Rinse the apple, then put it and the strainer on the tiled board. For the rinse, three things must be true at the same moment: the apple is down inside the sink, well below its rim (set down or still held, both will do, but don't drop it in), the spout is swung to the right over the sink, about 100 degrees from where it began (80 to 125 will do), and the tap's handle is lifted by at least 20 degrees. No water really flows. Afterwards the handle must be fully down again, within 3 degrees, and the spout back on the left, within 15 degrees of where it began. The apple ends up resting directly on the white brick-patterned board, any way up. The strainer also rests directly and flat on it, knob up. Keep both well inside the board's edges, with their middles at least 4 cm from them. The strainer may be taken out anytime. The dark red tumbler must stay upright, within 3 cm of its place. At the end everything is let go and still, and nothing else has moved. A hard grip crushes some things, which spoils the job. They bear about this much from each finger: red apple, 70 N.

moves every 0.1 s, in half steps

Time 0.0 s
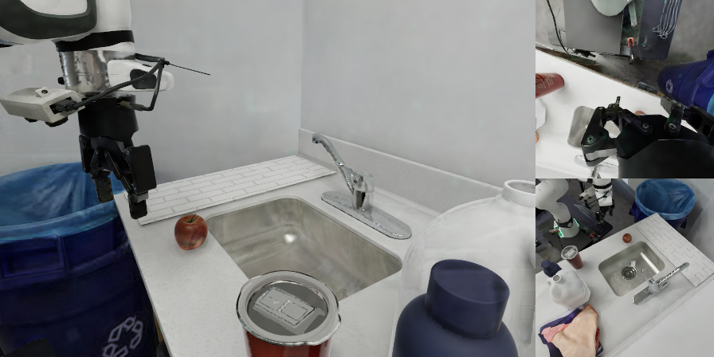C521 R442557361497600496421500561088e392448265

R509508520500516500500
R518514538501530497500
R527520558501544497500
R536524572501552497500
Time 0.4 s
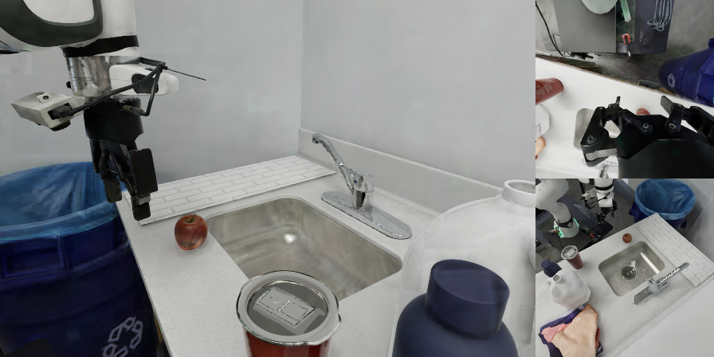C521 R444559365498600497429501571088e394447269

R539524579501556497500
R541526582502556499500
R542526584500556500500
R542526584499556498500
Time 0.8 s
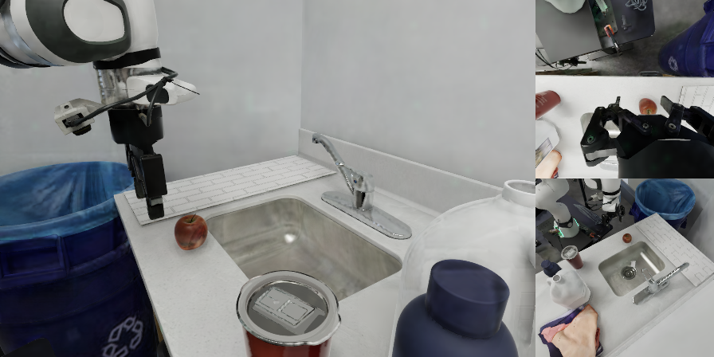C521 R448562375498600499451500587088e399445279

R532518564499542498500
R530516559499538498500
R529514553499536498500
R528510551501536497500
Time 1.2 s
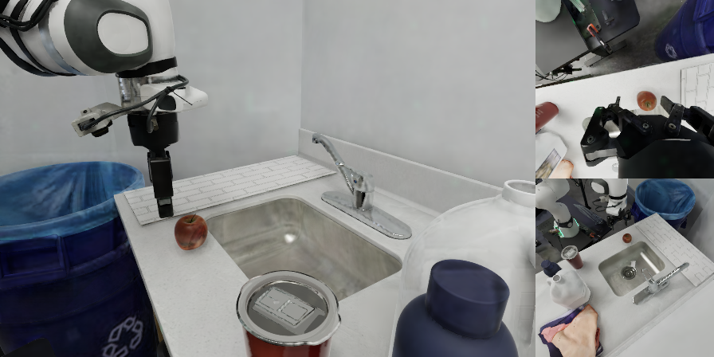C521 R451565382498600499468500595088e405445287

R524508542501526497500
R522506538501522497500
R521506535498520496500
R520504533498520496500
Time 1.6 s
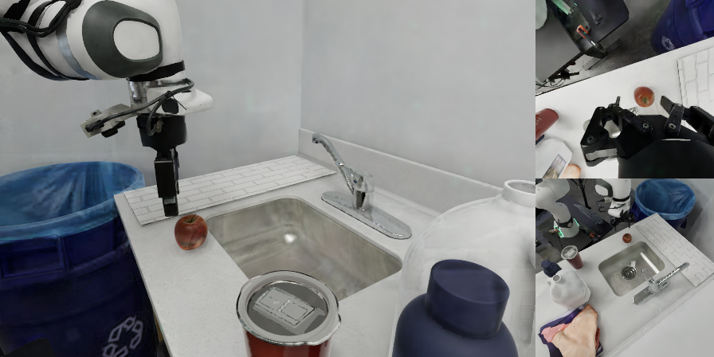C521 R453567386499600500479500598088e408445291

R519504531499518498500
R518504529501518497500
R520504528501518497500
R519504526501516497500
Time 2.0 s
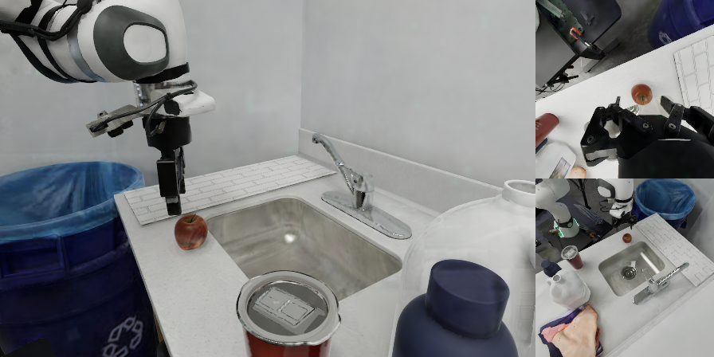C521 R455568389499600500486500599088e411445293

R515502522499512498500
R512500516499508498500
R510498513
R510496511
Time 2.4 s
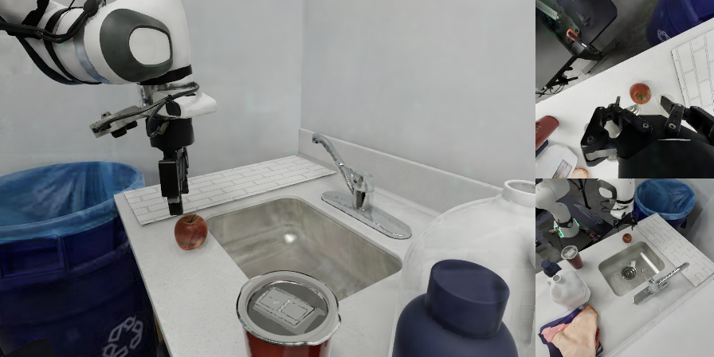C521 R455568390499600500489500599088e412446295

R509496509
R509496509
R508498507
R504498505
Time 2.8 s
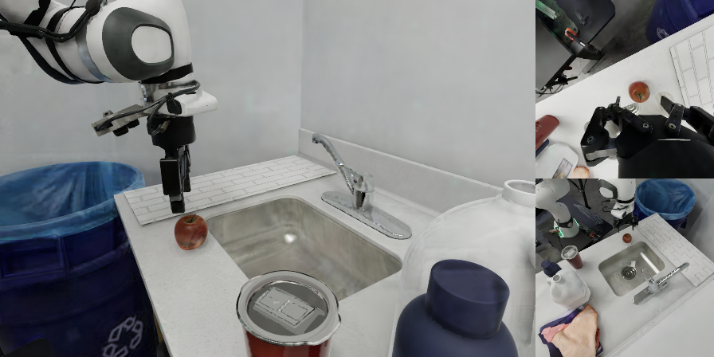C521 R456568391500600500490500600088e412446295

hold
hold
hold
hold
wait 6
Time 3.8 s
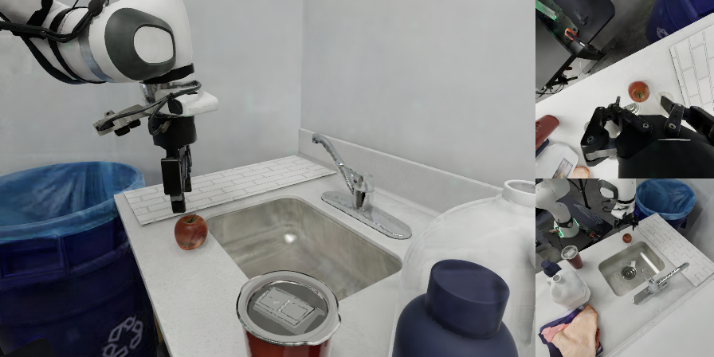C521 R456568391500600500491500600088e413446296

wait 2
R505520506
R510542511
R509562514
R508572516
R507572514
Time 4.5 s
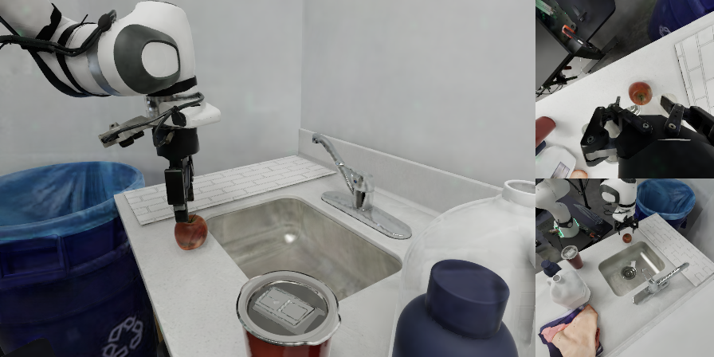C521 R457574391500600498490502600088e416447299

R506558513
R505548511
R506538508
R505532506
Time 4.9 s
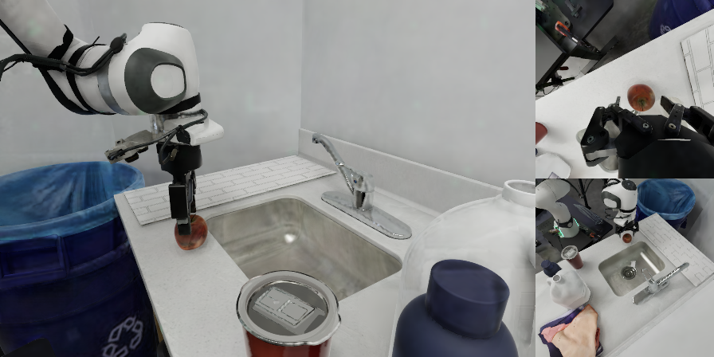C521 R457580392499600498490502599088e420448303

R504530505
R504530505
R504530503
R504532503
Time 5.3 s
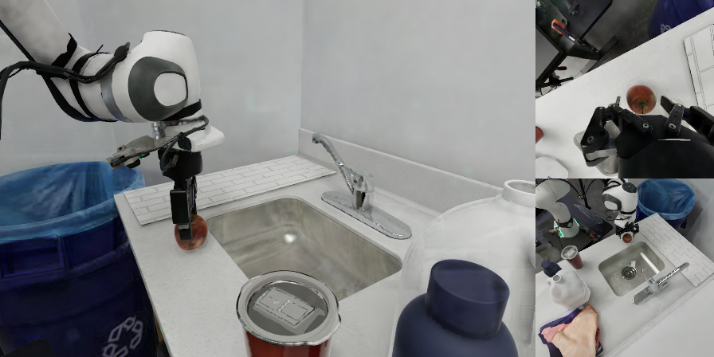C521 R457583393499600498490502599088e421449304

R505526502
R504520500
R504516500
R504512500
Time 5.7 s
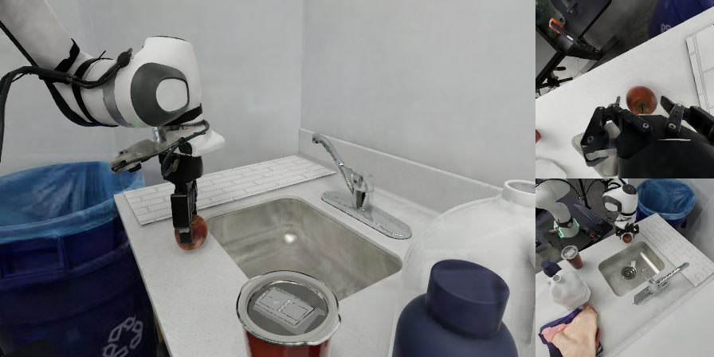C521 R457585393499600498490502599088e422449305

R504510500
R504510500
R504510498
R503508496
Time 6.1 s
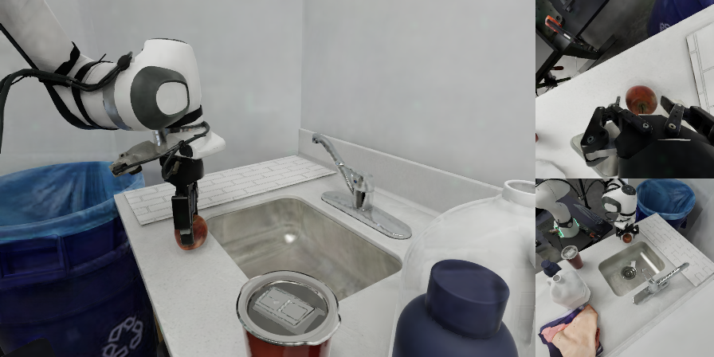C521 R458586393500600500490500600088e423450305

R501504497
hold
hold
hold
hold
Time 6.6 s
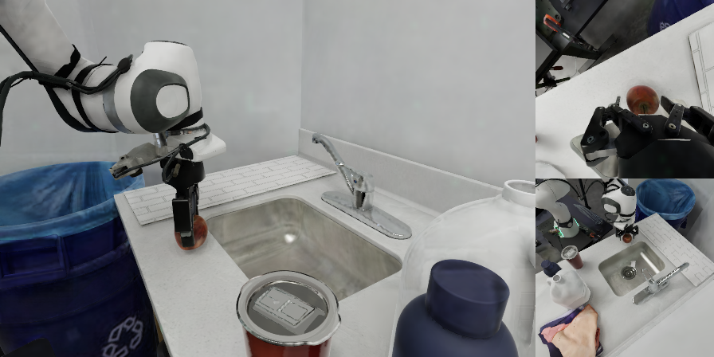C521 R458586393500600500491500600088e423450305

R498498501500500500460
R498498501500500500460
R500498500500500500460
R500498500500500500460
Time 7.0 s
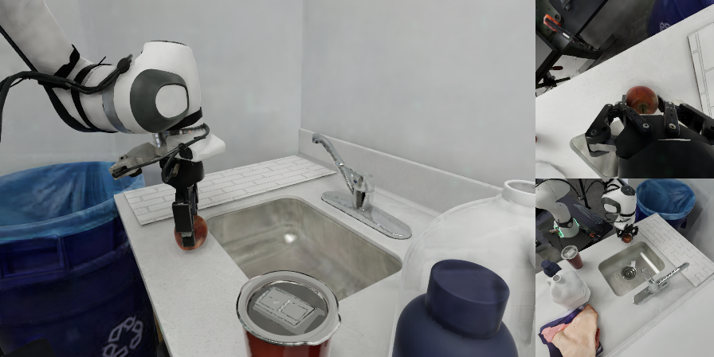C521 R458586393500600500490500600066e423450305

R500498500500500500460
R500498500500500500460
R500498500500500500460
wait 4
R504474498
R509450496
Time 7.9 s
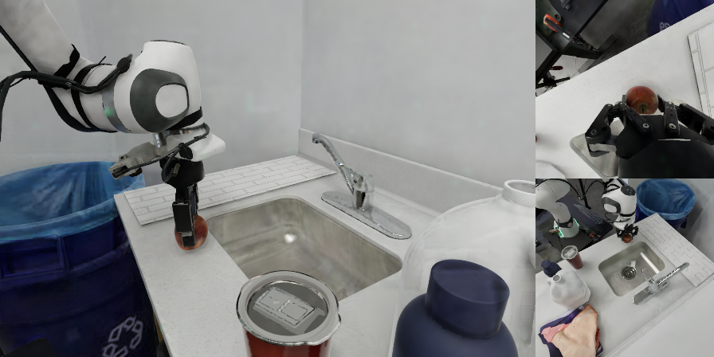C521 R458585393500600500491500600066e422449305

R531436490500508500490
R547430482498516501490
R568446475499528503490
R583466470500536504490
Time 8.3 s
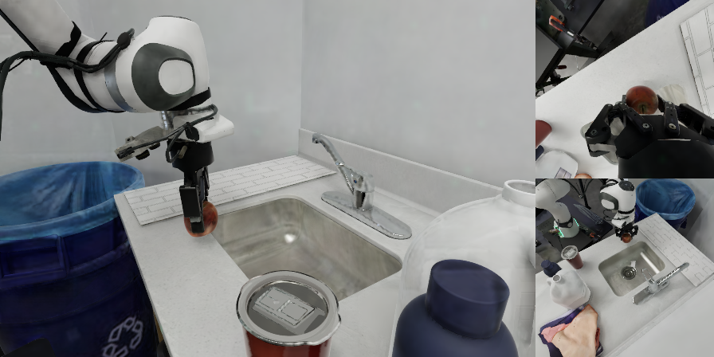C521 R465577391502600501499499600066e420448301

R589484469500542504490
R591494468498544505490
R589498474498544505490
R589502478498544505490
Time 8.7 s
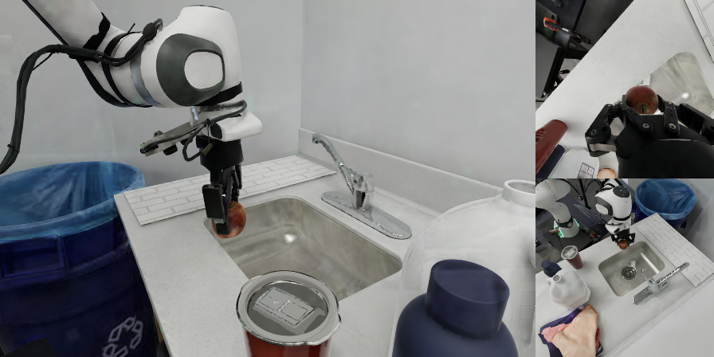C521 R479575385503600501521498598066e422448300

R590504480499544507490
R592506479499544507490
R594506480498544505490
R594506480498546505490
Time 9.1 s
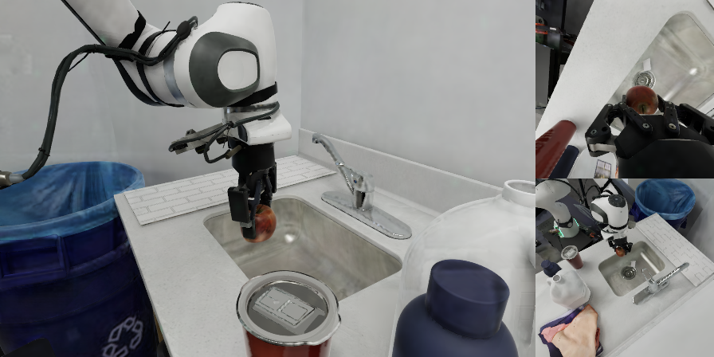C521 R491575381503600501539498592066e426449300

R595508482496546506490
R597510481496548506490
R595518482498550505490
R593524481498554505490
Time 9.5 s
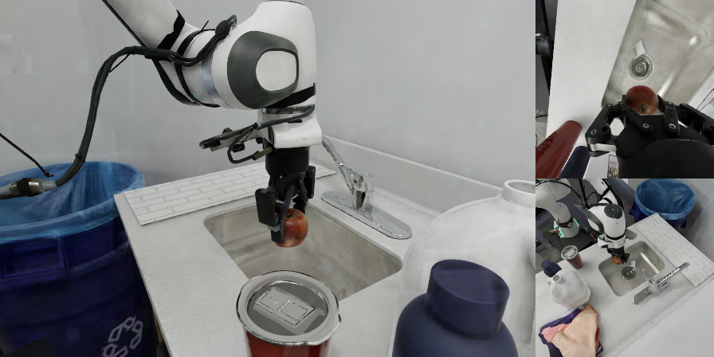C521 R507576376502600501563498578066e432451302

R585538483498548505490
R577548486498542505490
R563568493498534505490
R551586500500528504490
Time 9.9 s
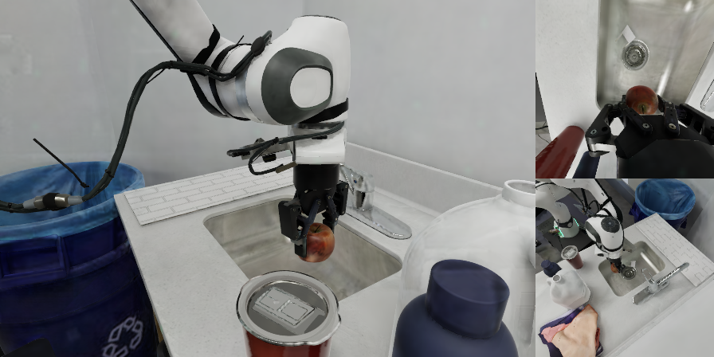C521 R516582372501600500578499563066e439455305

R535600508500524504490
R523608511501522502490
R515610513501518502490
R512610512501516502490
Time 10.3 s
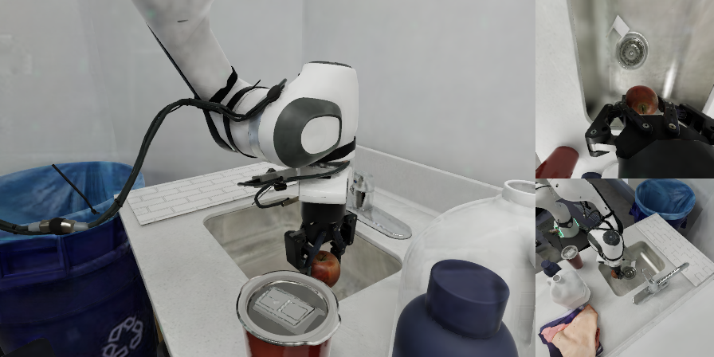C521 R519596372500600500584500554066e447460310

R512608512501510502490
R512608512500506500490
R512604512
R512600512
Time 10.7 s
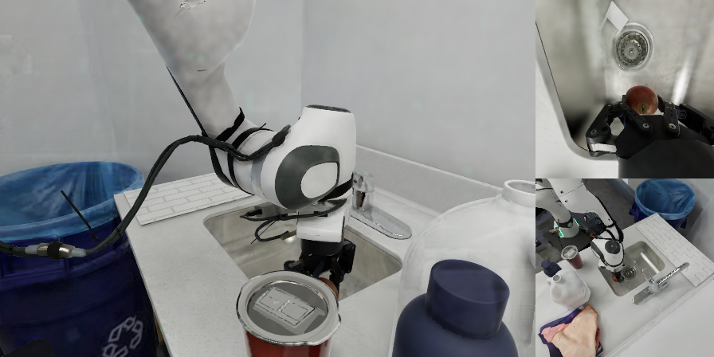C521 R518611372500600500586500552066e453467315

R512584512
R512572512
R511554510
R511542510
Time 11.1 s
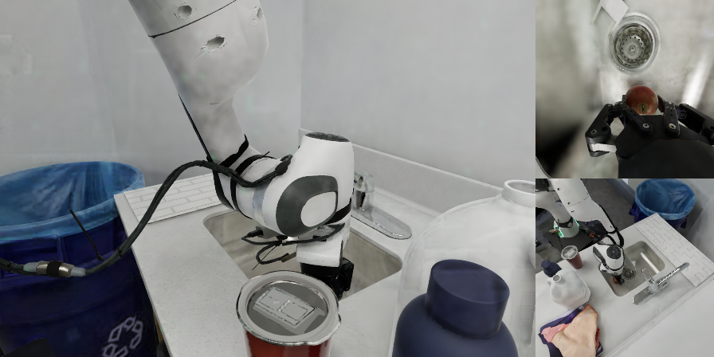C521 R519620372500600500586500552066e456472319

R511532508
R511524508
R510518507
R508514507
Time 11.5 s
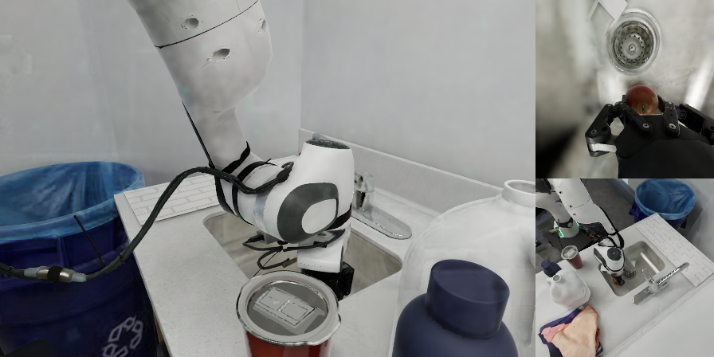C521 R519622372500600500586500552066e458474320

R508512507500502500522
R507512506500502500522
R507512506500502500522
R504512505500500500514
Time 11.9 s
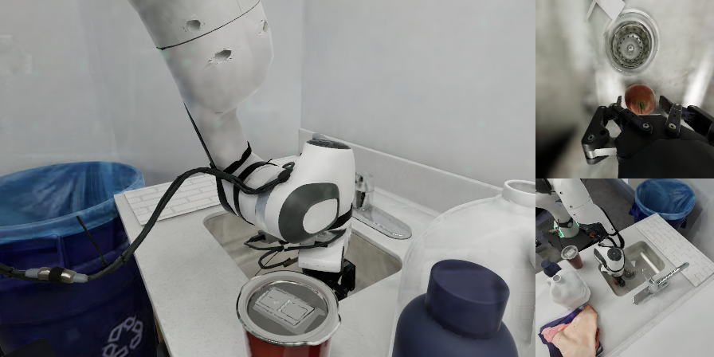C521 R520622373500600500586500551085e458474320

R504512503
R501508502
R500504500
hold
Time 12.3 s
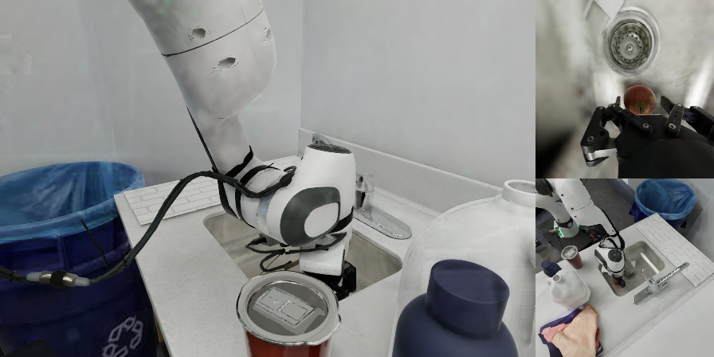C521 R520624373500600500586500551088e458475320

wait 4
R497474499
R498450501
R482438517
R460434532
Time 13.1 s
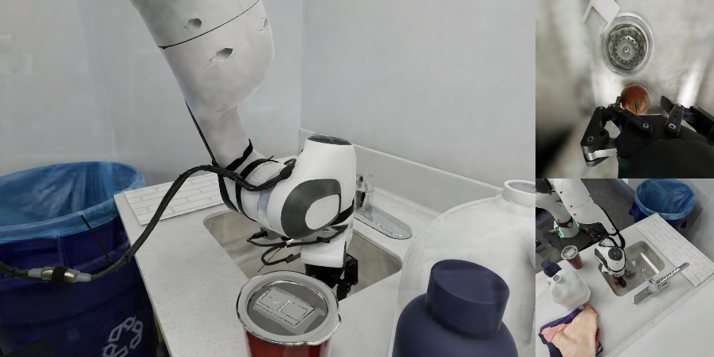C521 R521620376502600501586498551088e457474320

R437450545497500504491
R421470553498500505491
R416490552498502505477
R420504546498502505483
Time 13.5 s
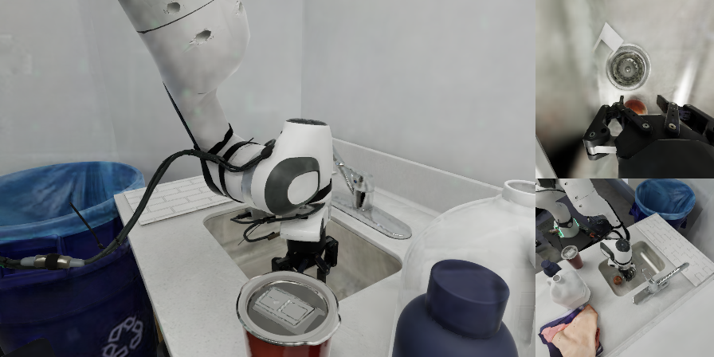C521 R514616384502600501585498552075e453471322

R426512541498502505467
R436520539498502505477
R456518523497502504480
R466528518497502504477
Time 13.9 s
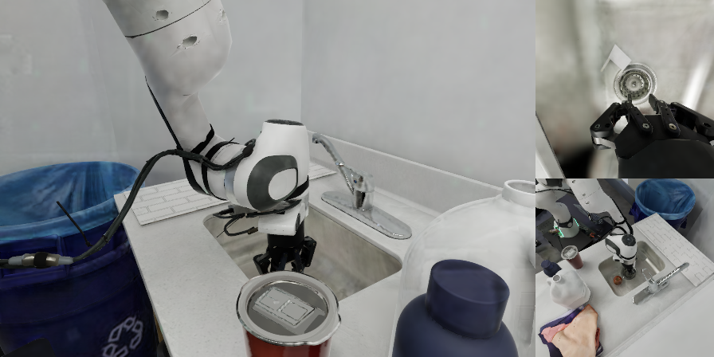C521 R504618392501600500585499552042e449472326

R475534514499502503487
R484536514501502502489
R490538511501502502495
R495536509
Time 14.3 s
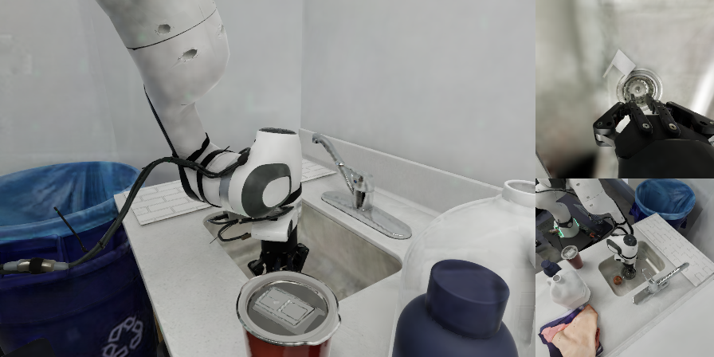C521 R501622393500600500585500552029e450474328

R499532507
R501528506
R503526505
R503524505
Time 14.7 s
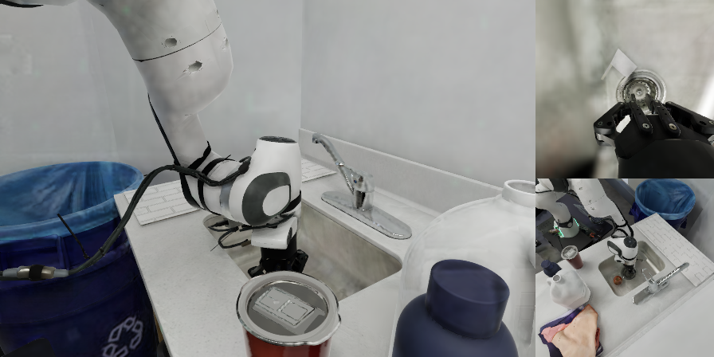C521 R501626393500600500585500552028e451477330

R503524505
R503520505
R502514504
R502510504
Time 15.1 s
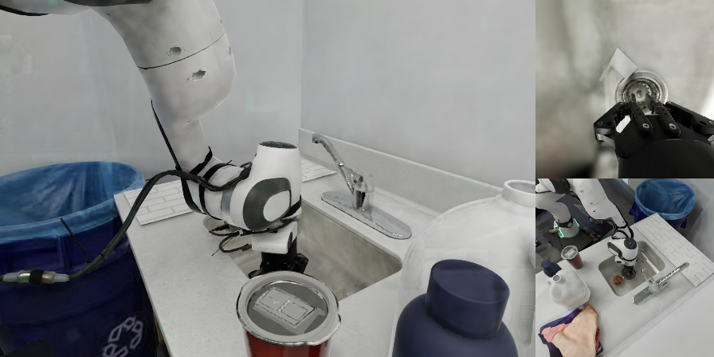C521 R501628393500600500586500552028e452478331

R500506504
R500504504
R500504504
R499504503
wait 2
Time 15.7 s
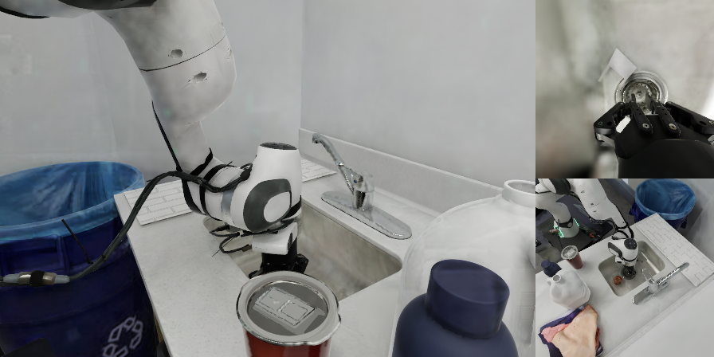C521 R501629394500600500586500552028e452479331

hold
hold
hold
hold
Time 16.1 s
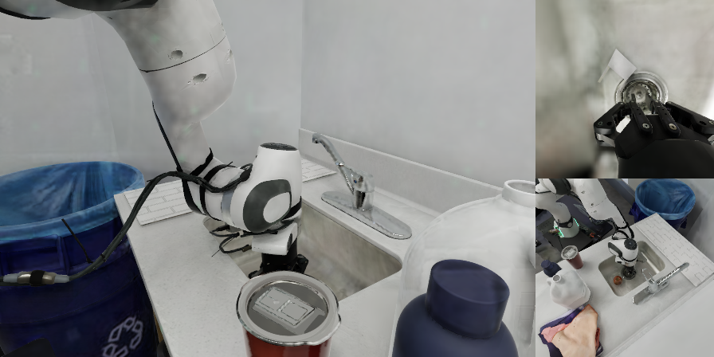C521 R501629394500600500586500551028e452479331

hold
R501510502
R501520506
R501530506
R501536506
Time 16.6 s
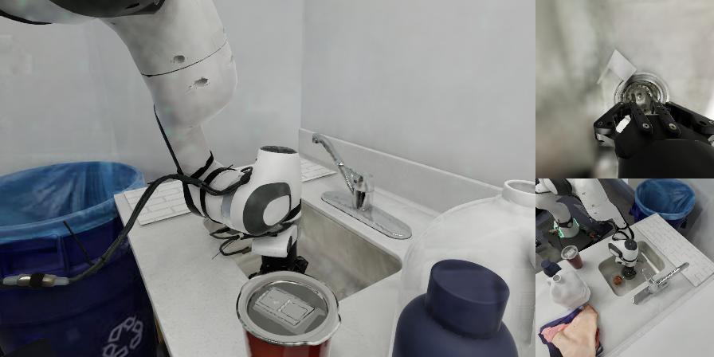C521 R501631394500600500586500551028e452480332

R502534504
R502530504
R502518504
R502510504
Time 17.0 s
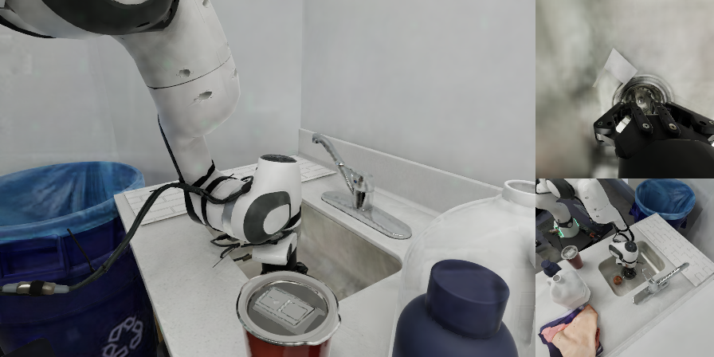C521 R501634394500600500586500551028e453483334

R500506500
R500506500
R499506498500500500472
R499506498500500500472
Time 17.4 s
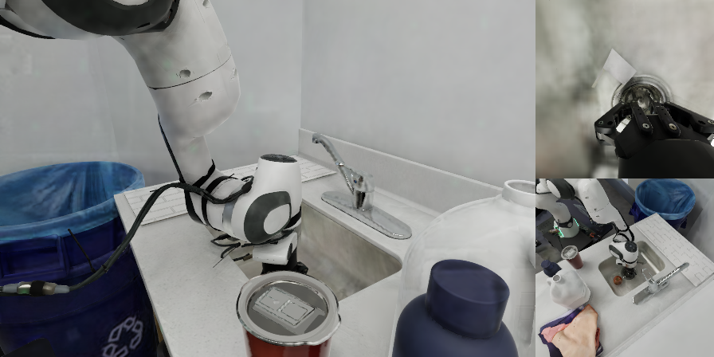C521 R501634395500600500586500551019e453483334

R499506498498500501476
R496508497498500501486
R500508496500500500489
R500508496500500500489
R500508496500500500489
R500508496
R500508496
R500508496
R500508496
R500484496
R500460496
R498432496
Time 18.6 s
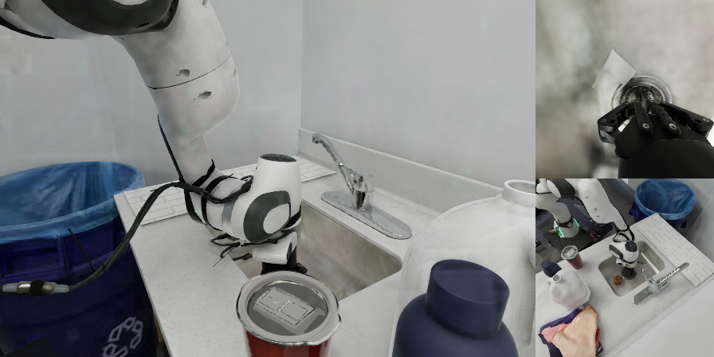C521 R501634395500600500586500551011e453483334

R498402496
R496380500
R491366504
R481366511498496501490
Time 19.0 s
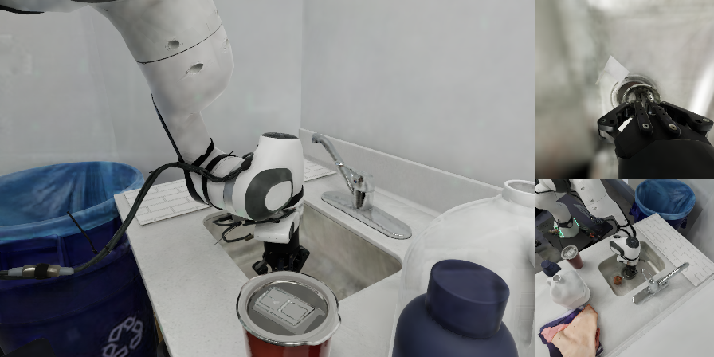C521 R503622398501600501586498551011e450477331

R468376511496492502490
R458386515496492502490
R456392519497492504490
R456396519497492504490
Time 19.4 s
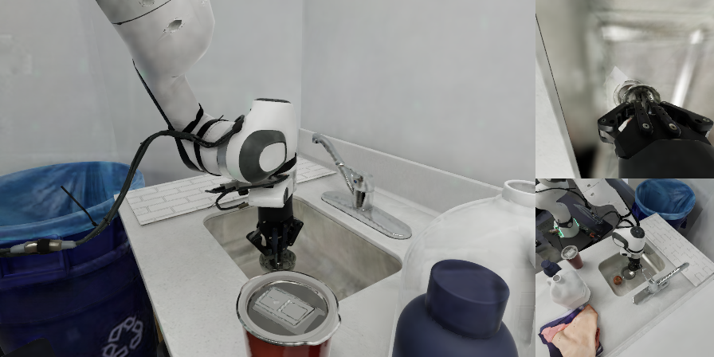C521 R500610402501600501584498554011e445471328

R459396521497492504490
R461396525496492502490
R461396529499492503490
R460396532499492503490
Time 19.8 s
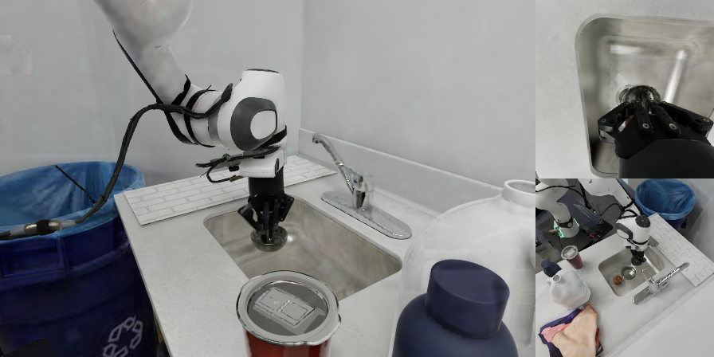C521 R495596409501600501582498557011e440465326

R460398532497494504490
R460402537496494502490
R458408542496494502490
R455418550496494502490
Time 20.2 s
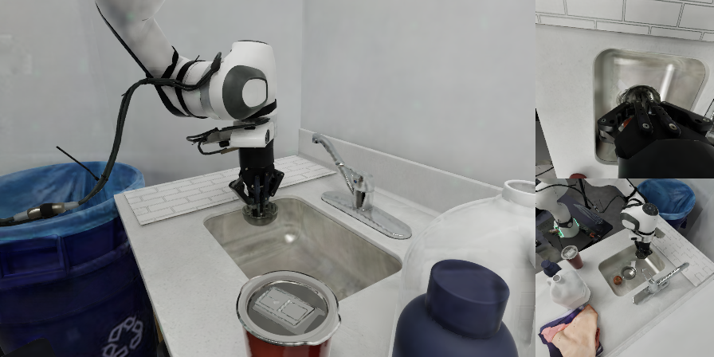C521 R490585416501600501579499561011e436463325

R452426553496492502490
R451438560496492502490
R451448565498494501490
R453462569497494499490
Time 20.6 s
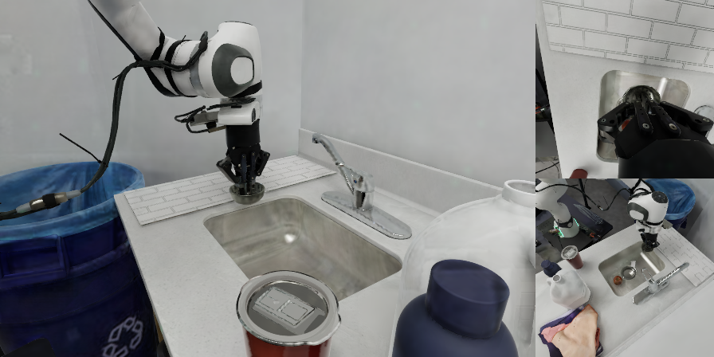C521 R482577426500600502577499564011e434463326

R454476572496494500490
R455486574496494500490
R459490577496494500490
R461490578495494498490
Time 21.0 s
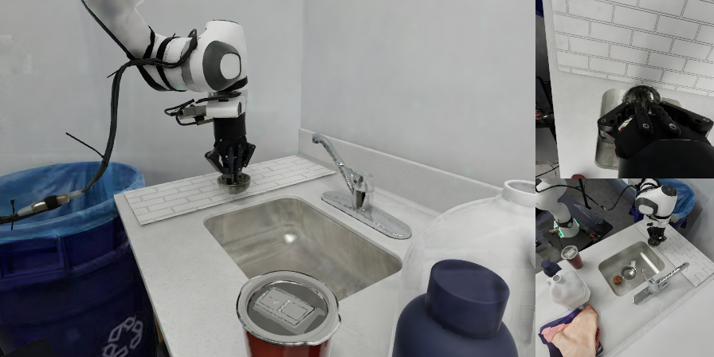C521 R474576437499600502574499567011e432467332

R462490580495494498490
R463488581495494498490
R463486581496494497490
R466490578496494497490
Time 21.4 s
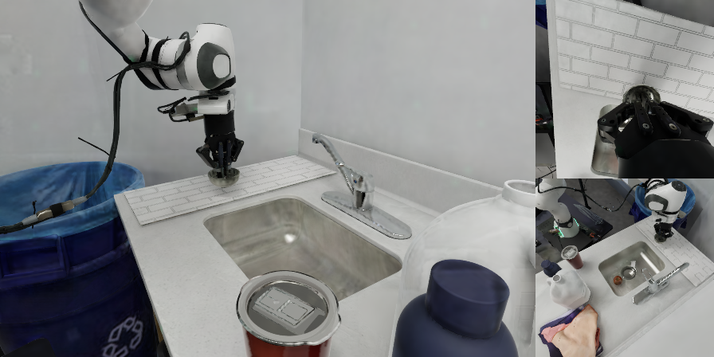C521 R466576449499600502571500570011e431474339

R471492571496496497490
R482494555
R492504539
R499510527
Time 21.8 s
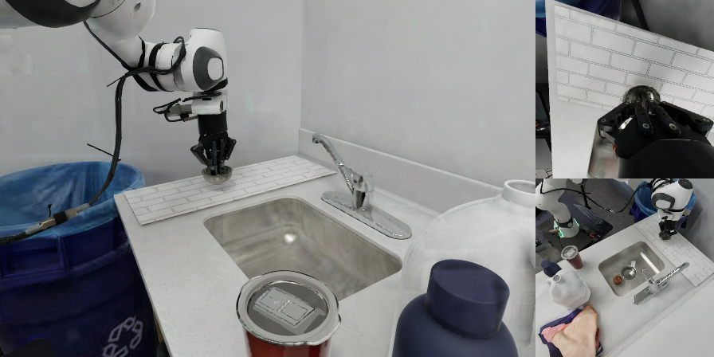C521 R462579457499600502570500572011e431480344

R503512516
R506502508
R506498504
R507496501
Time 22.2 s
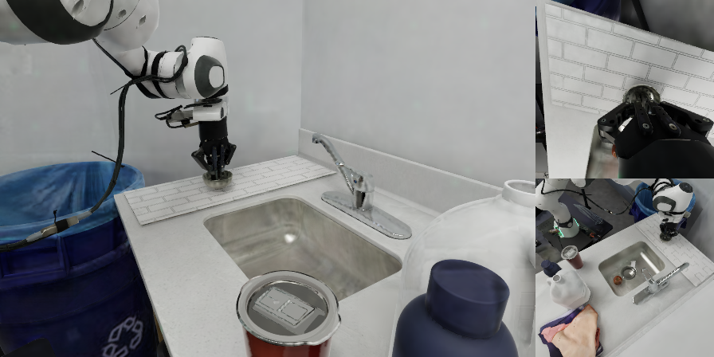C521 R461582459499600501570500572011e431484347

R506496499
R506500499
R507500501
R508500503
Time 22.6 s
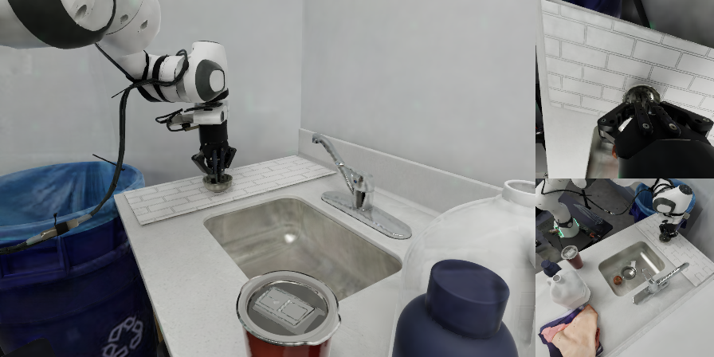C521 R461584458498600500570501572011e431485347

R508494503
R508494503
R508494503
R508494503
R508494503
R507494501
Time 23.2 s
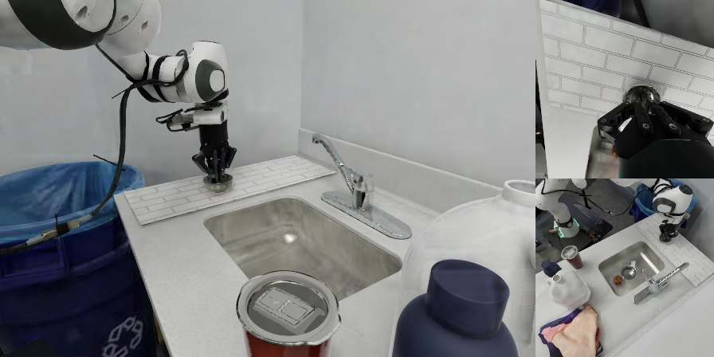C521 R462585459499600500570501571011e431485347

R507494501
R504494500
R503494501
R503494501
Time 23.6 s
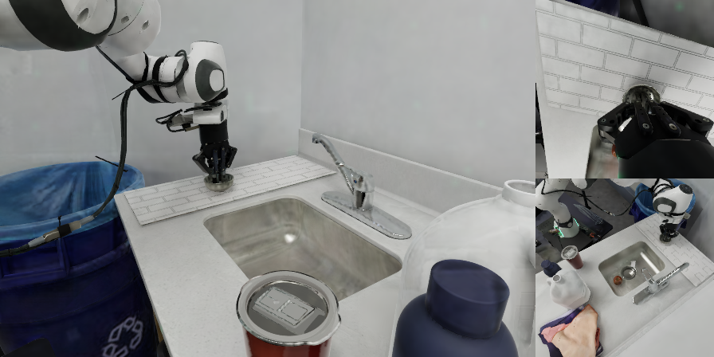C521 R462584459501600500570500571011e431485347

R502494499
R500494500
R499496498
R496498497
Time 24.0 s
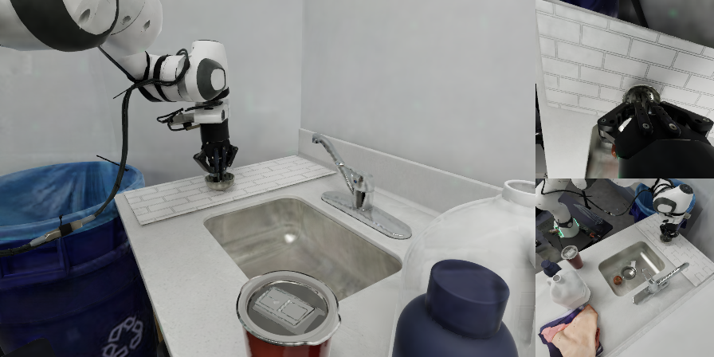C521 R462584459500600500571500571011e432485347

R496498497
R498498496
R498498496
R500498496
R500498496
R500498496
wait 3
R499498498500498500517
R499498498500498500518
R499498498500498500517
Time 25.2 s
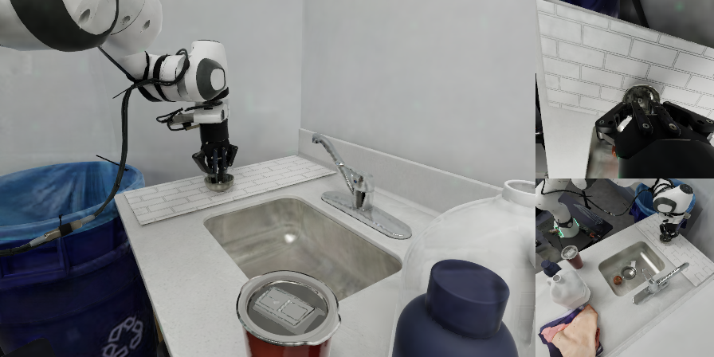C521 R462584459500600500571500571024e432485347

R499498498500498500508
hold
hold
hold
hold
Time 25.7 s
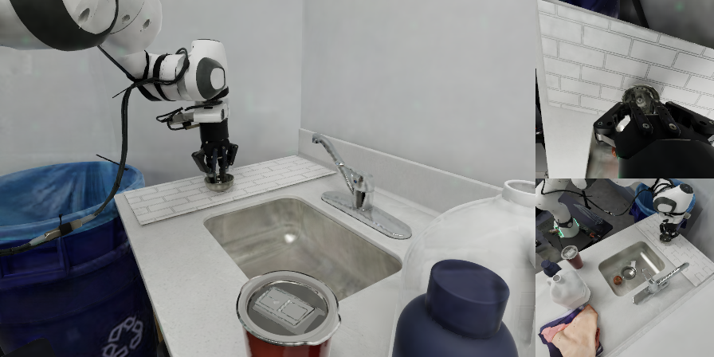C521 R462583459500600500570500571028e432485347

hold
hold
hold
R499476498
R499452498
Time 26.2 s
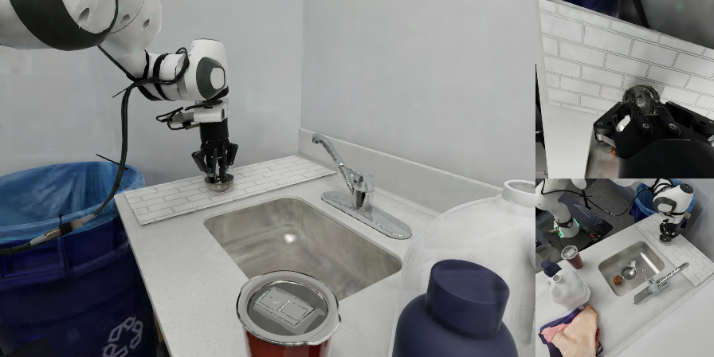C521 R462583459500600500570500572028e432484347

R516430497501498497500
R531416496
R557424493507496492495
R578438492513494490495
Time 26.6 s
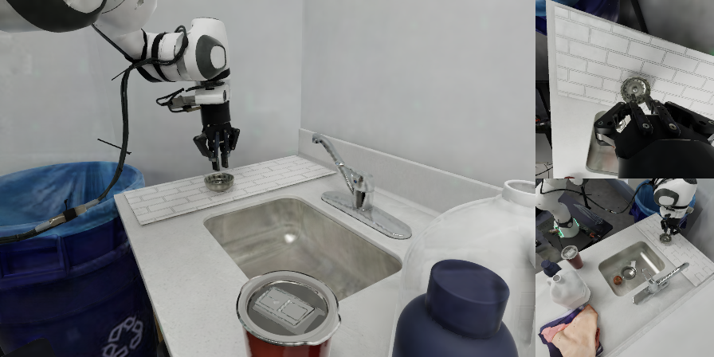C521 R466571458502600502569497573025e432480344

R592454488514494487495
R595466486516492486500
R594472485516492486495
R591472486516492486500
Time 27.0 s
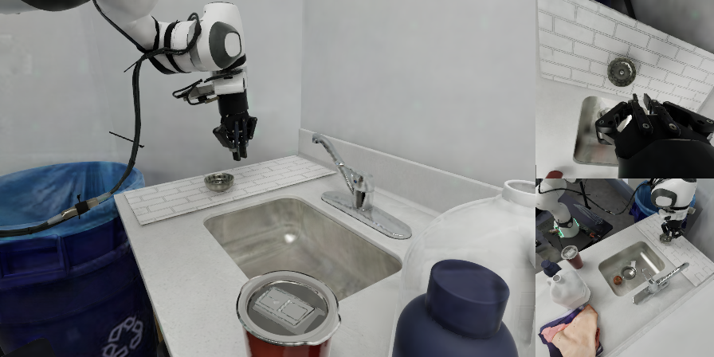C521 R478565457507599507566490575021e434477341

R590470484517492485495
R589466487517492483500
R588466485517492483500
R588466485517492483500
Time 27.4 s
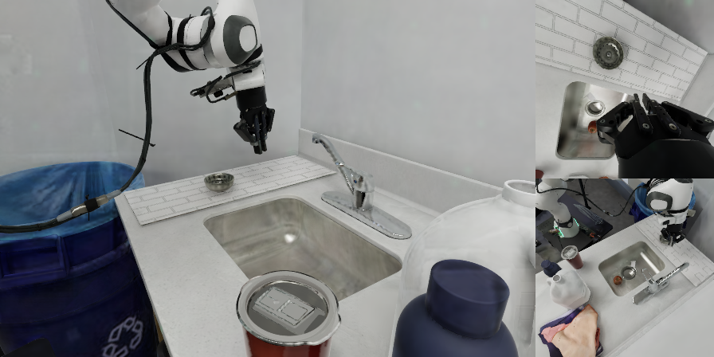C521 R493560454514598516561479576016e436473336

R588466485517492485495
R591466486517492485495
R591466486517492485494
R591464486517492485500
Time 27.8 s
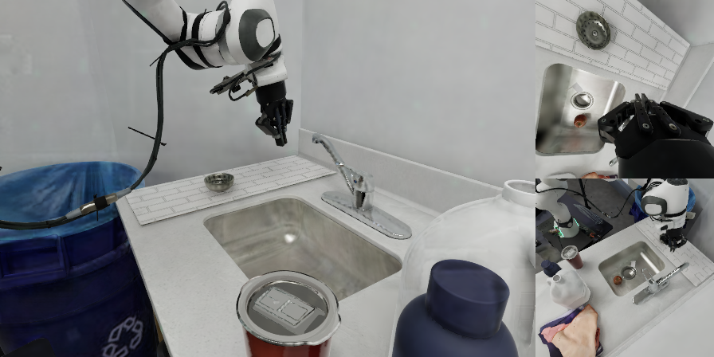C521 R507554452520595524556469577009e439471333

R589464487516492486495
R589464487516492486500
R588464490517492485500
R589466492517490485500
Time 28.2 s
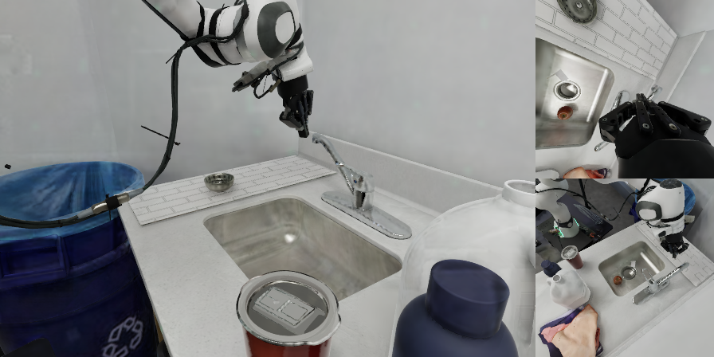C521 R521549450526592530551460577005e442471330

R588474494520490486495
R590480498520490486495
R590500509524494485500
R589518520526496481500
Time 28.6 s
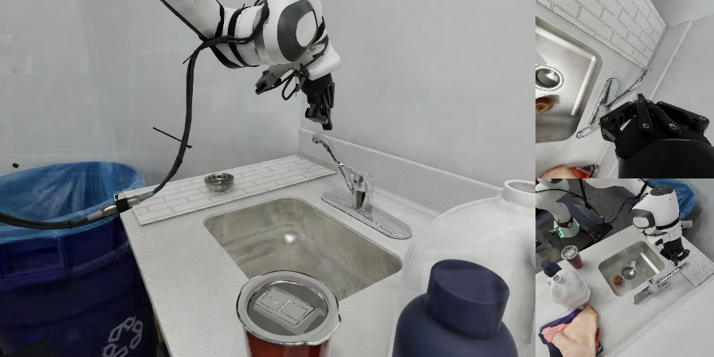C521 R533545448531587537544452576000e445471328

R581544535528498480500
R575562542528500480500
R565570549522500485500
R559570550514500491500
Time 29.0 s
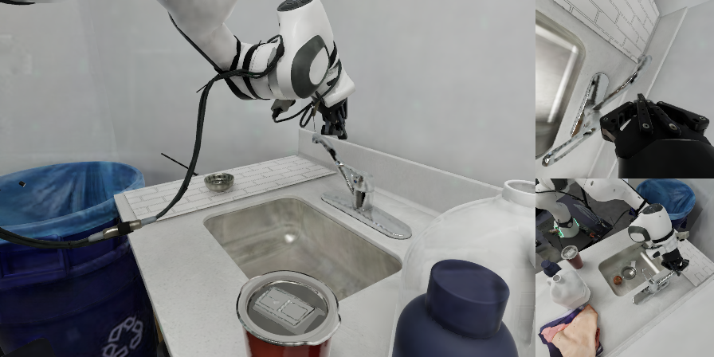C521 R544553451538579547539440570000e450477331

R550562554508500494500
R547554558505498496500
R513536547494490501500
R479524532480482505500
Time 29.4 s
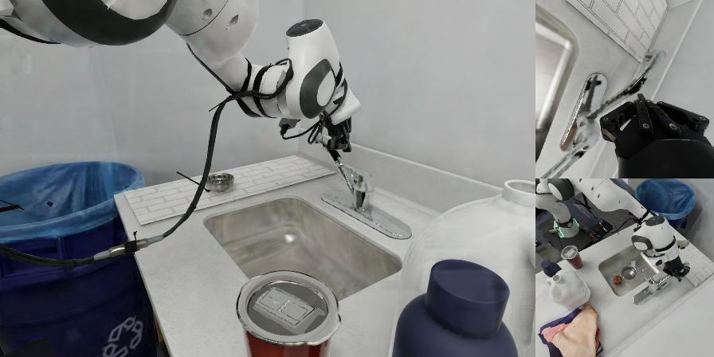C521 R547562455537580546537441572000e454485335

R446510516471476509500
R427498505466472512500
R422496488466470512500
R416498475467468509500
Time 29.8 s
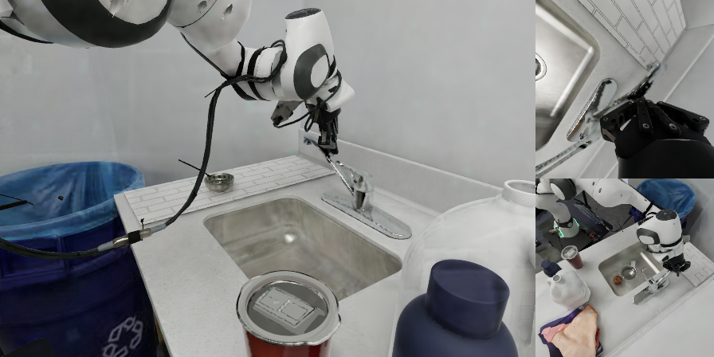C521 R539562455529588538530454584000e453485336

R415502460473466504500
R415504449478464499500
R415508432479464499500
R414508416481464498500
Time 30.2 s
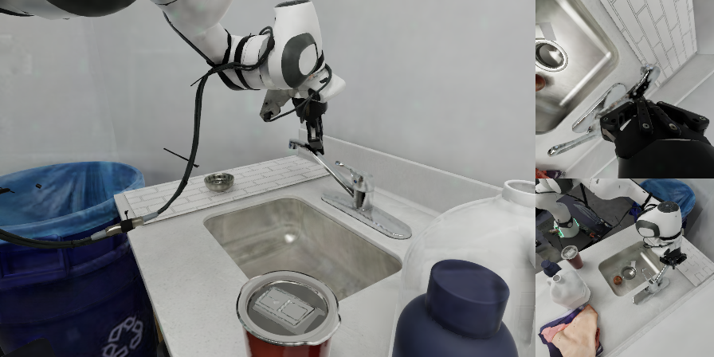C521 R529562450523592531515465593000e450479333

R422506404481464498500
R429506396483462497500
R442504390484462494500
R452504388486462493500
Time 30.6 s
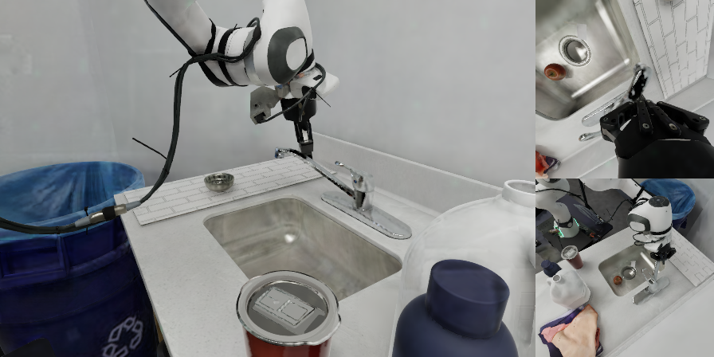C521 R520562437518595525494475597000e445468325

R464502386488462493500
R473502387488462493500
R485500388488464493500
R494500392488464493500
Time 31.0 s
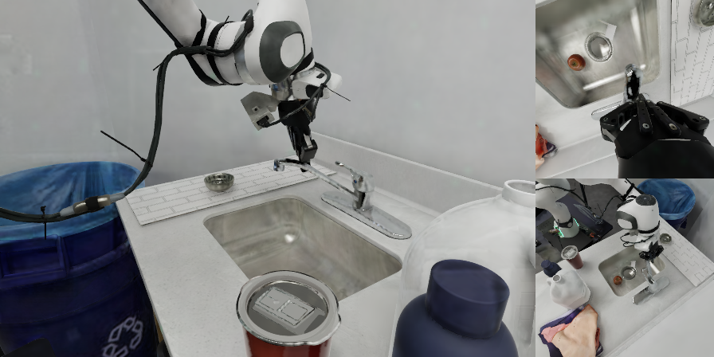C521 R517563422517596521475483595000e442461317

R502500400489466494500
R510500407490468493500
R507480426495474494500
R502460442497480495500
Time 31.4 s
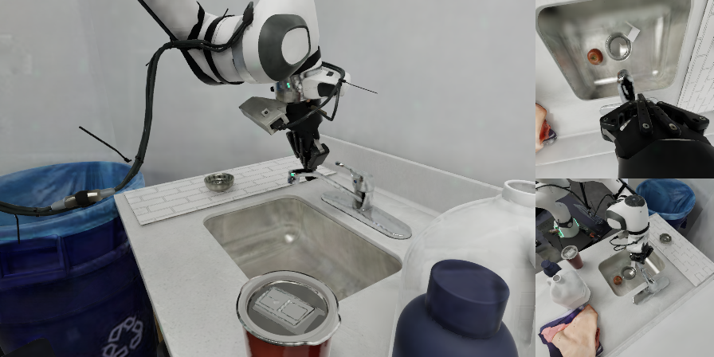C521 R519562410516597518461490592000e440457311

R499440461502484490500
R503430472503486488500
R527454477499486478500
R551484481494486472500
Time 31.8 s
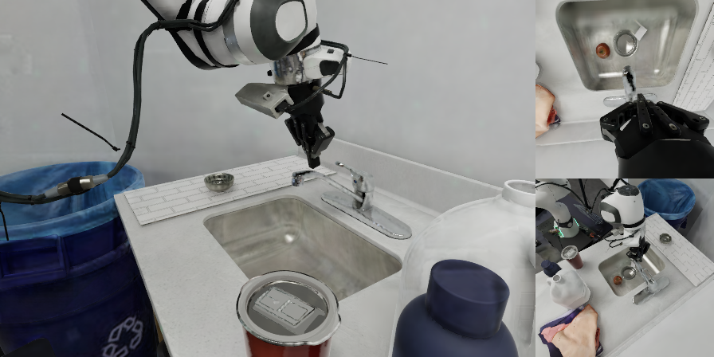C521 R520553405522596518452494588000e435454306

R565518496495490476500
R568540512500496485500
R571532533506500489500
R576514548508502489500
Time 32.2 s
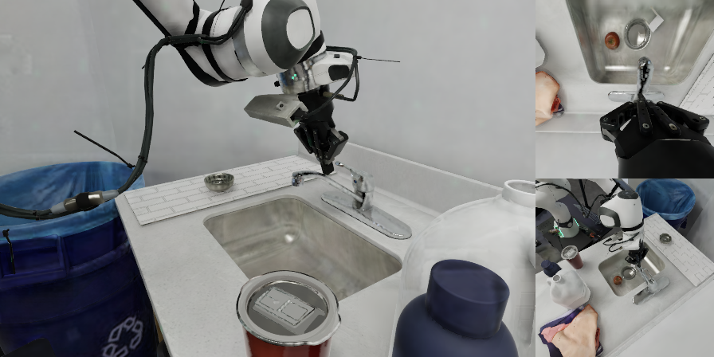C521 R527557404529594516448501585000e438455307

R565500549509502491500
R563488550509504491500
R560486547508504489500
R561482545508504489500
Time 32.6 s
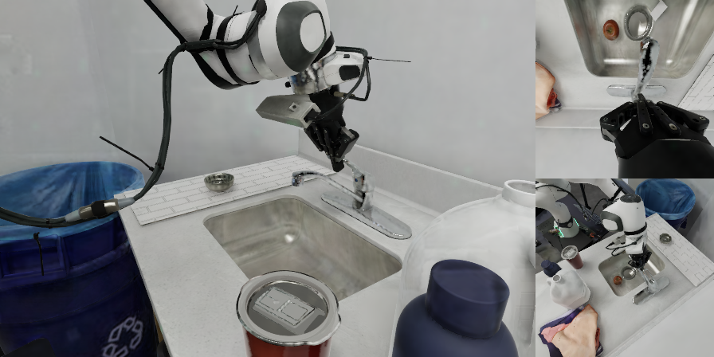C521 R533556407531593518448501585000e441457310

R554486541507504492500
R552488540507504492500
R548490537507504492500
R546490536507504492500
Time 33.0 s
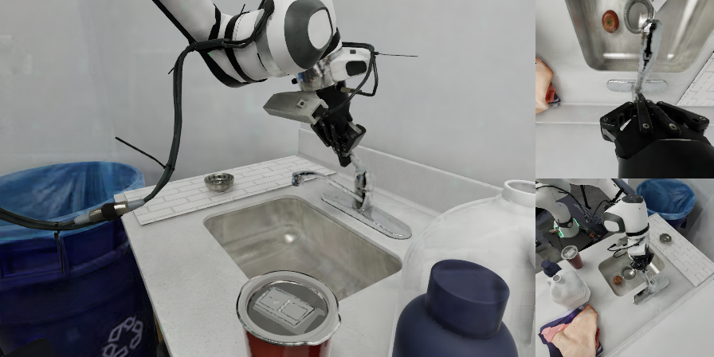C521 R536554409533593519448501585000e442458311

R545490534506504493500
R543490535506504493500
R543490535506504493500
R539492532506504493500
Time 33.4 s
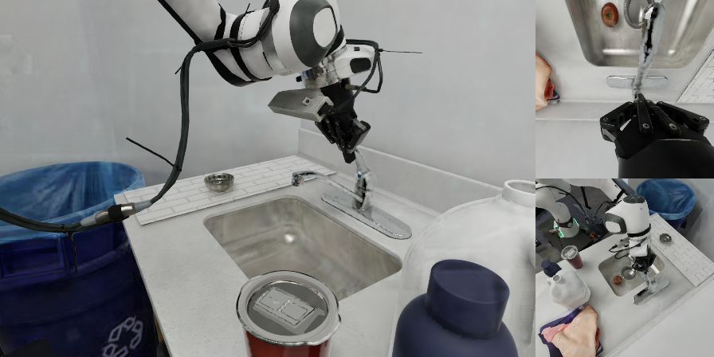C521 R539553411534592520448501585000e443459312

R535494528506504495500
R530496526505504496500
R526498523505504496500
R525498521505504496500
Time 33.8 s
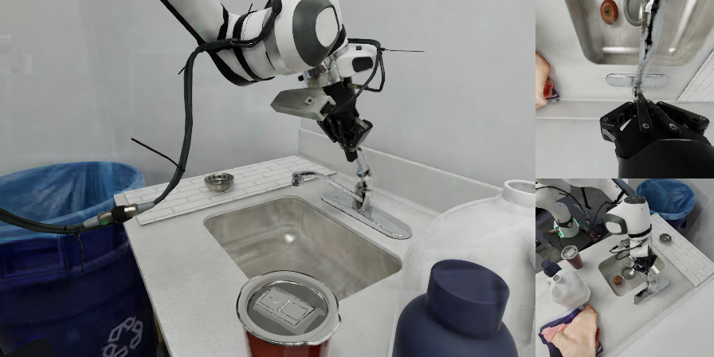C521 R540553412534592520448501585000e444460312

R524498522505504496500
R522500518505504496500
R516500515
R510500511
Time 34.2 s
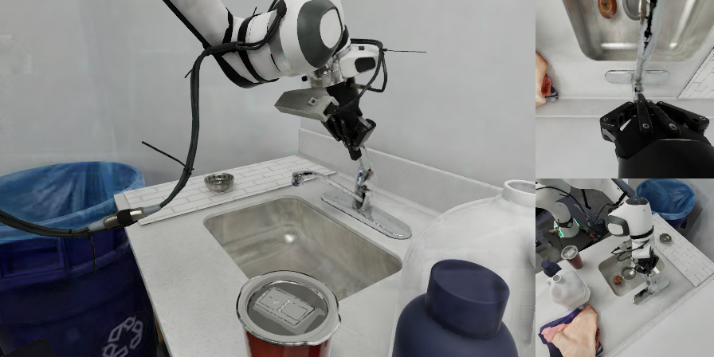C521 R542553414536591521449501586000e445461314

R504500505
hold
hold
hold
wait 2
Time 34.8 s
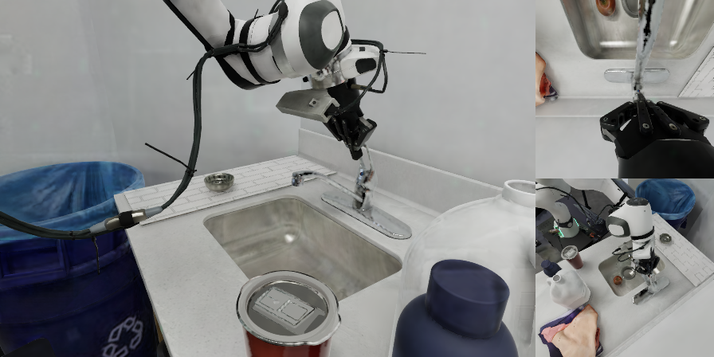C521 R543553415537590522449500586000e446462314

R496498497
R497500495
R497500495
R497500495
R497500495
R497500495
R497500495
R497500495
R497500495
R497500495
R497500495
R491478491497500504500
R485456487
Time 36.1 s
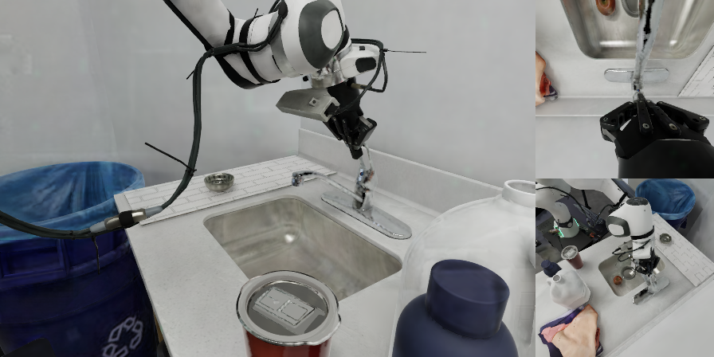C521 R543552414537590521449500586000e445461314

R484430490496500506500
R484414494497498508500
R509426515498498510500
R536446539500496509500
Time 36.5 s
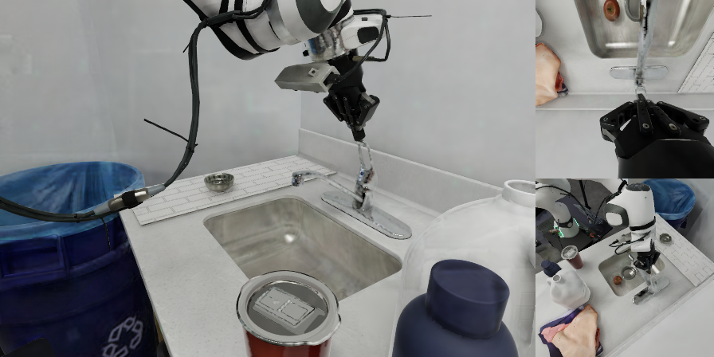C521 R543541412536591518451502587000e443459312

R557478555500494509500
R572506568502494508500
R561542564501494511500
R546566556501494511500
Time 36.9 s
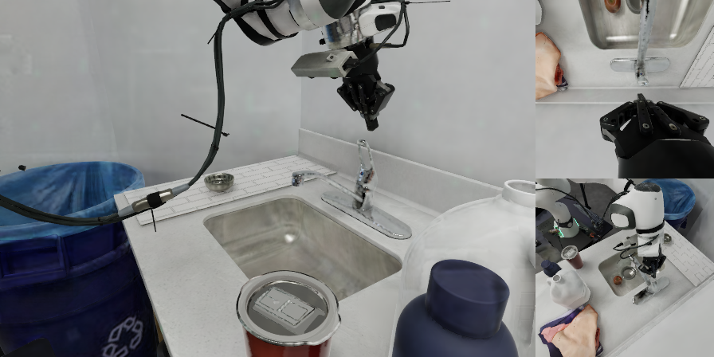C521 R551539416535592517451503587000e448464316

R505574531501494511500
R471570509501494511500
R442552490502494508500
R422540479503494507500
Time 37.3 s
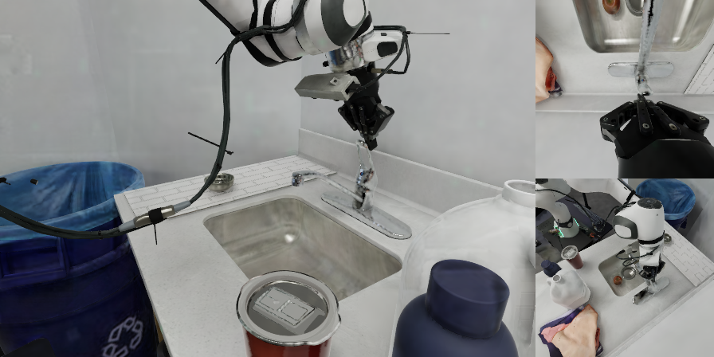C521 R550549416532593515451503587000e450467318

R425526477505494506500
R421530473503496507500
R424534474503498505500
R433548479504500505500
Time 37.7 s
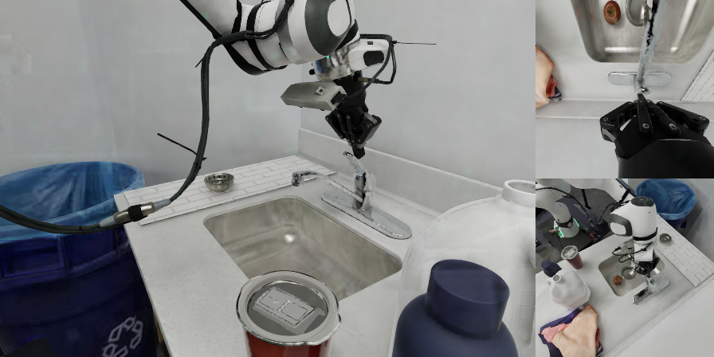C521 R543552412531594516449503586000e447463315

R441556483504500505500
R456546490
R470532497
R469506495
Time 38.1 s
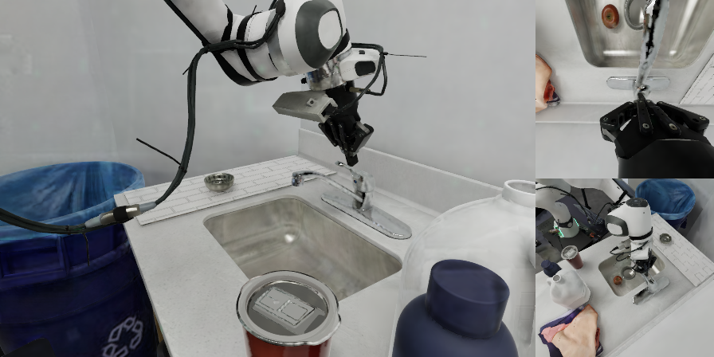C521 R540555411532593518449501586000e445461313

R469482495501500506500
R464462484500500509500
R461442474501500511500
R452456454500500513500
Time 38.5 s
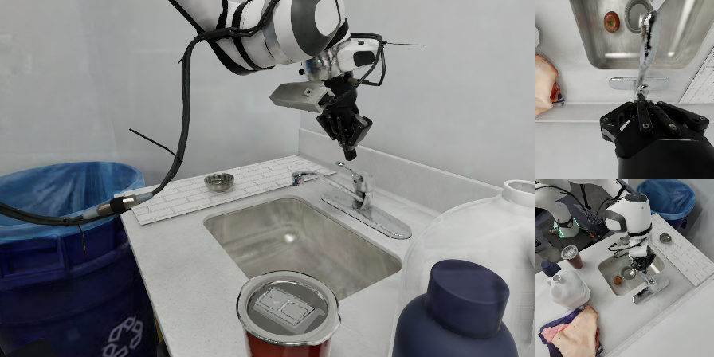C521 R538550408531594517450501587000e442458311

R447476434500496518500
R443504421499494521500
R441522417499494522500
R452544434499494521500
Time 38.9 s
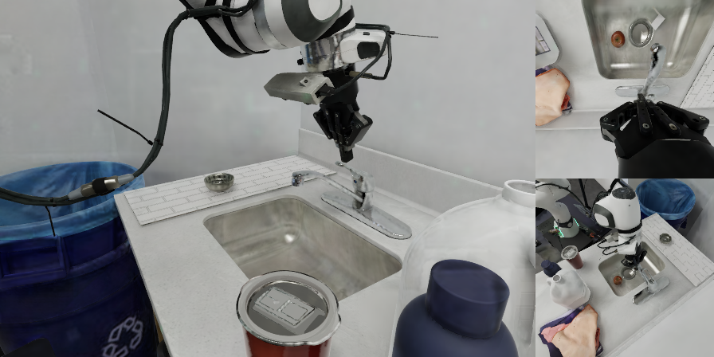C521 R533550397523596515451498587000e438454306

R460560457500494518500
R472572487500494513500
R481578511499494512500
R470560545506506508500
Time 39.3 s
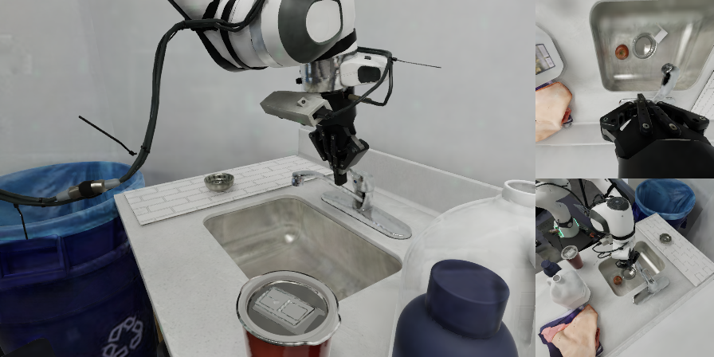C521 R529559391517598512451498587000e438454305

R457540569512518507500
R444522588517530508500
R436510599517534508500
R440504603517538508500
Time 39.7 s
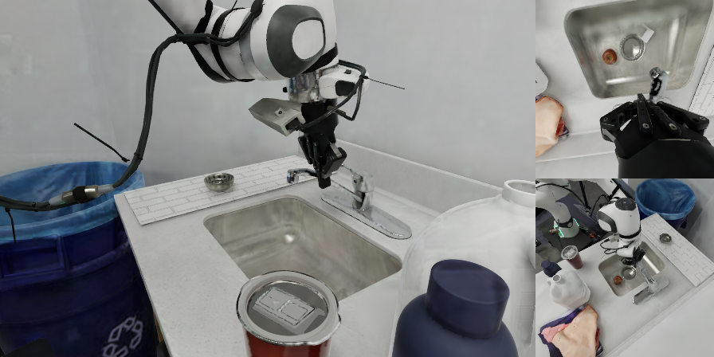C521 R524562398516598514461494592000e438455308

R447504609518538509500
R461504615518538509500
R474506623518538509500
R489506627518538509500
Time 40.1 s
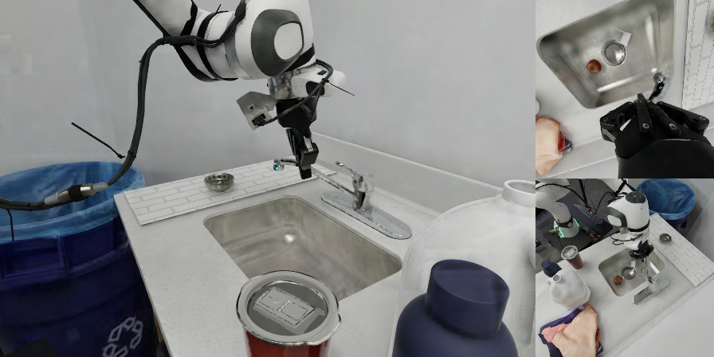C521 R516561410516597516479487597000e438456311

R497508631518540509500
R511508632517540508500
R521508629515540508500
R533508626513538509500
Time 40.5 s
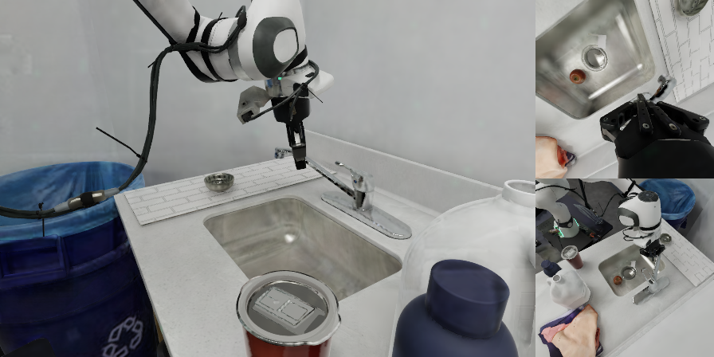C521 R515561426517596521501479598000e441462319

R542508624513538509500
R556508620515540508500
R564508618516540510500
R563510607515536508500
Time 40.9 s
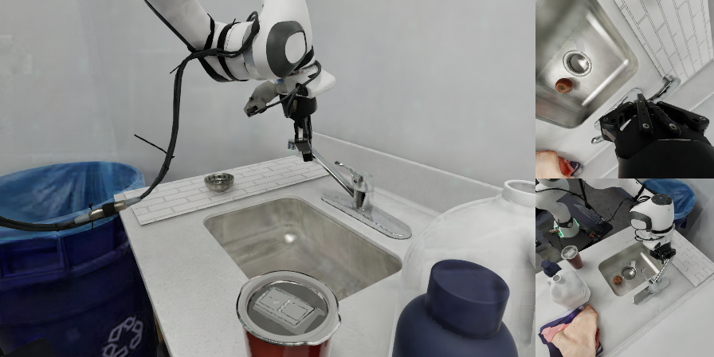C521 R521561439519596523519474595000e445470328

R571510604520536506500
R576510601526538503500
R560510582521528503500
R521516541513526505514
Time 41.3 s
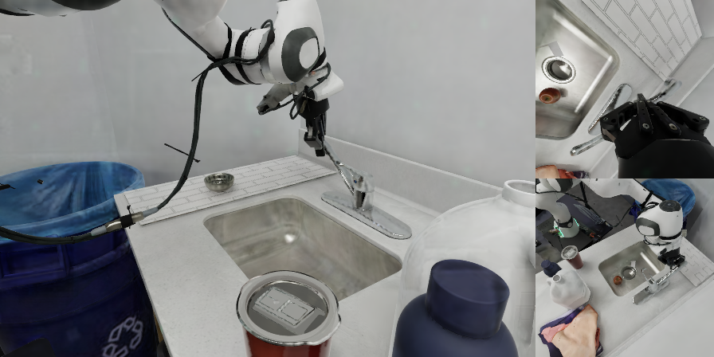C521 R530562447521594527534467588002e448478333

R486524502506524508508
R464524484502524510505
R445524464499524512505
R433524445496526515508
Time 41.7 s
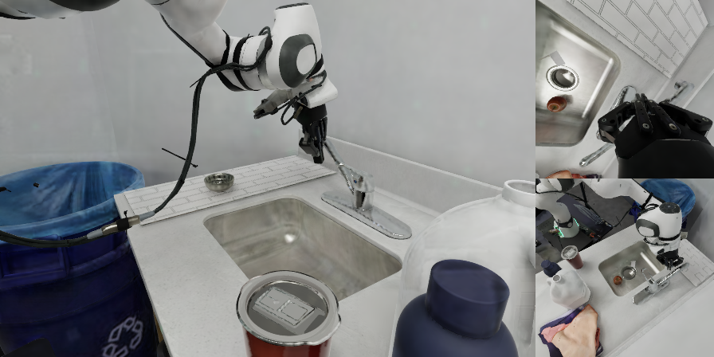C521 R527565445521595523545469584013e447478334

R426522437496526515509
R420522429494528516509
R418522424494528516509
R419522425494528516506
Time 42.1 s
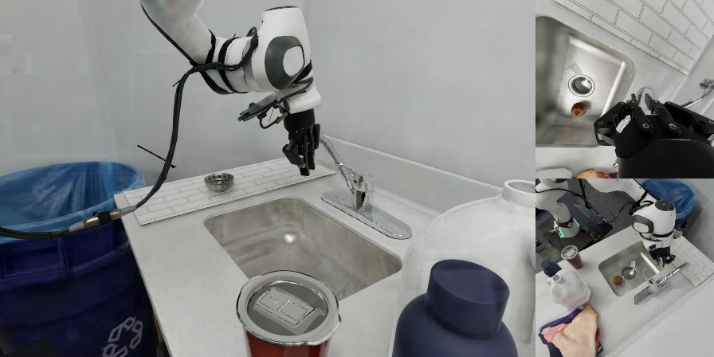C521 R519569436519597516557476578026e443471331

R420524423492528517509
R421526420492528517509
R423526421492528517506
R430530420492528517507
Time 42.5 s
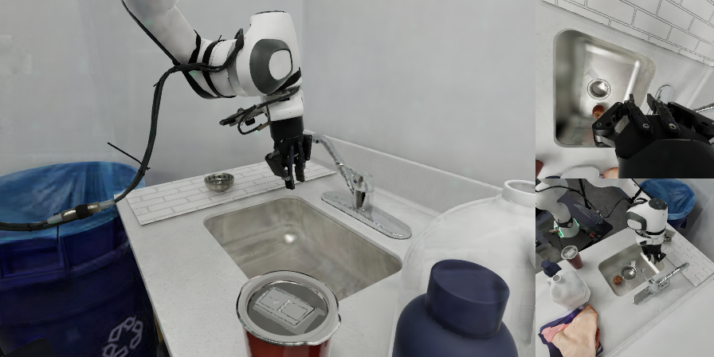C521 R511573425515598510568483571036e439466327

R437532417491530519507
R451538415492526517514
R464544413496522515509
R473544418497516512506
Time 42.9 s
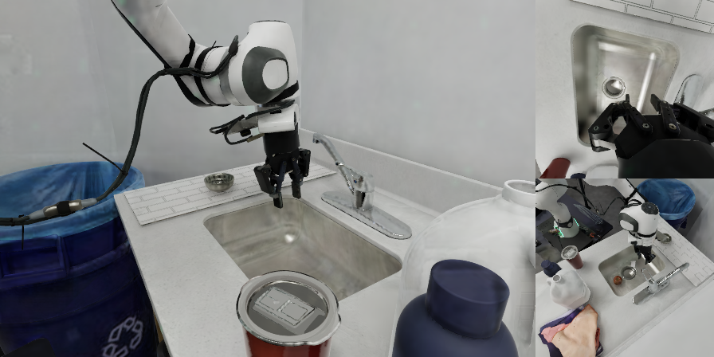C521 R507579412509600503577491564052e437463323

R486546423501514511509
R497548427503512507509
R506546433505510506506
R513548434505508506508
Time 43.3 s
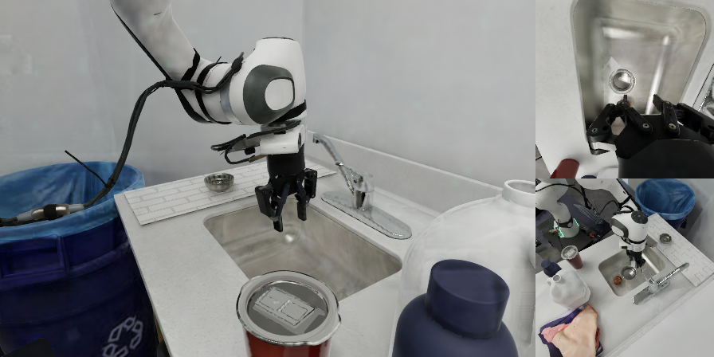C521 R508586400507600500581495559062e437461321

R519548436503506507508
R520546440505506506506
R524550442505504506508
R527554443505504506508
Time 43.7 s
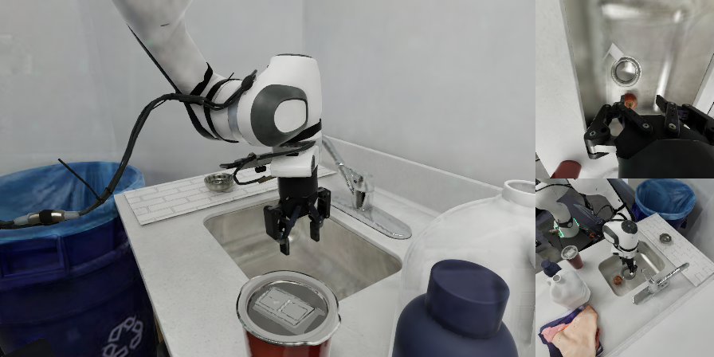C521 R512592389504600499584497555075e440461319

R527556445505504506505
R526556452505502506505
R524550462504502505506
R520544473504500505506
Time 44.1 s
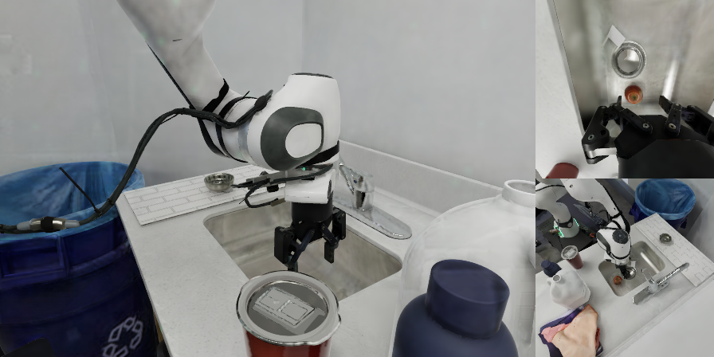C521 R516599379502600498585499552083e443463318

R514534487
R512528492505500502505
R511526495505500502505
R509524496505500502500
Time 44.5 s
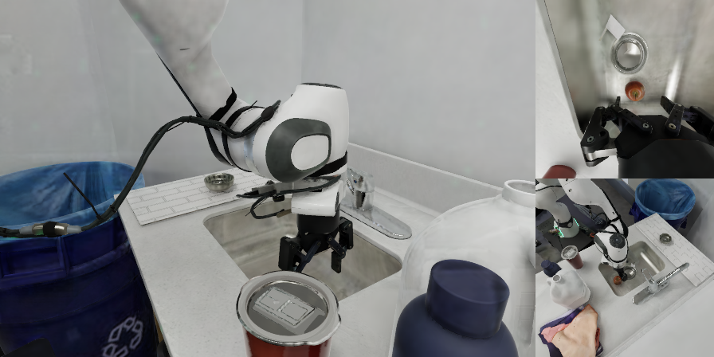C521 R518602375502600498586500551088e445464318

R509524496505498502500
R509522496505498502500
R509522496505498502500
R509522496506498504500
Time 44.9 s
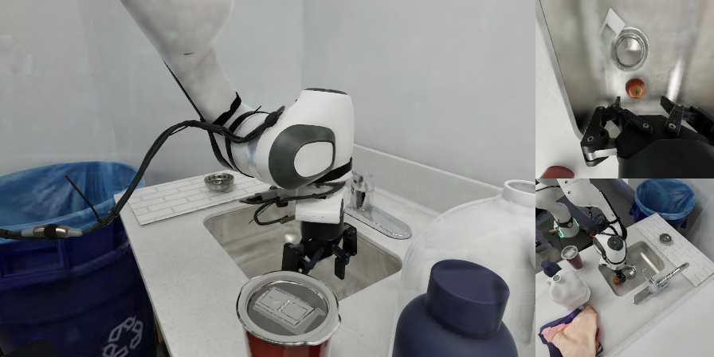C521 R519603373501600498586500550088e446464318

R507520501505498502500
R504518505505498502500
R502514510505498502500
R501512513505498502500
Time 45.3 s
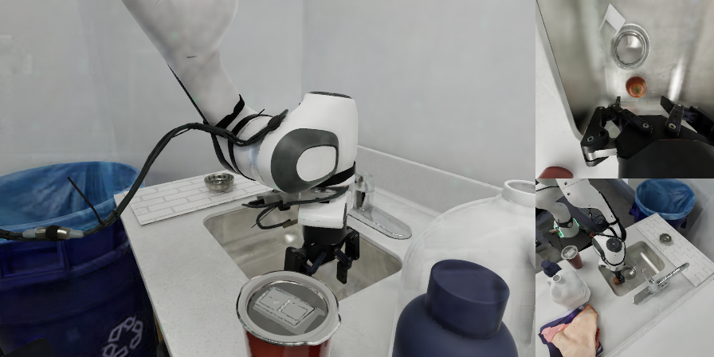C521 R520604372501600498587501550088e447465318

R501512513505498502500
R501512513505498502500
R501510513
R502508510
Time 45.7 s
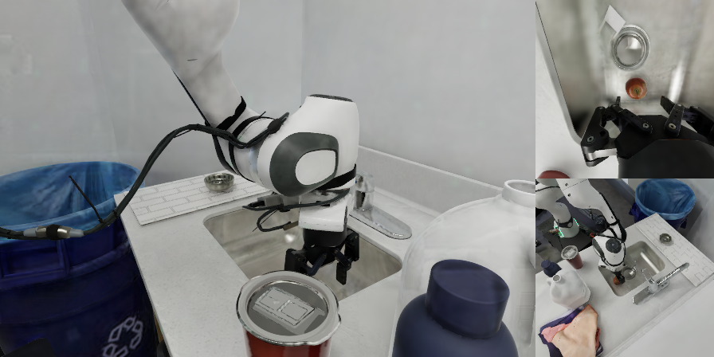C521 R520606372500600499586500551088e447465319

R502504508
R502502508
R503498505
R503498505
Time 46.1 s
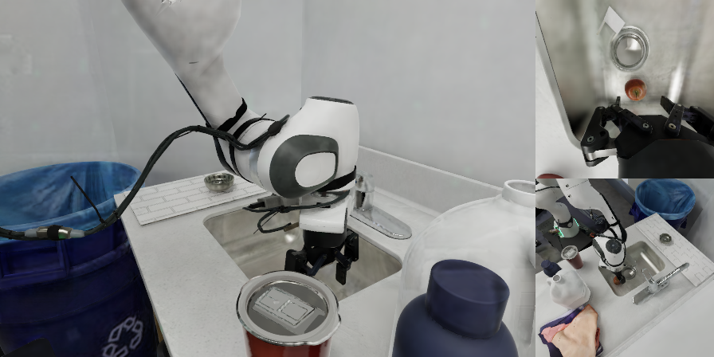C521 R520606373500600500586500551088e447465319

hold
hold
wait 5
R496522497
R496546497
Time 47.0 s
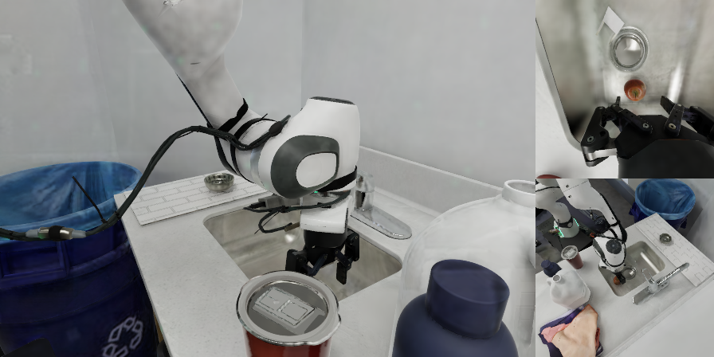C521 R520606374500600500586500551088e448466319

R496564497
R500570500
R503564501
R505546502
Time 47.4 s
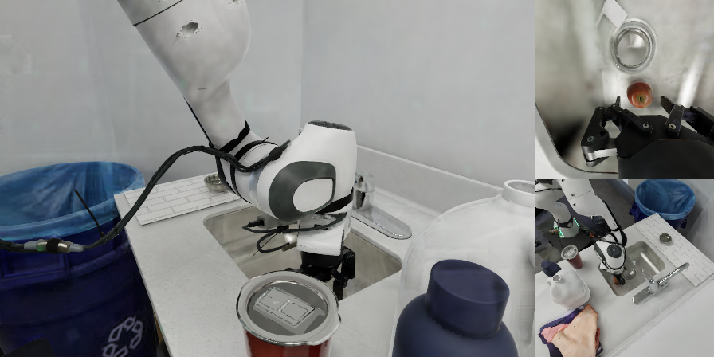C521 R518616372499600499586502551088e451470322

R506536504
R507526506
R507522506
R506520504
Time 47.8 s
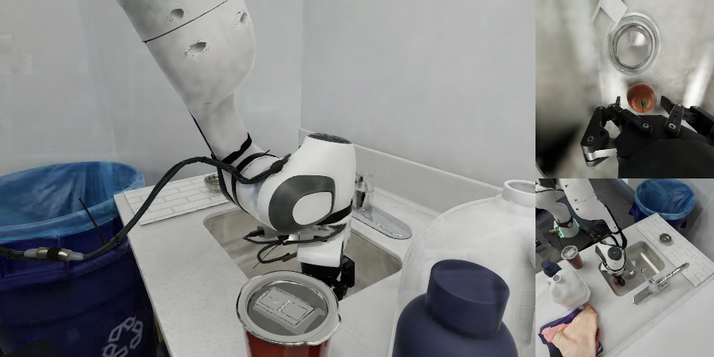C521 R519621373499600499586502551088e453473324

R506520504
R505520502
R504520503
R504516503
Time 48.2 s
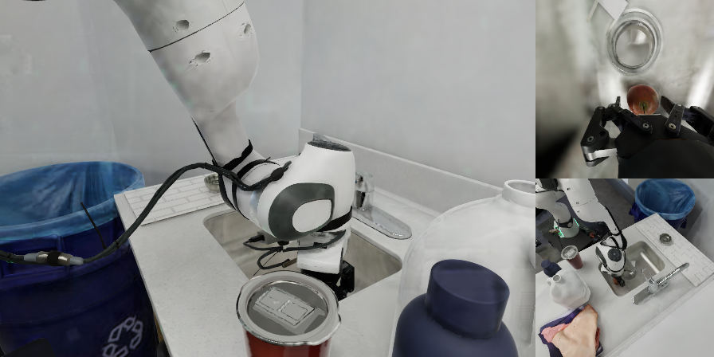C521 R518623372499600499586502551088e454475325

R504510505
R506504504
R506500504
R506500504
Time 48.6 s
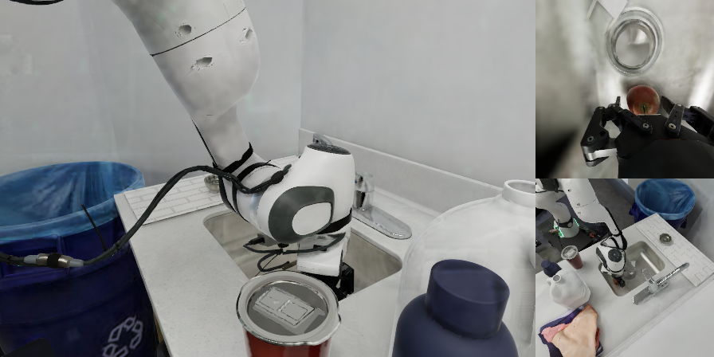C521 R519624373499600499586502551088e454475325

R505500502
hold
hold
hold
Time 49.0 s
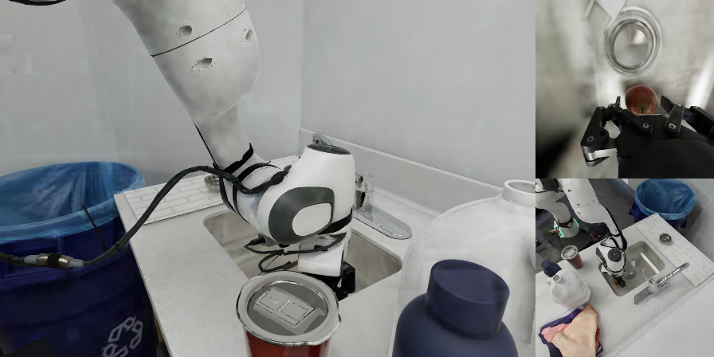C521 R519624373500600500586500551088e454475325

hold
hold
hold
R497498499500500500460
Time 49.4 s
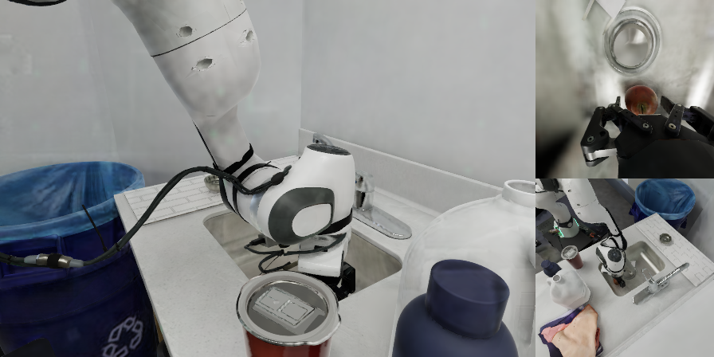C521 R519624373500600500586500551086e454475325

R497498499500500500460
R497498499500500500460
R497498499500500500460
R497498499500500500460
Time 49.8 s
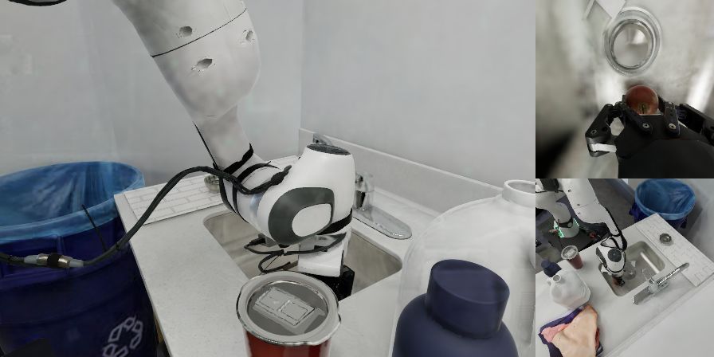C521 R519624373500600500586500551066e454475325

R497498499500500500460
R497498499500500500460
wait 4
R496474502
R495450503
R489424510
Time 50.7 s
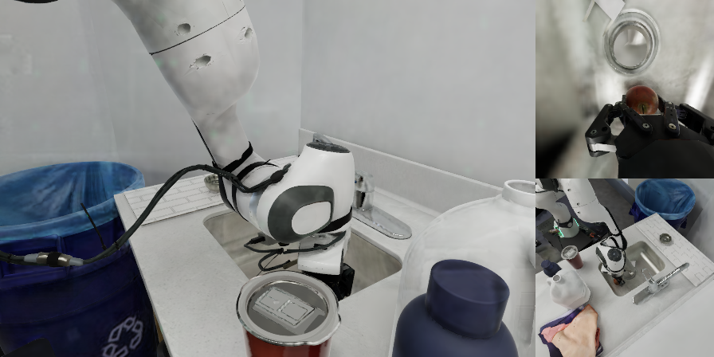C521 R520622374500600501586499551066e453474325

R483402515
R468398526
R456400534
R448410540
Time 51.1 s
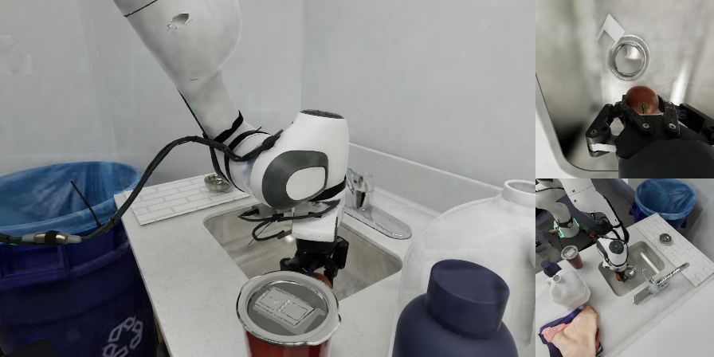C521 R516610380500600503585499553066e448468322

R446420541494504501490
R448426540493504499490
R452428538493506499490
R453428535493506499490
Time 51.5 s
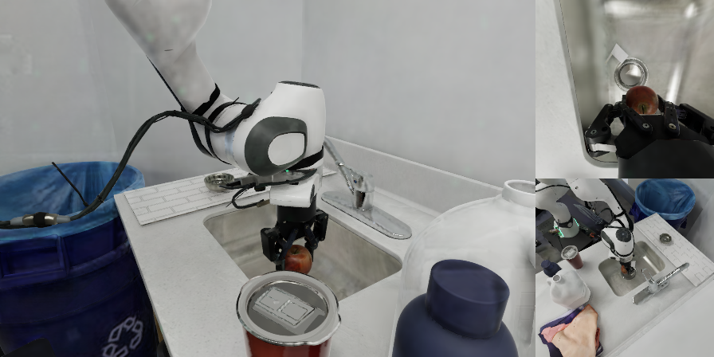C521 R509601388499600504585499553066e442464321

R455428536493506499490
R458426537492506497490
R459426539492506497490
R459426544492506497490
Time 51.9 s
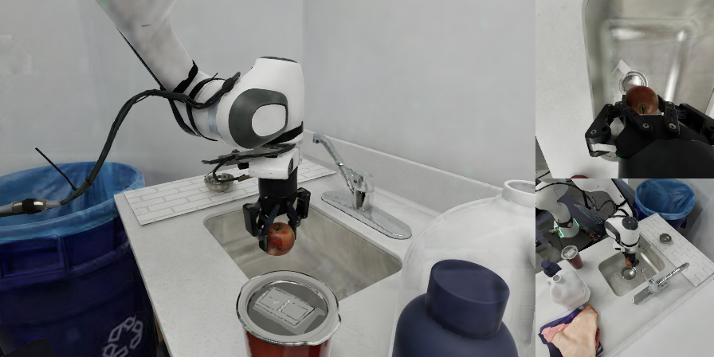C521 R499591396499600504585499553066e436460319

R458426548492506497490
R458430551492506497490
R456434552492506497490
R451442552493506499490
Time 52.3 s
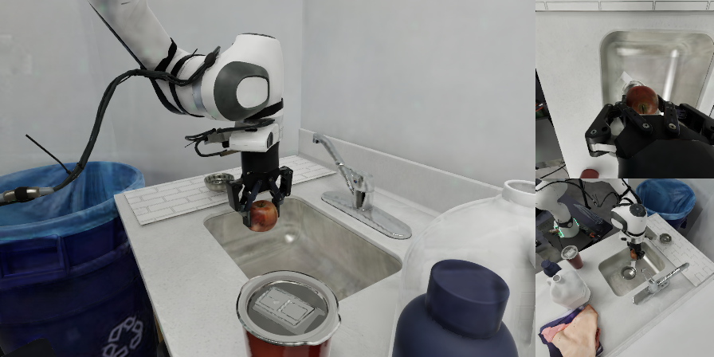C521 R491583404499600503585499553066e432458319

R448446553493506499490
R443454553492506497490
R441458554492506497490
R438466556492506497490
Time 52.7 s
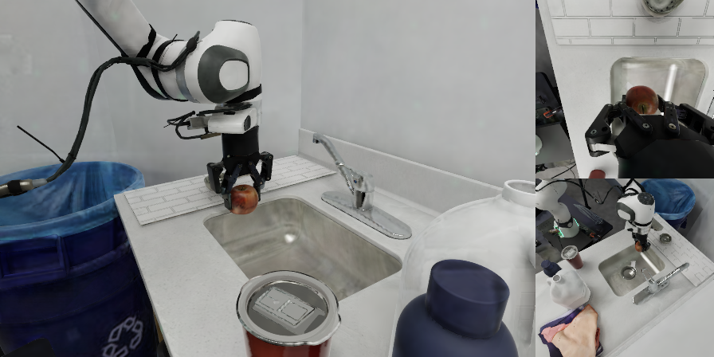C521 R481578413498600503585500553066e428457319

R437470554494506496490
R437478554494506496490
R436482552493506494490
R436486552491508495490
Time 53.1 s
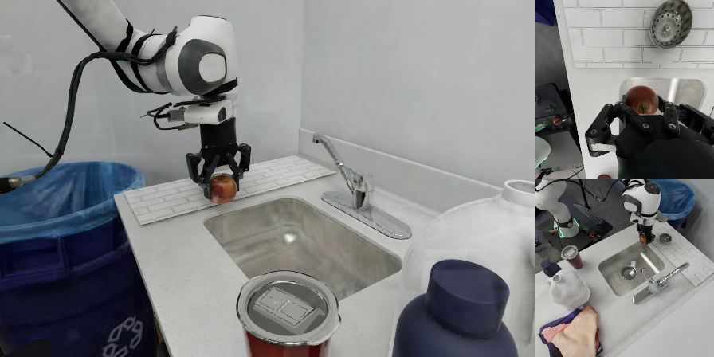C521 R469575421498600503584500554066e425457321

R435490555491508495490
R436492556494508496490
R438496560494506496490
R439498559493506494490
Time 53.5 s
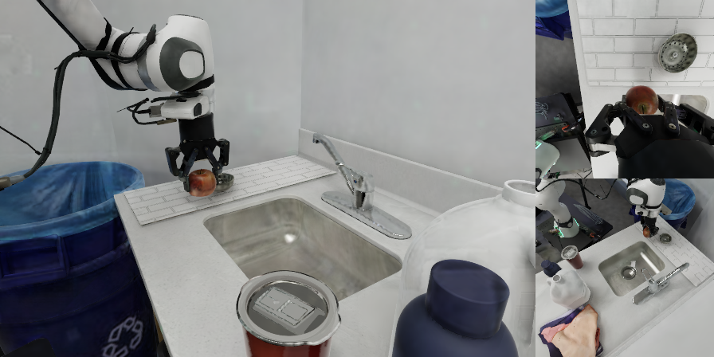C521 R458574427498600503585500553066e423458323

R438498560493506494490
R438496562493508494490
R437496563493508494490
R437496565493508494490
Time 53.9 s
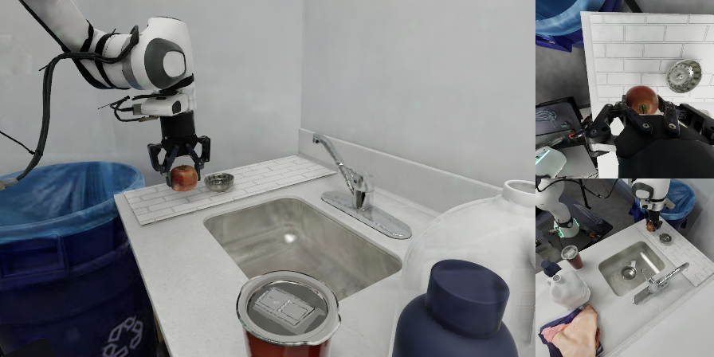C521 R444574436498600503585500553066e420460327

R437498565493506494490
R455518554493506494490
R474536543493506494490
R496548529493508494490
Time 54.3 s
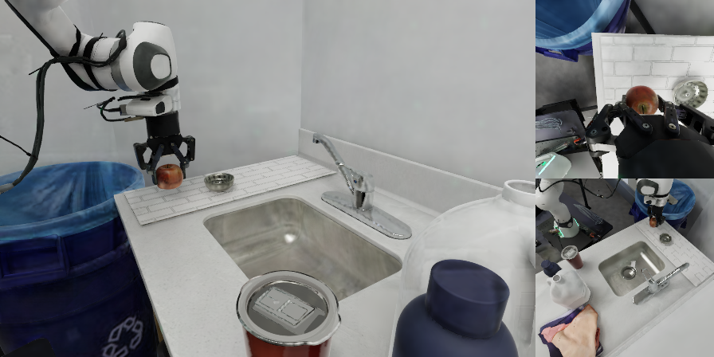C521 R435575441497600502584501554066e418463331

R509550520495508494490
R516542519497508493490
R516530519498506492490
R516518519499506494490
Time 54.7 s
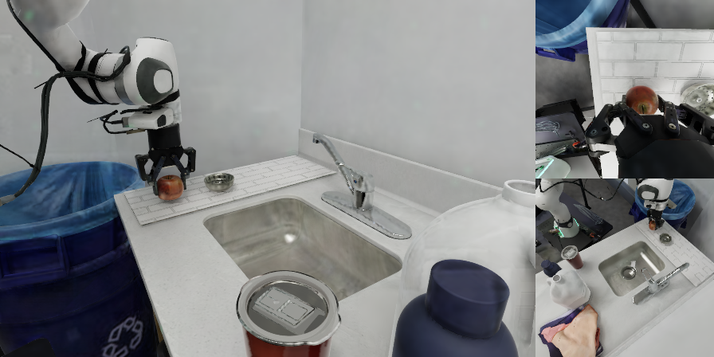C521 R434583442497600500585502553066e418466335

R515512517499506494490
R515504517499506494490
R515502517499506494490
R515500517499506494521
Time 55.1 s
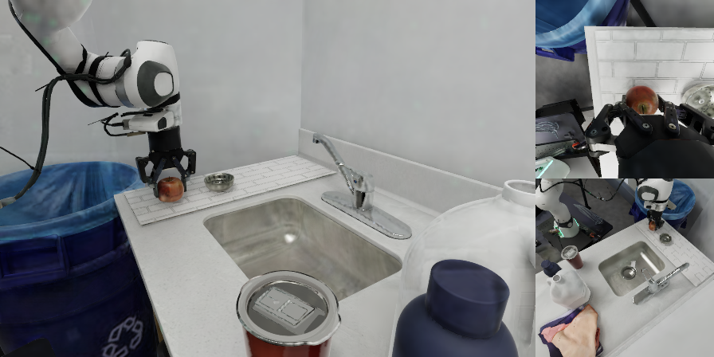C521 R434584442497600500585502553066e418466335

R515500517499506494521
R515500517499506494521
R515502517499506494514
R513504514499506494500
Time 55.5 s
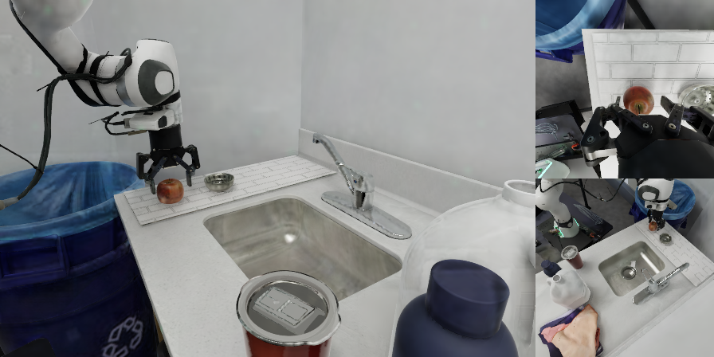C521 R435584443499600501585501552087e418467336

R508506507498504496500
R504504503
hold
hold
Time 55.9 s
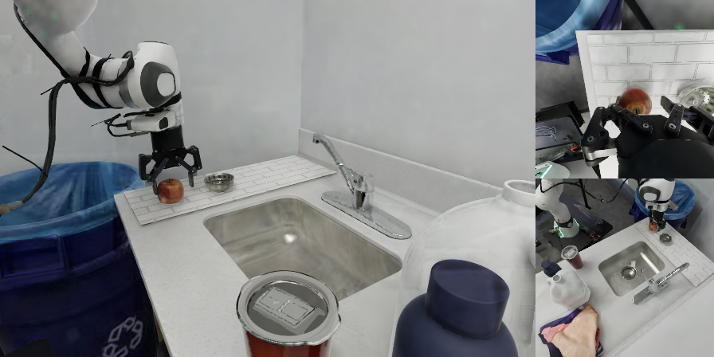C521 R436585445500600501586500551087e419468337

R500496496
R500496496
R500498496
R500472496
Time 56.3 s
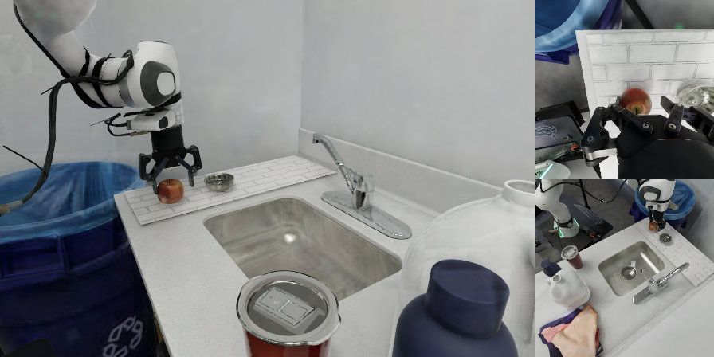C521 R436584444500600500586500551087e418468337

R500448496
R498420496
R497400495
R497394493
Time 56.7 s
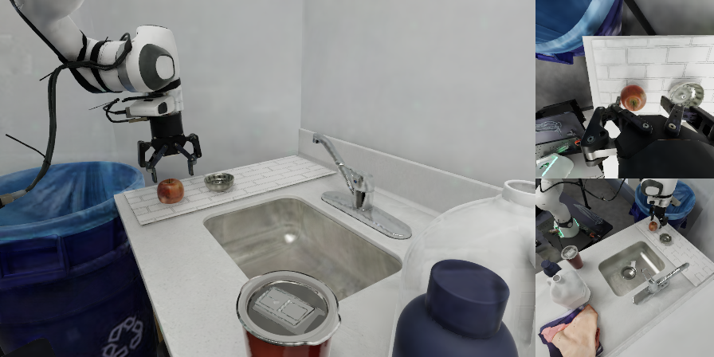C521 R437575445500600500586500551087e418466335

R496398491
R498432490
R498462490
R497488493
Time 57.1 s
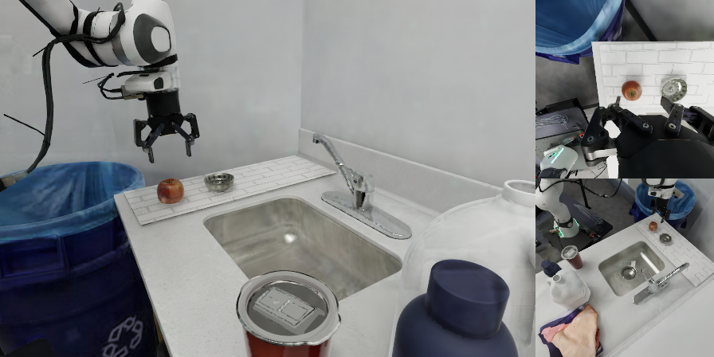C521 R437564445500600500586500551087e417463331

R497500493
R497502493
R497502495
R497502495
R497502495
R497502495
R497502495
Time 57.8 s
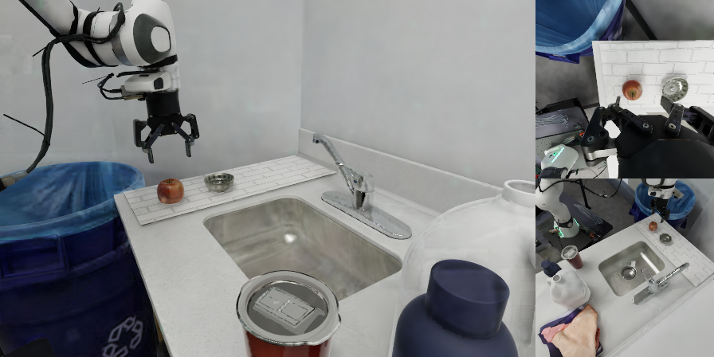C521 R436564444500600500586500551087e417463331

R496500497
hold
R497496499
R498496501
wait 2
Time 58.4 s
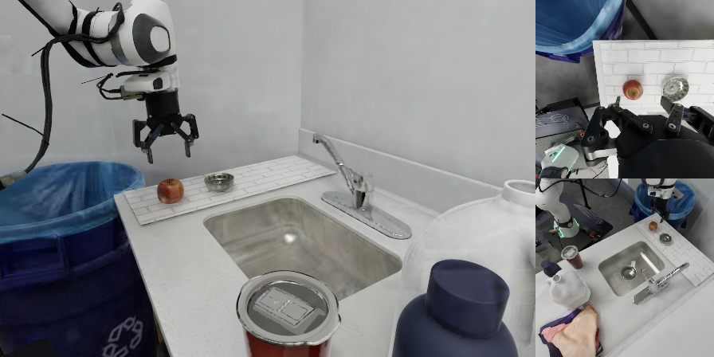C521 R436564444500600499586500551087e417462331

hold
hold
hold
hold
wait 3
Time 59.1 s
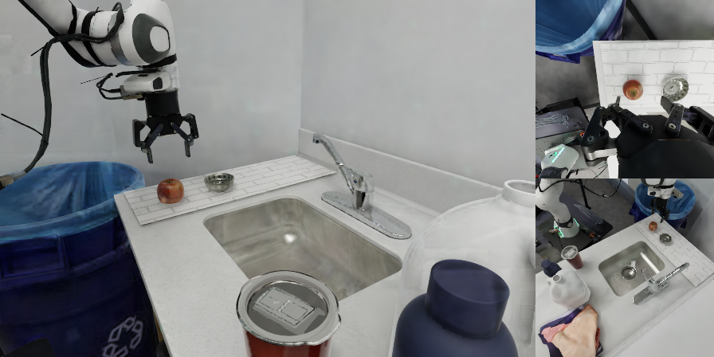C521 R436564444500600500586500551087e417462331

hold
hold
hold
hold
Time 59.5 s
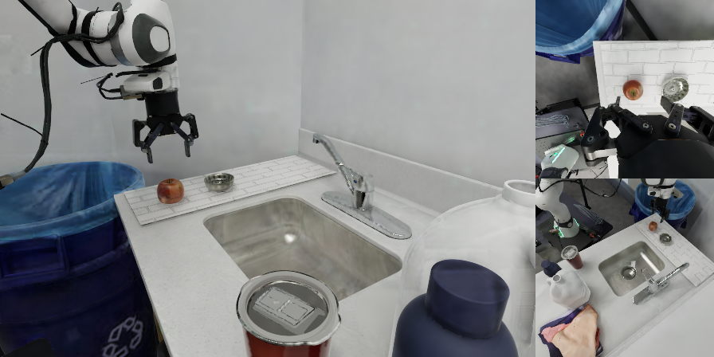C521 R436564444500600500586500551087e417462331

hold
hold
hold
hold
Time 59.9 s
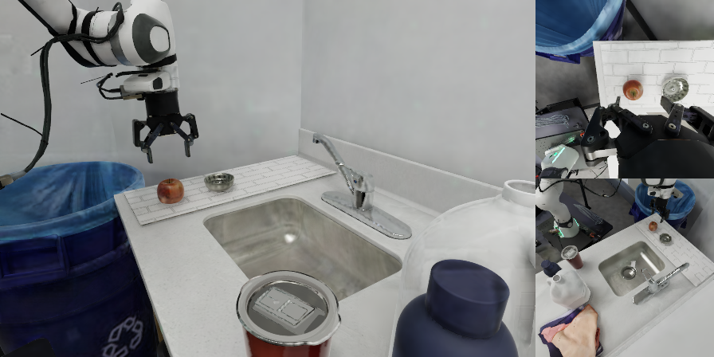C521 R436564444500600500586500551087e417462331

done
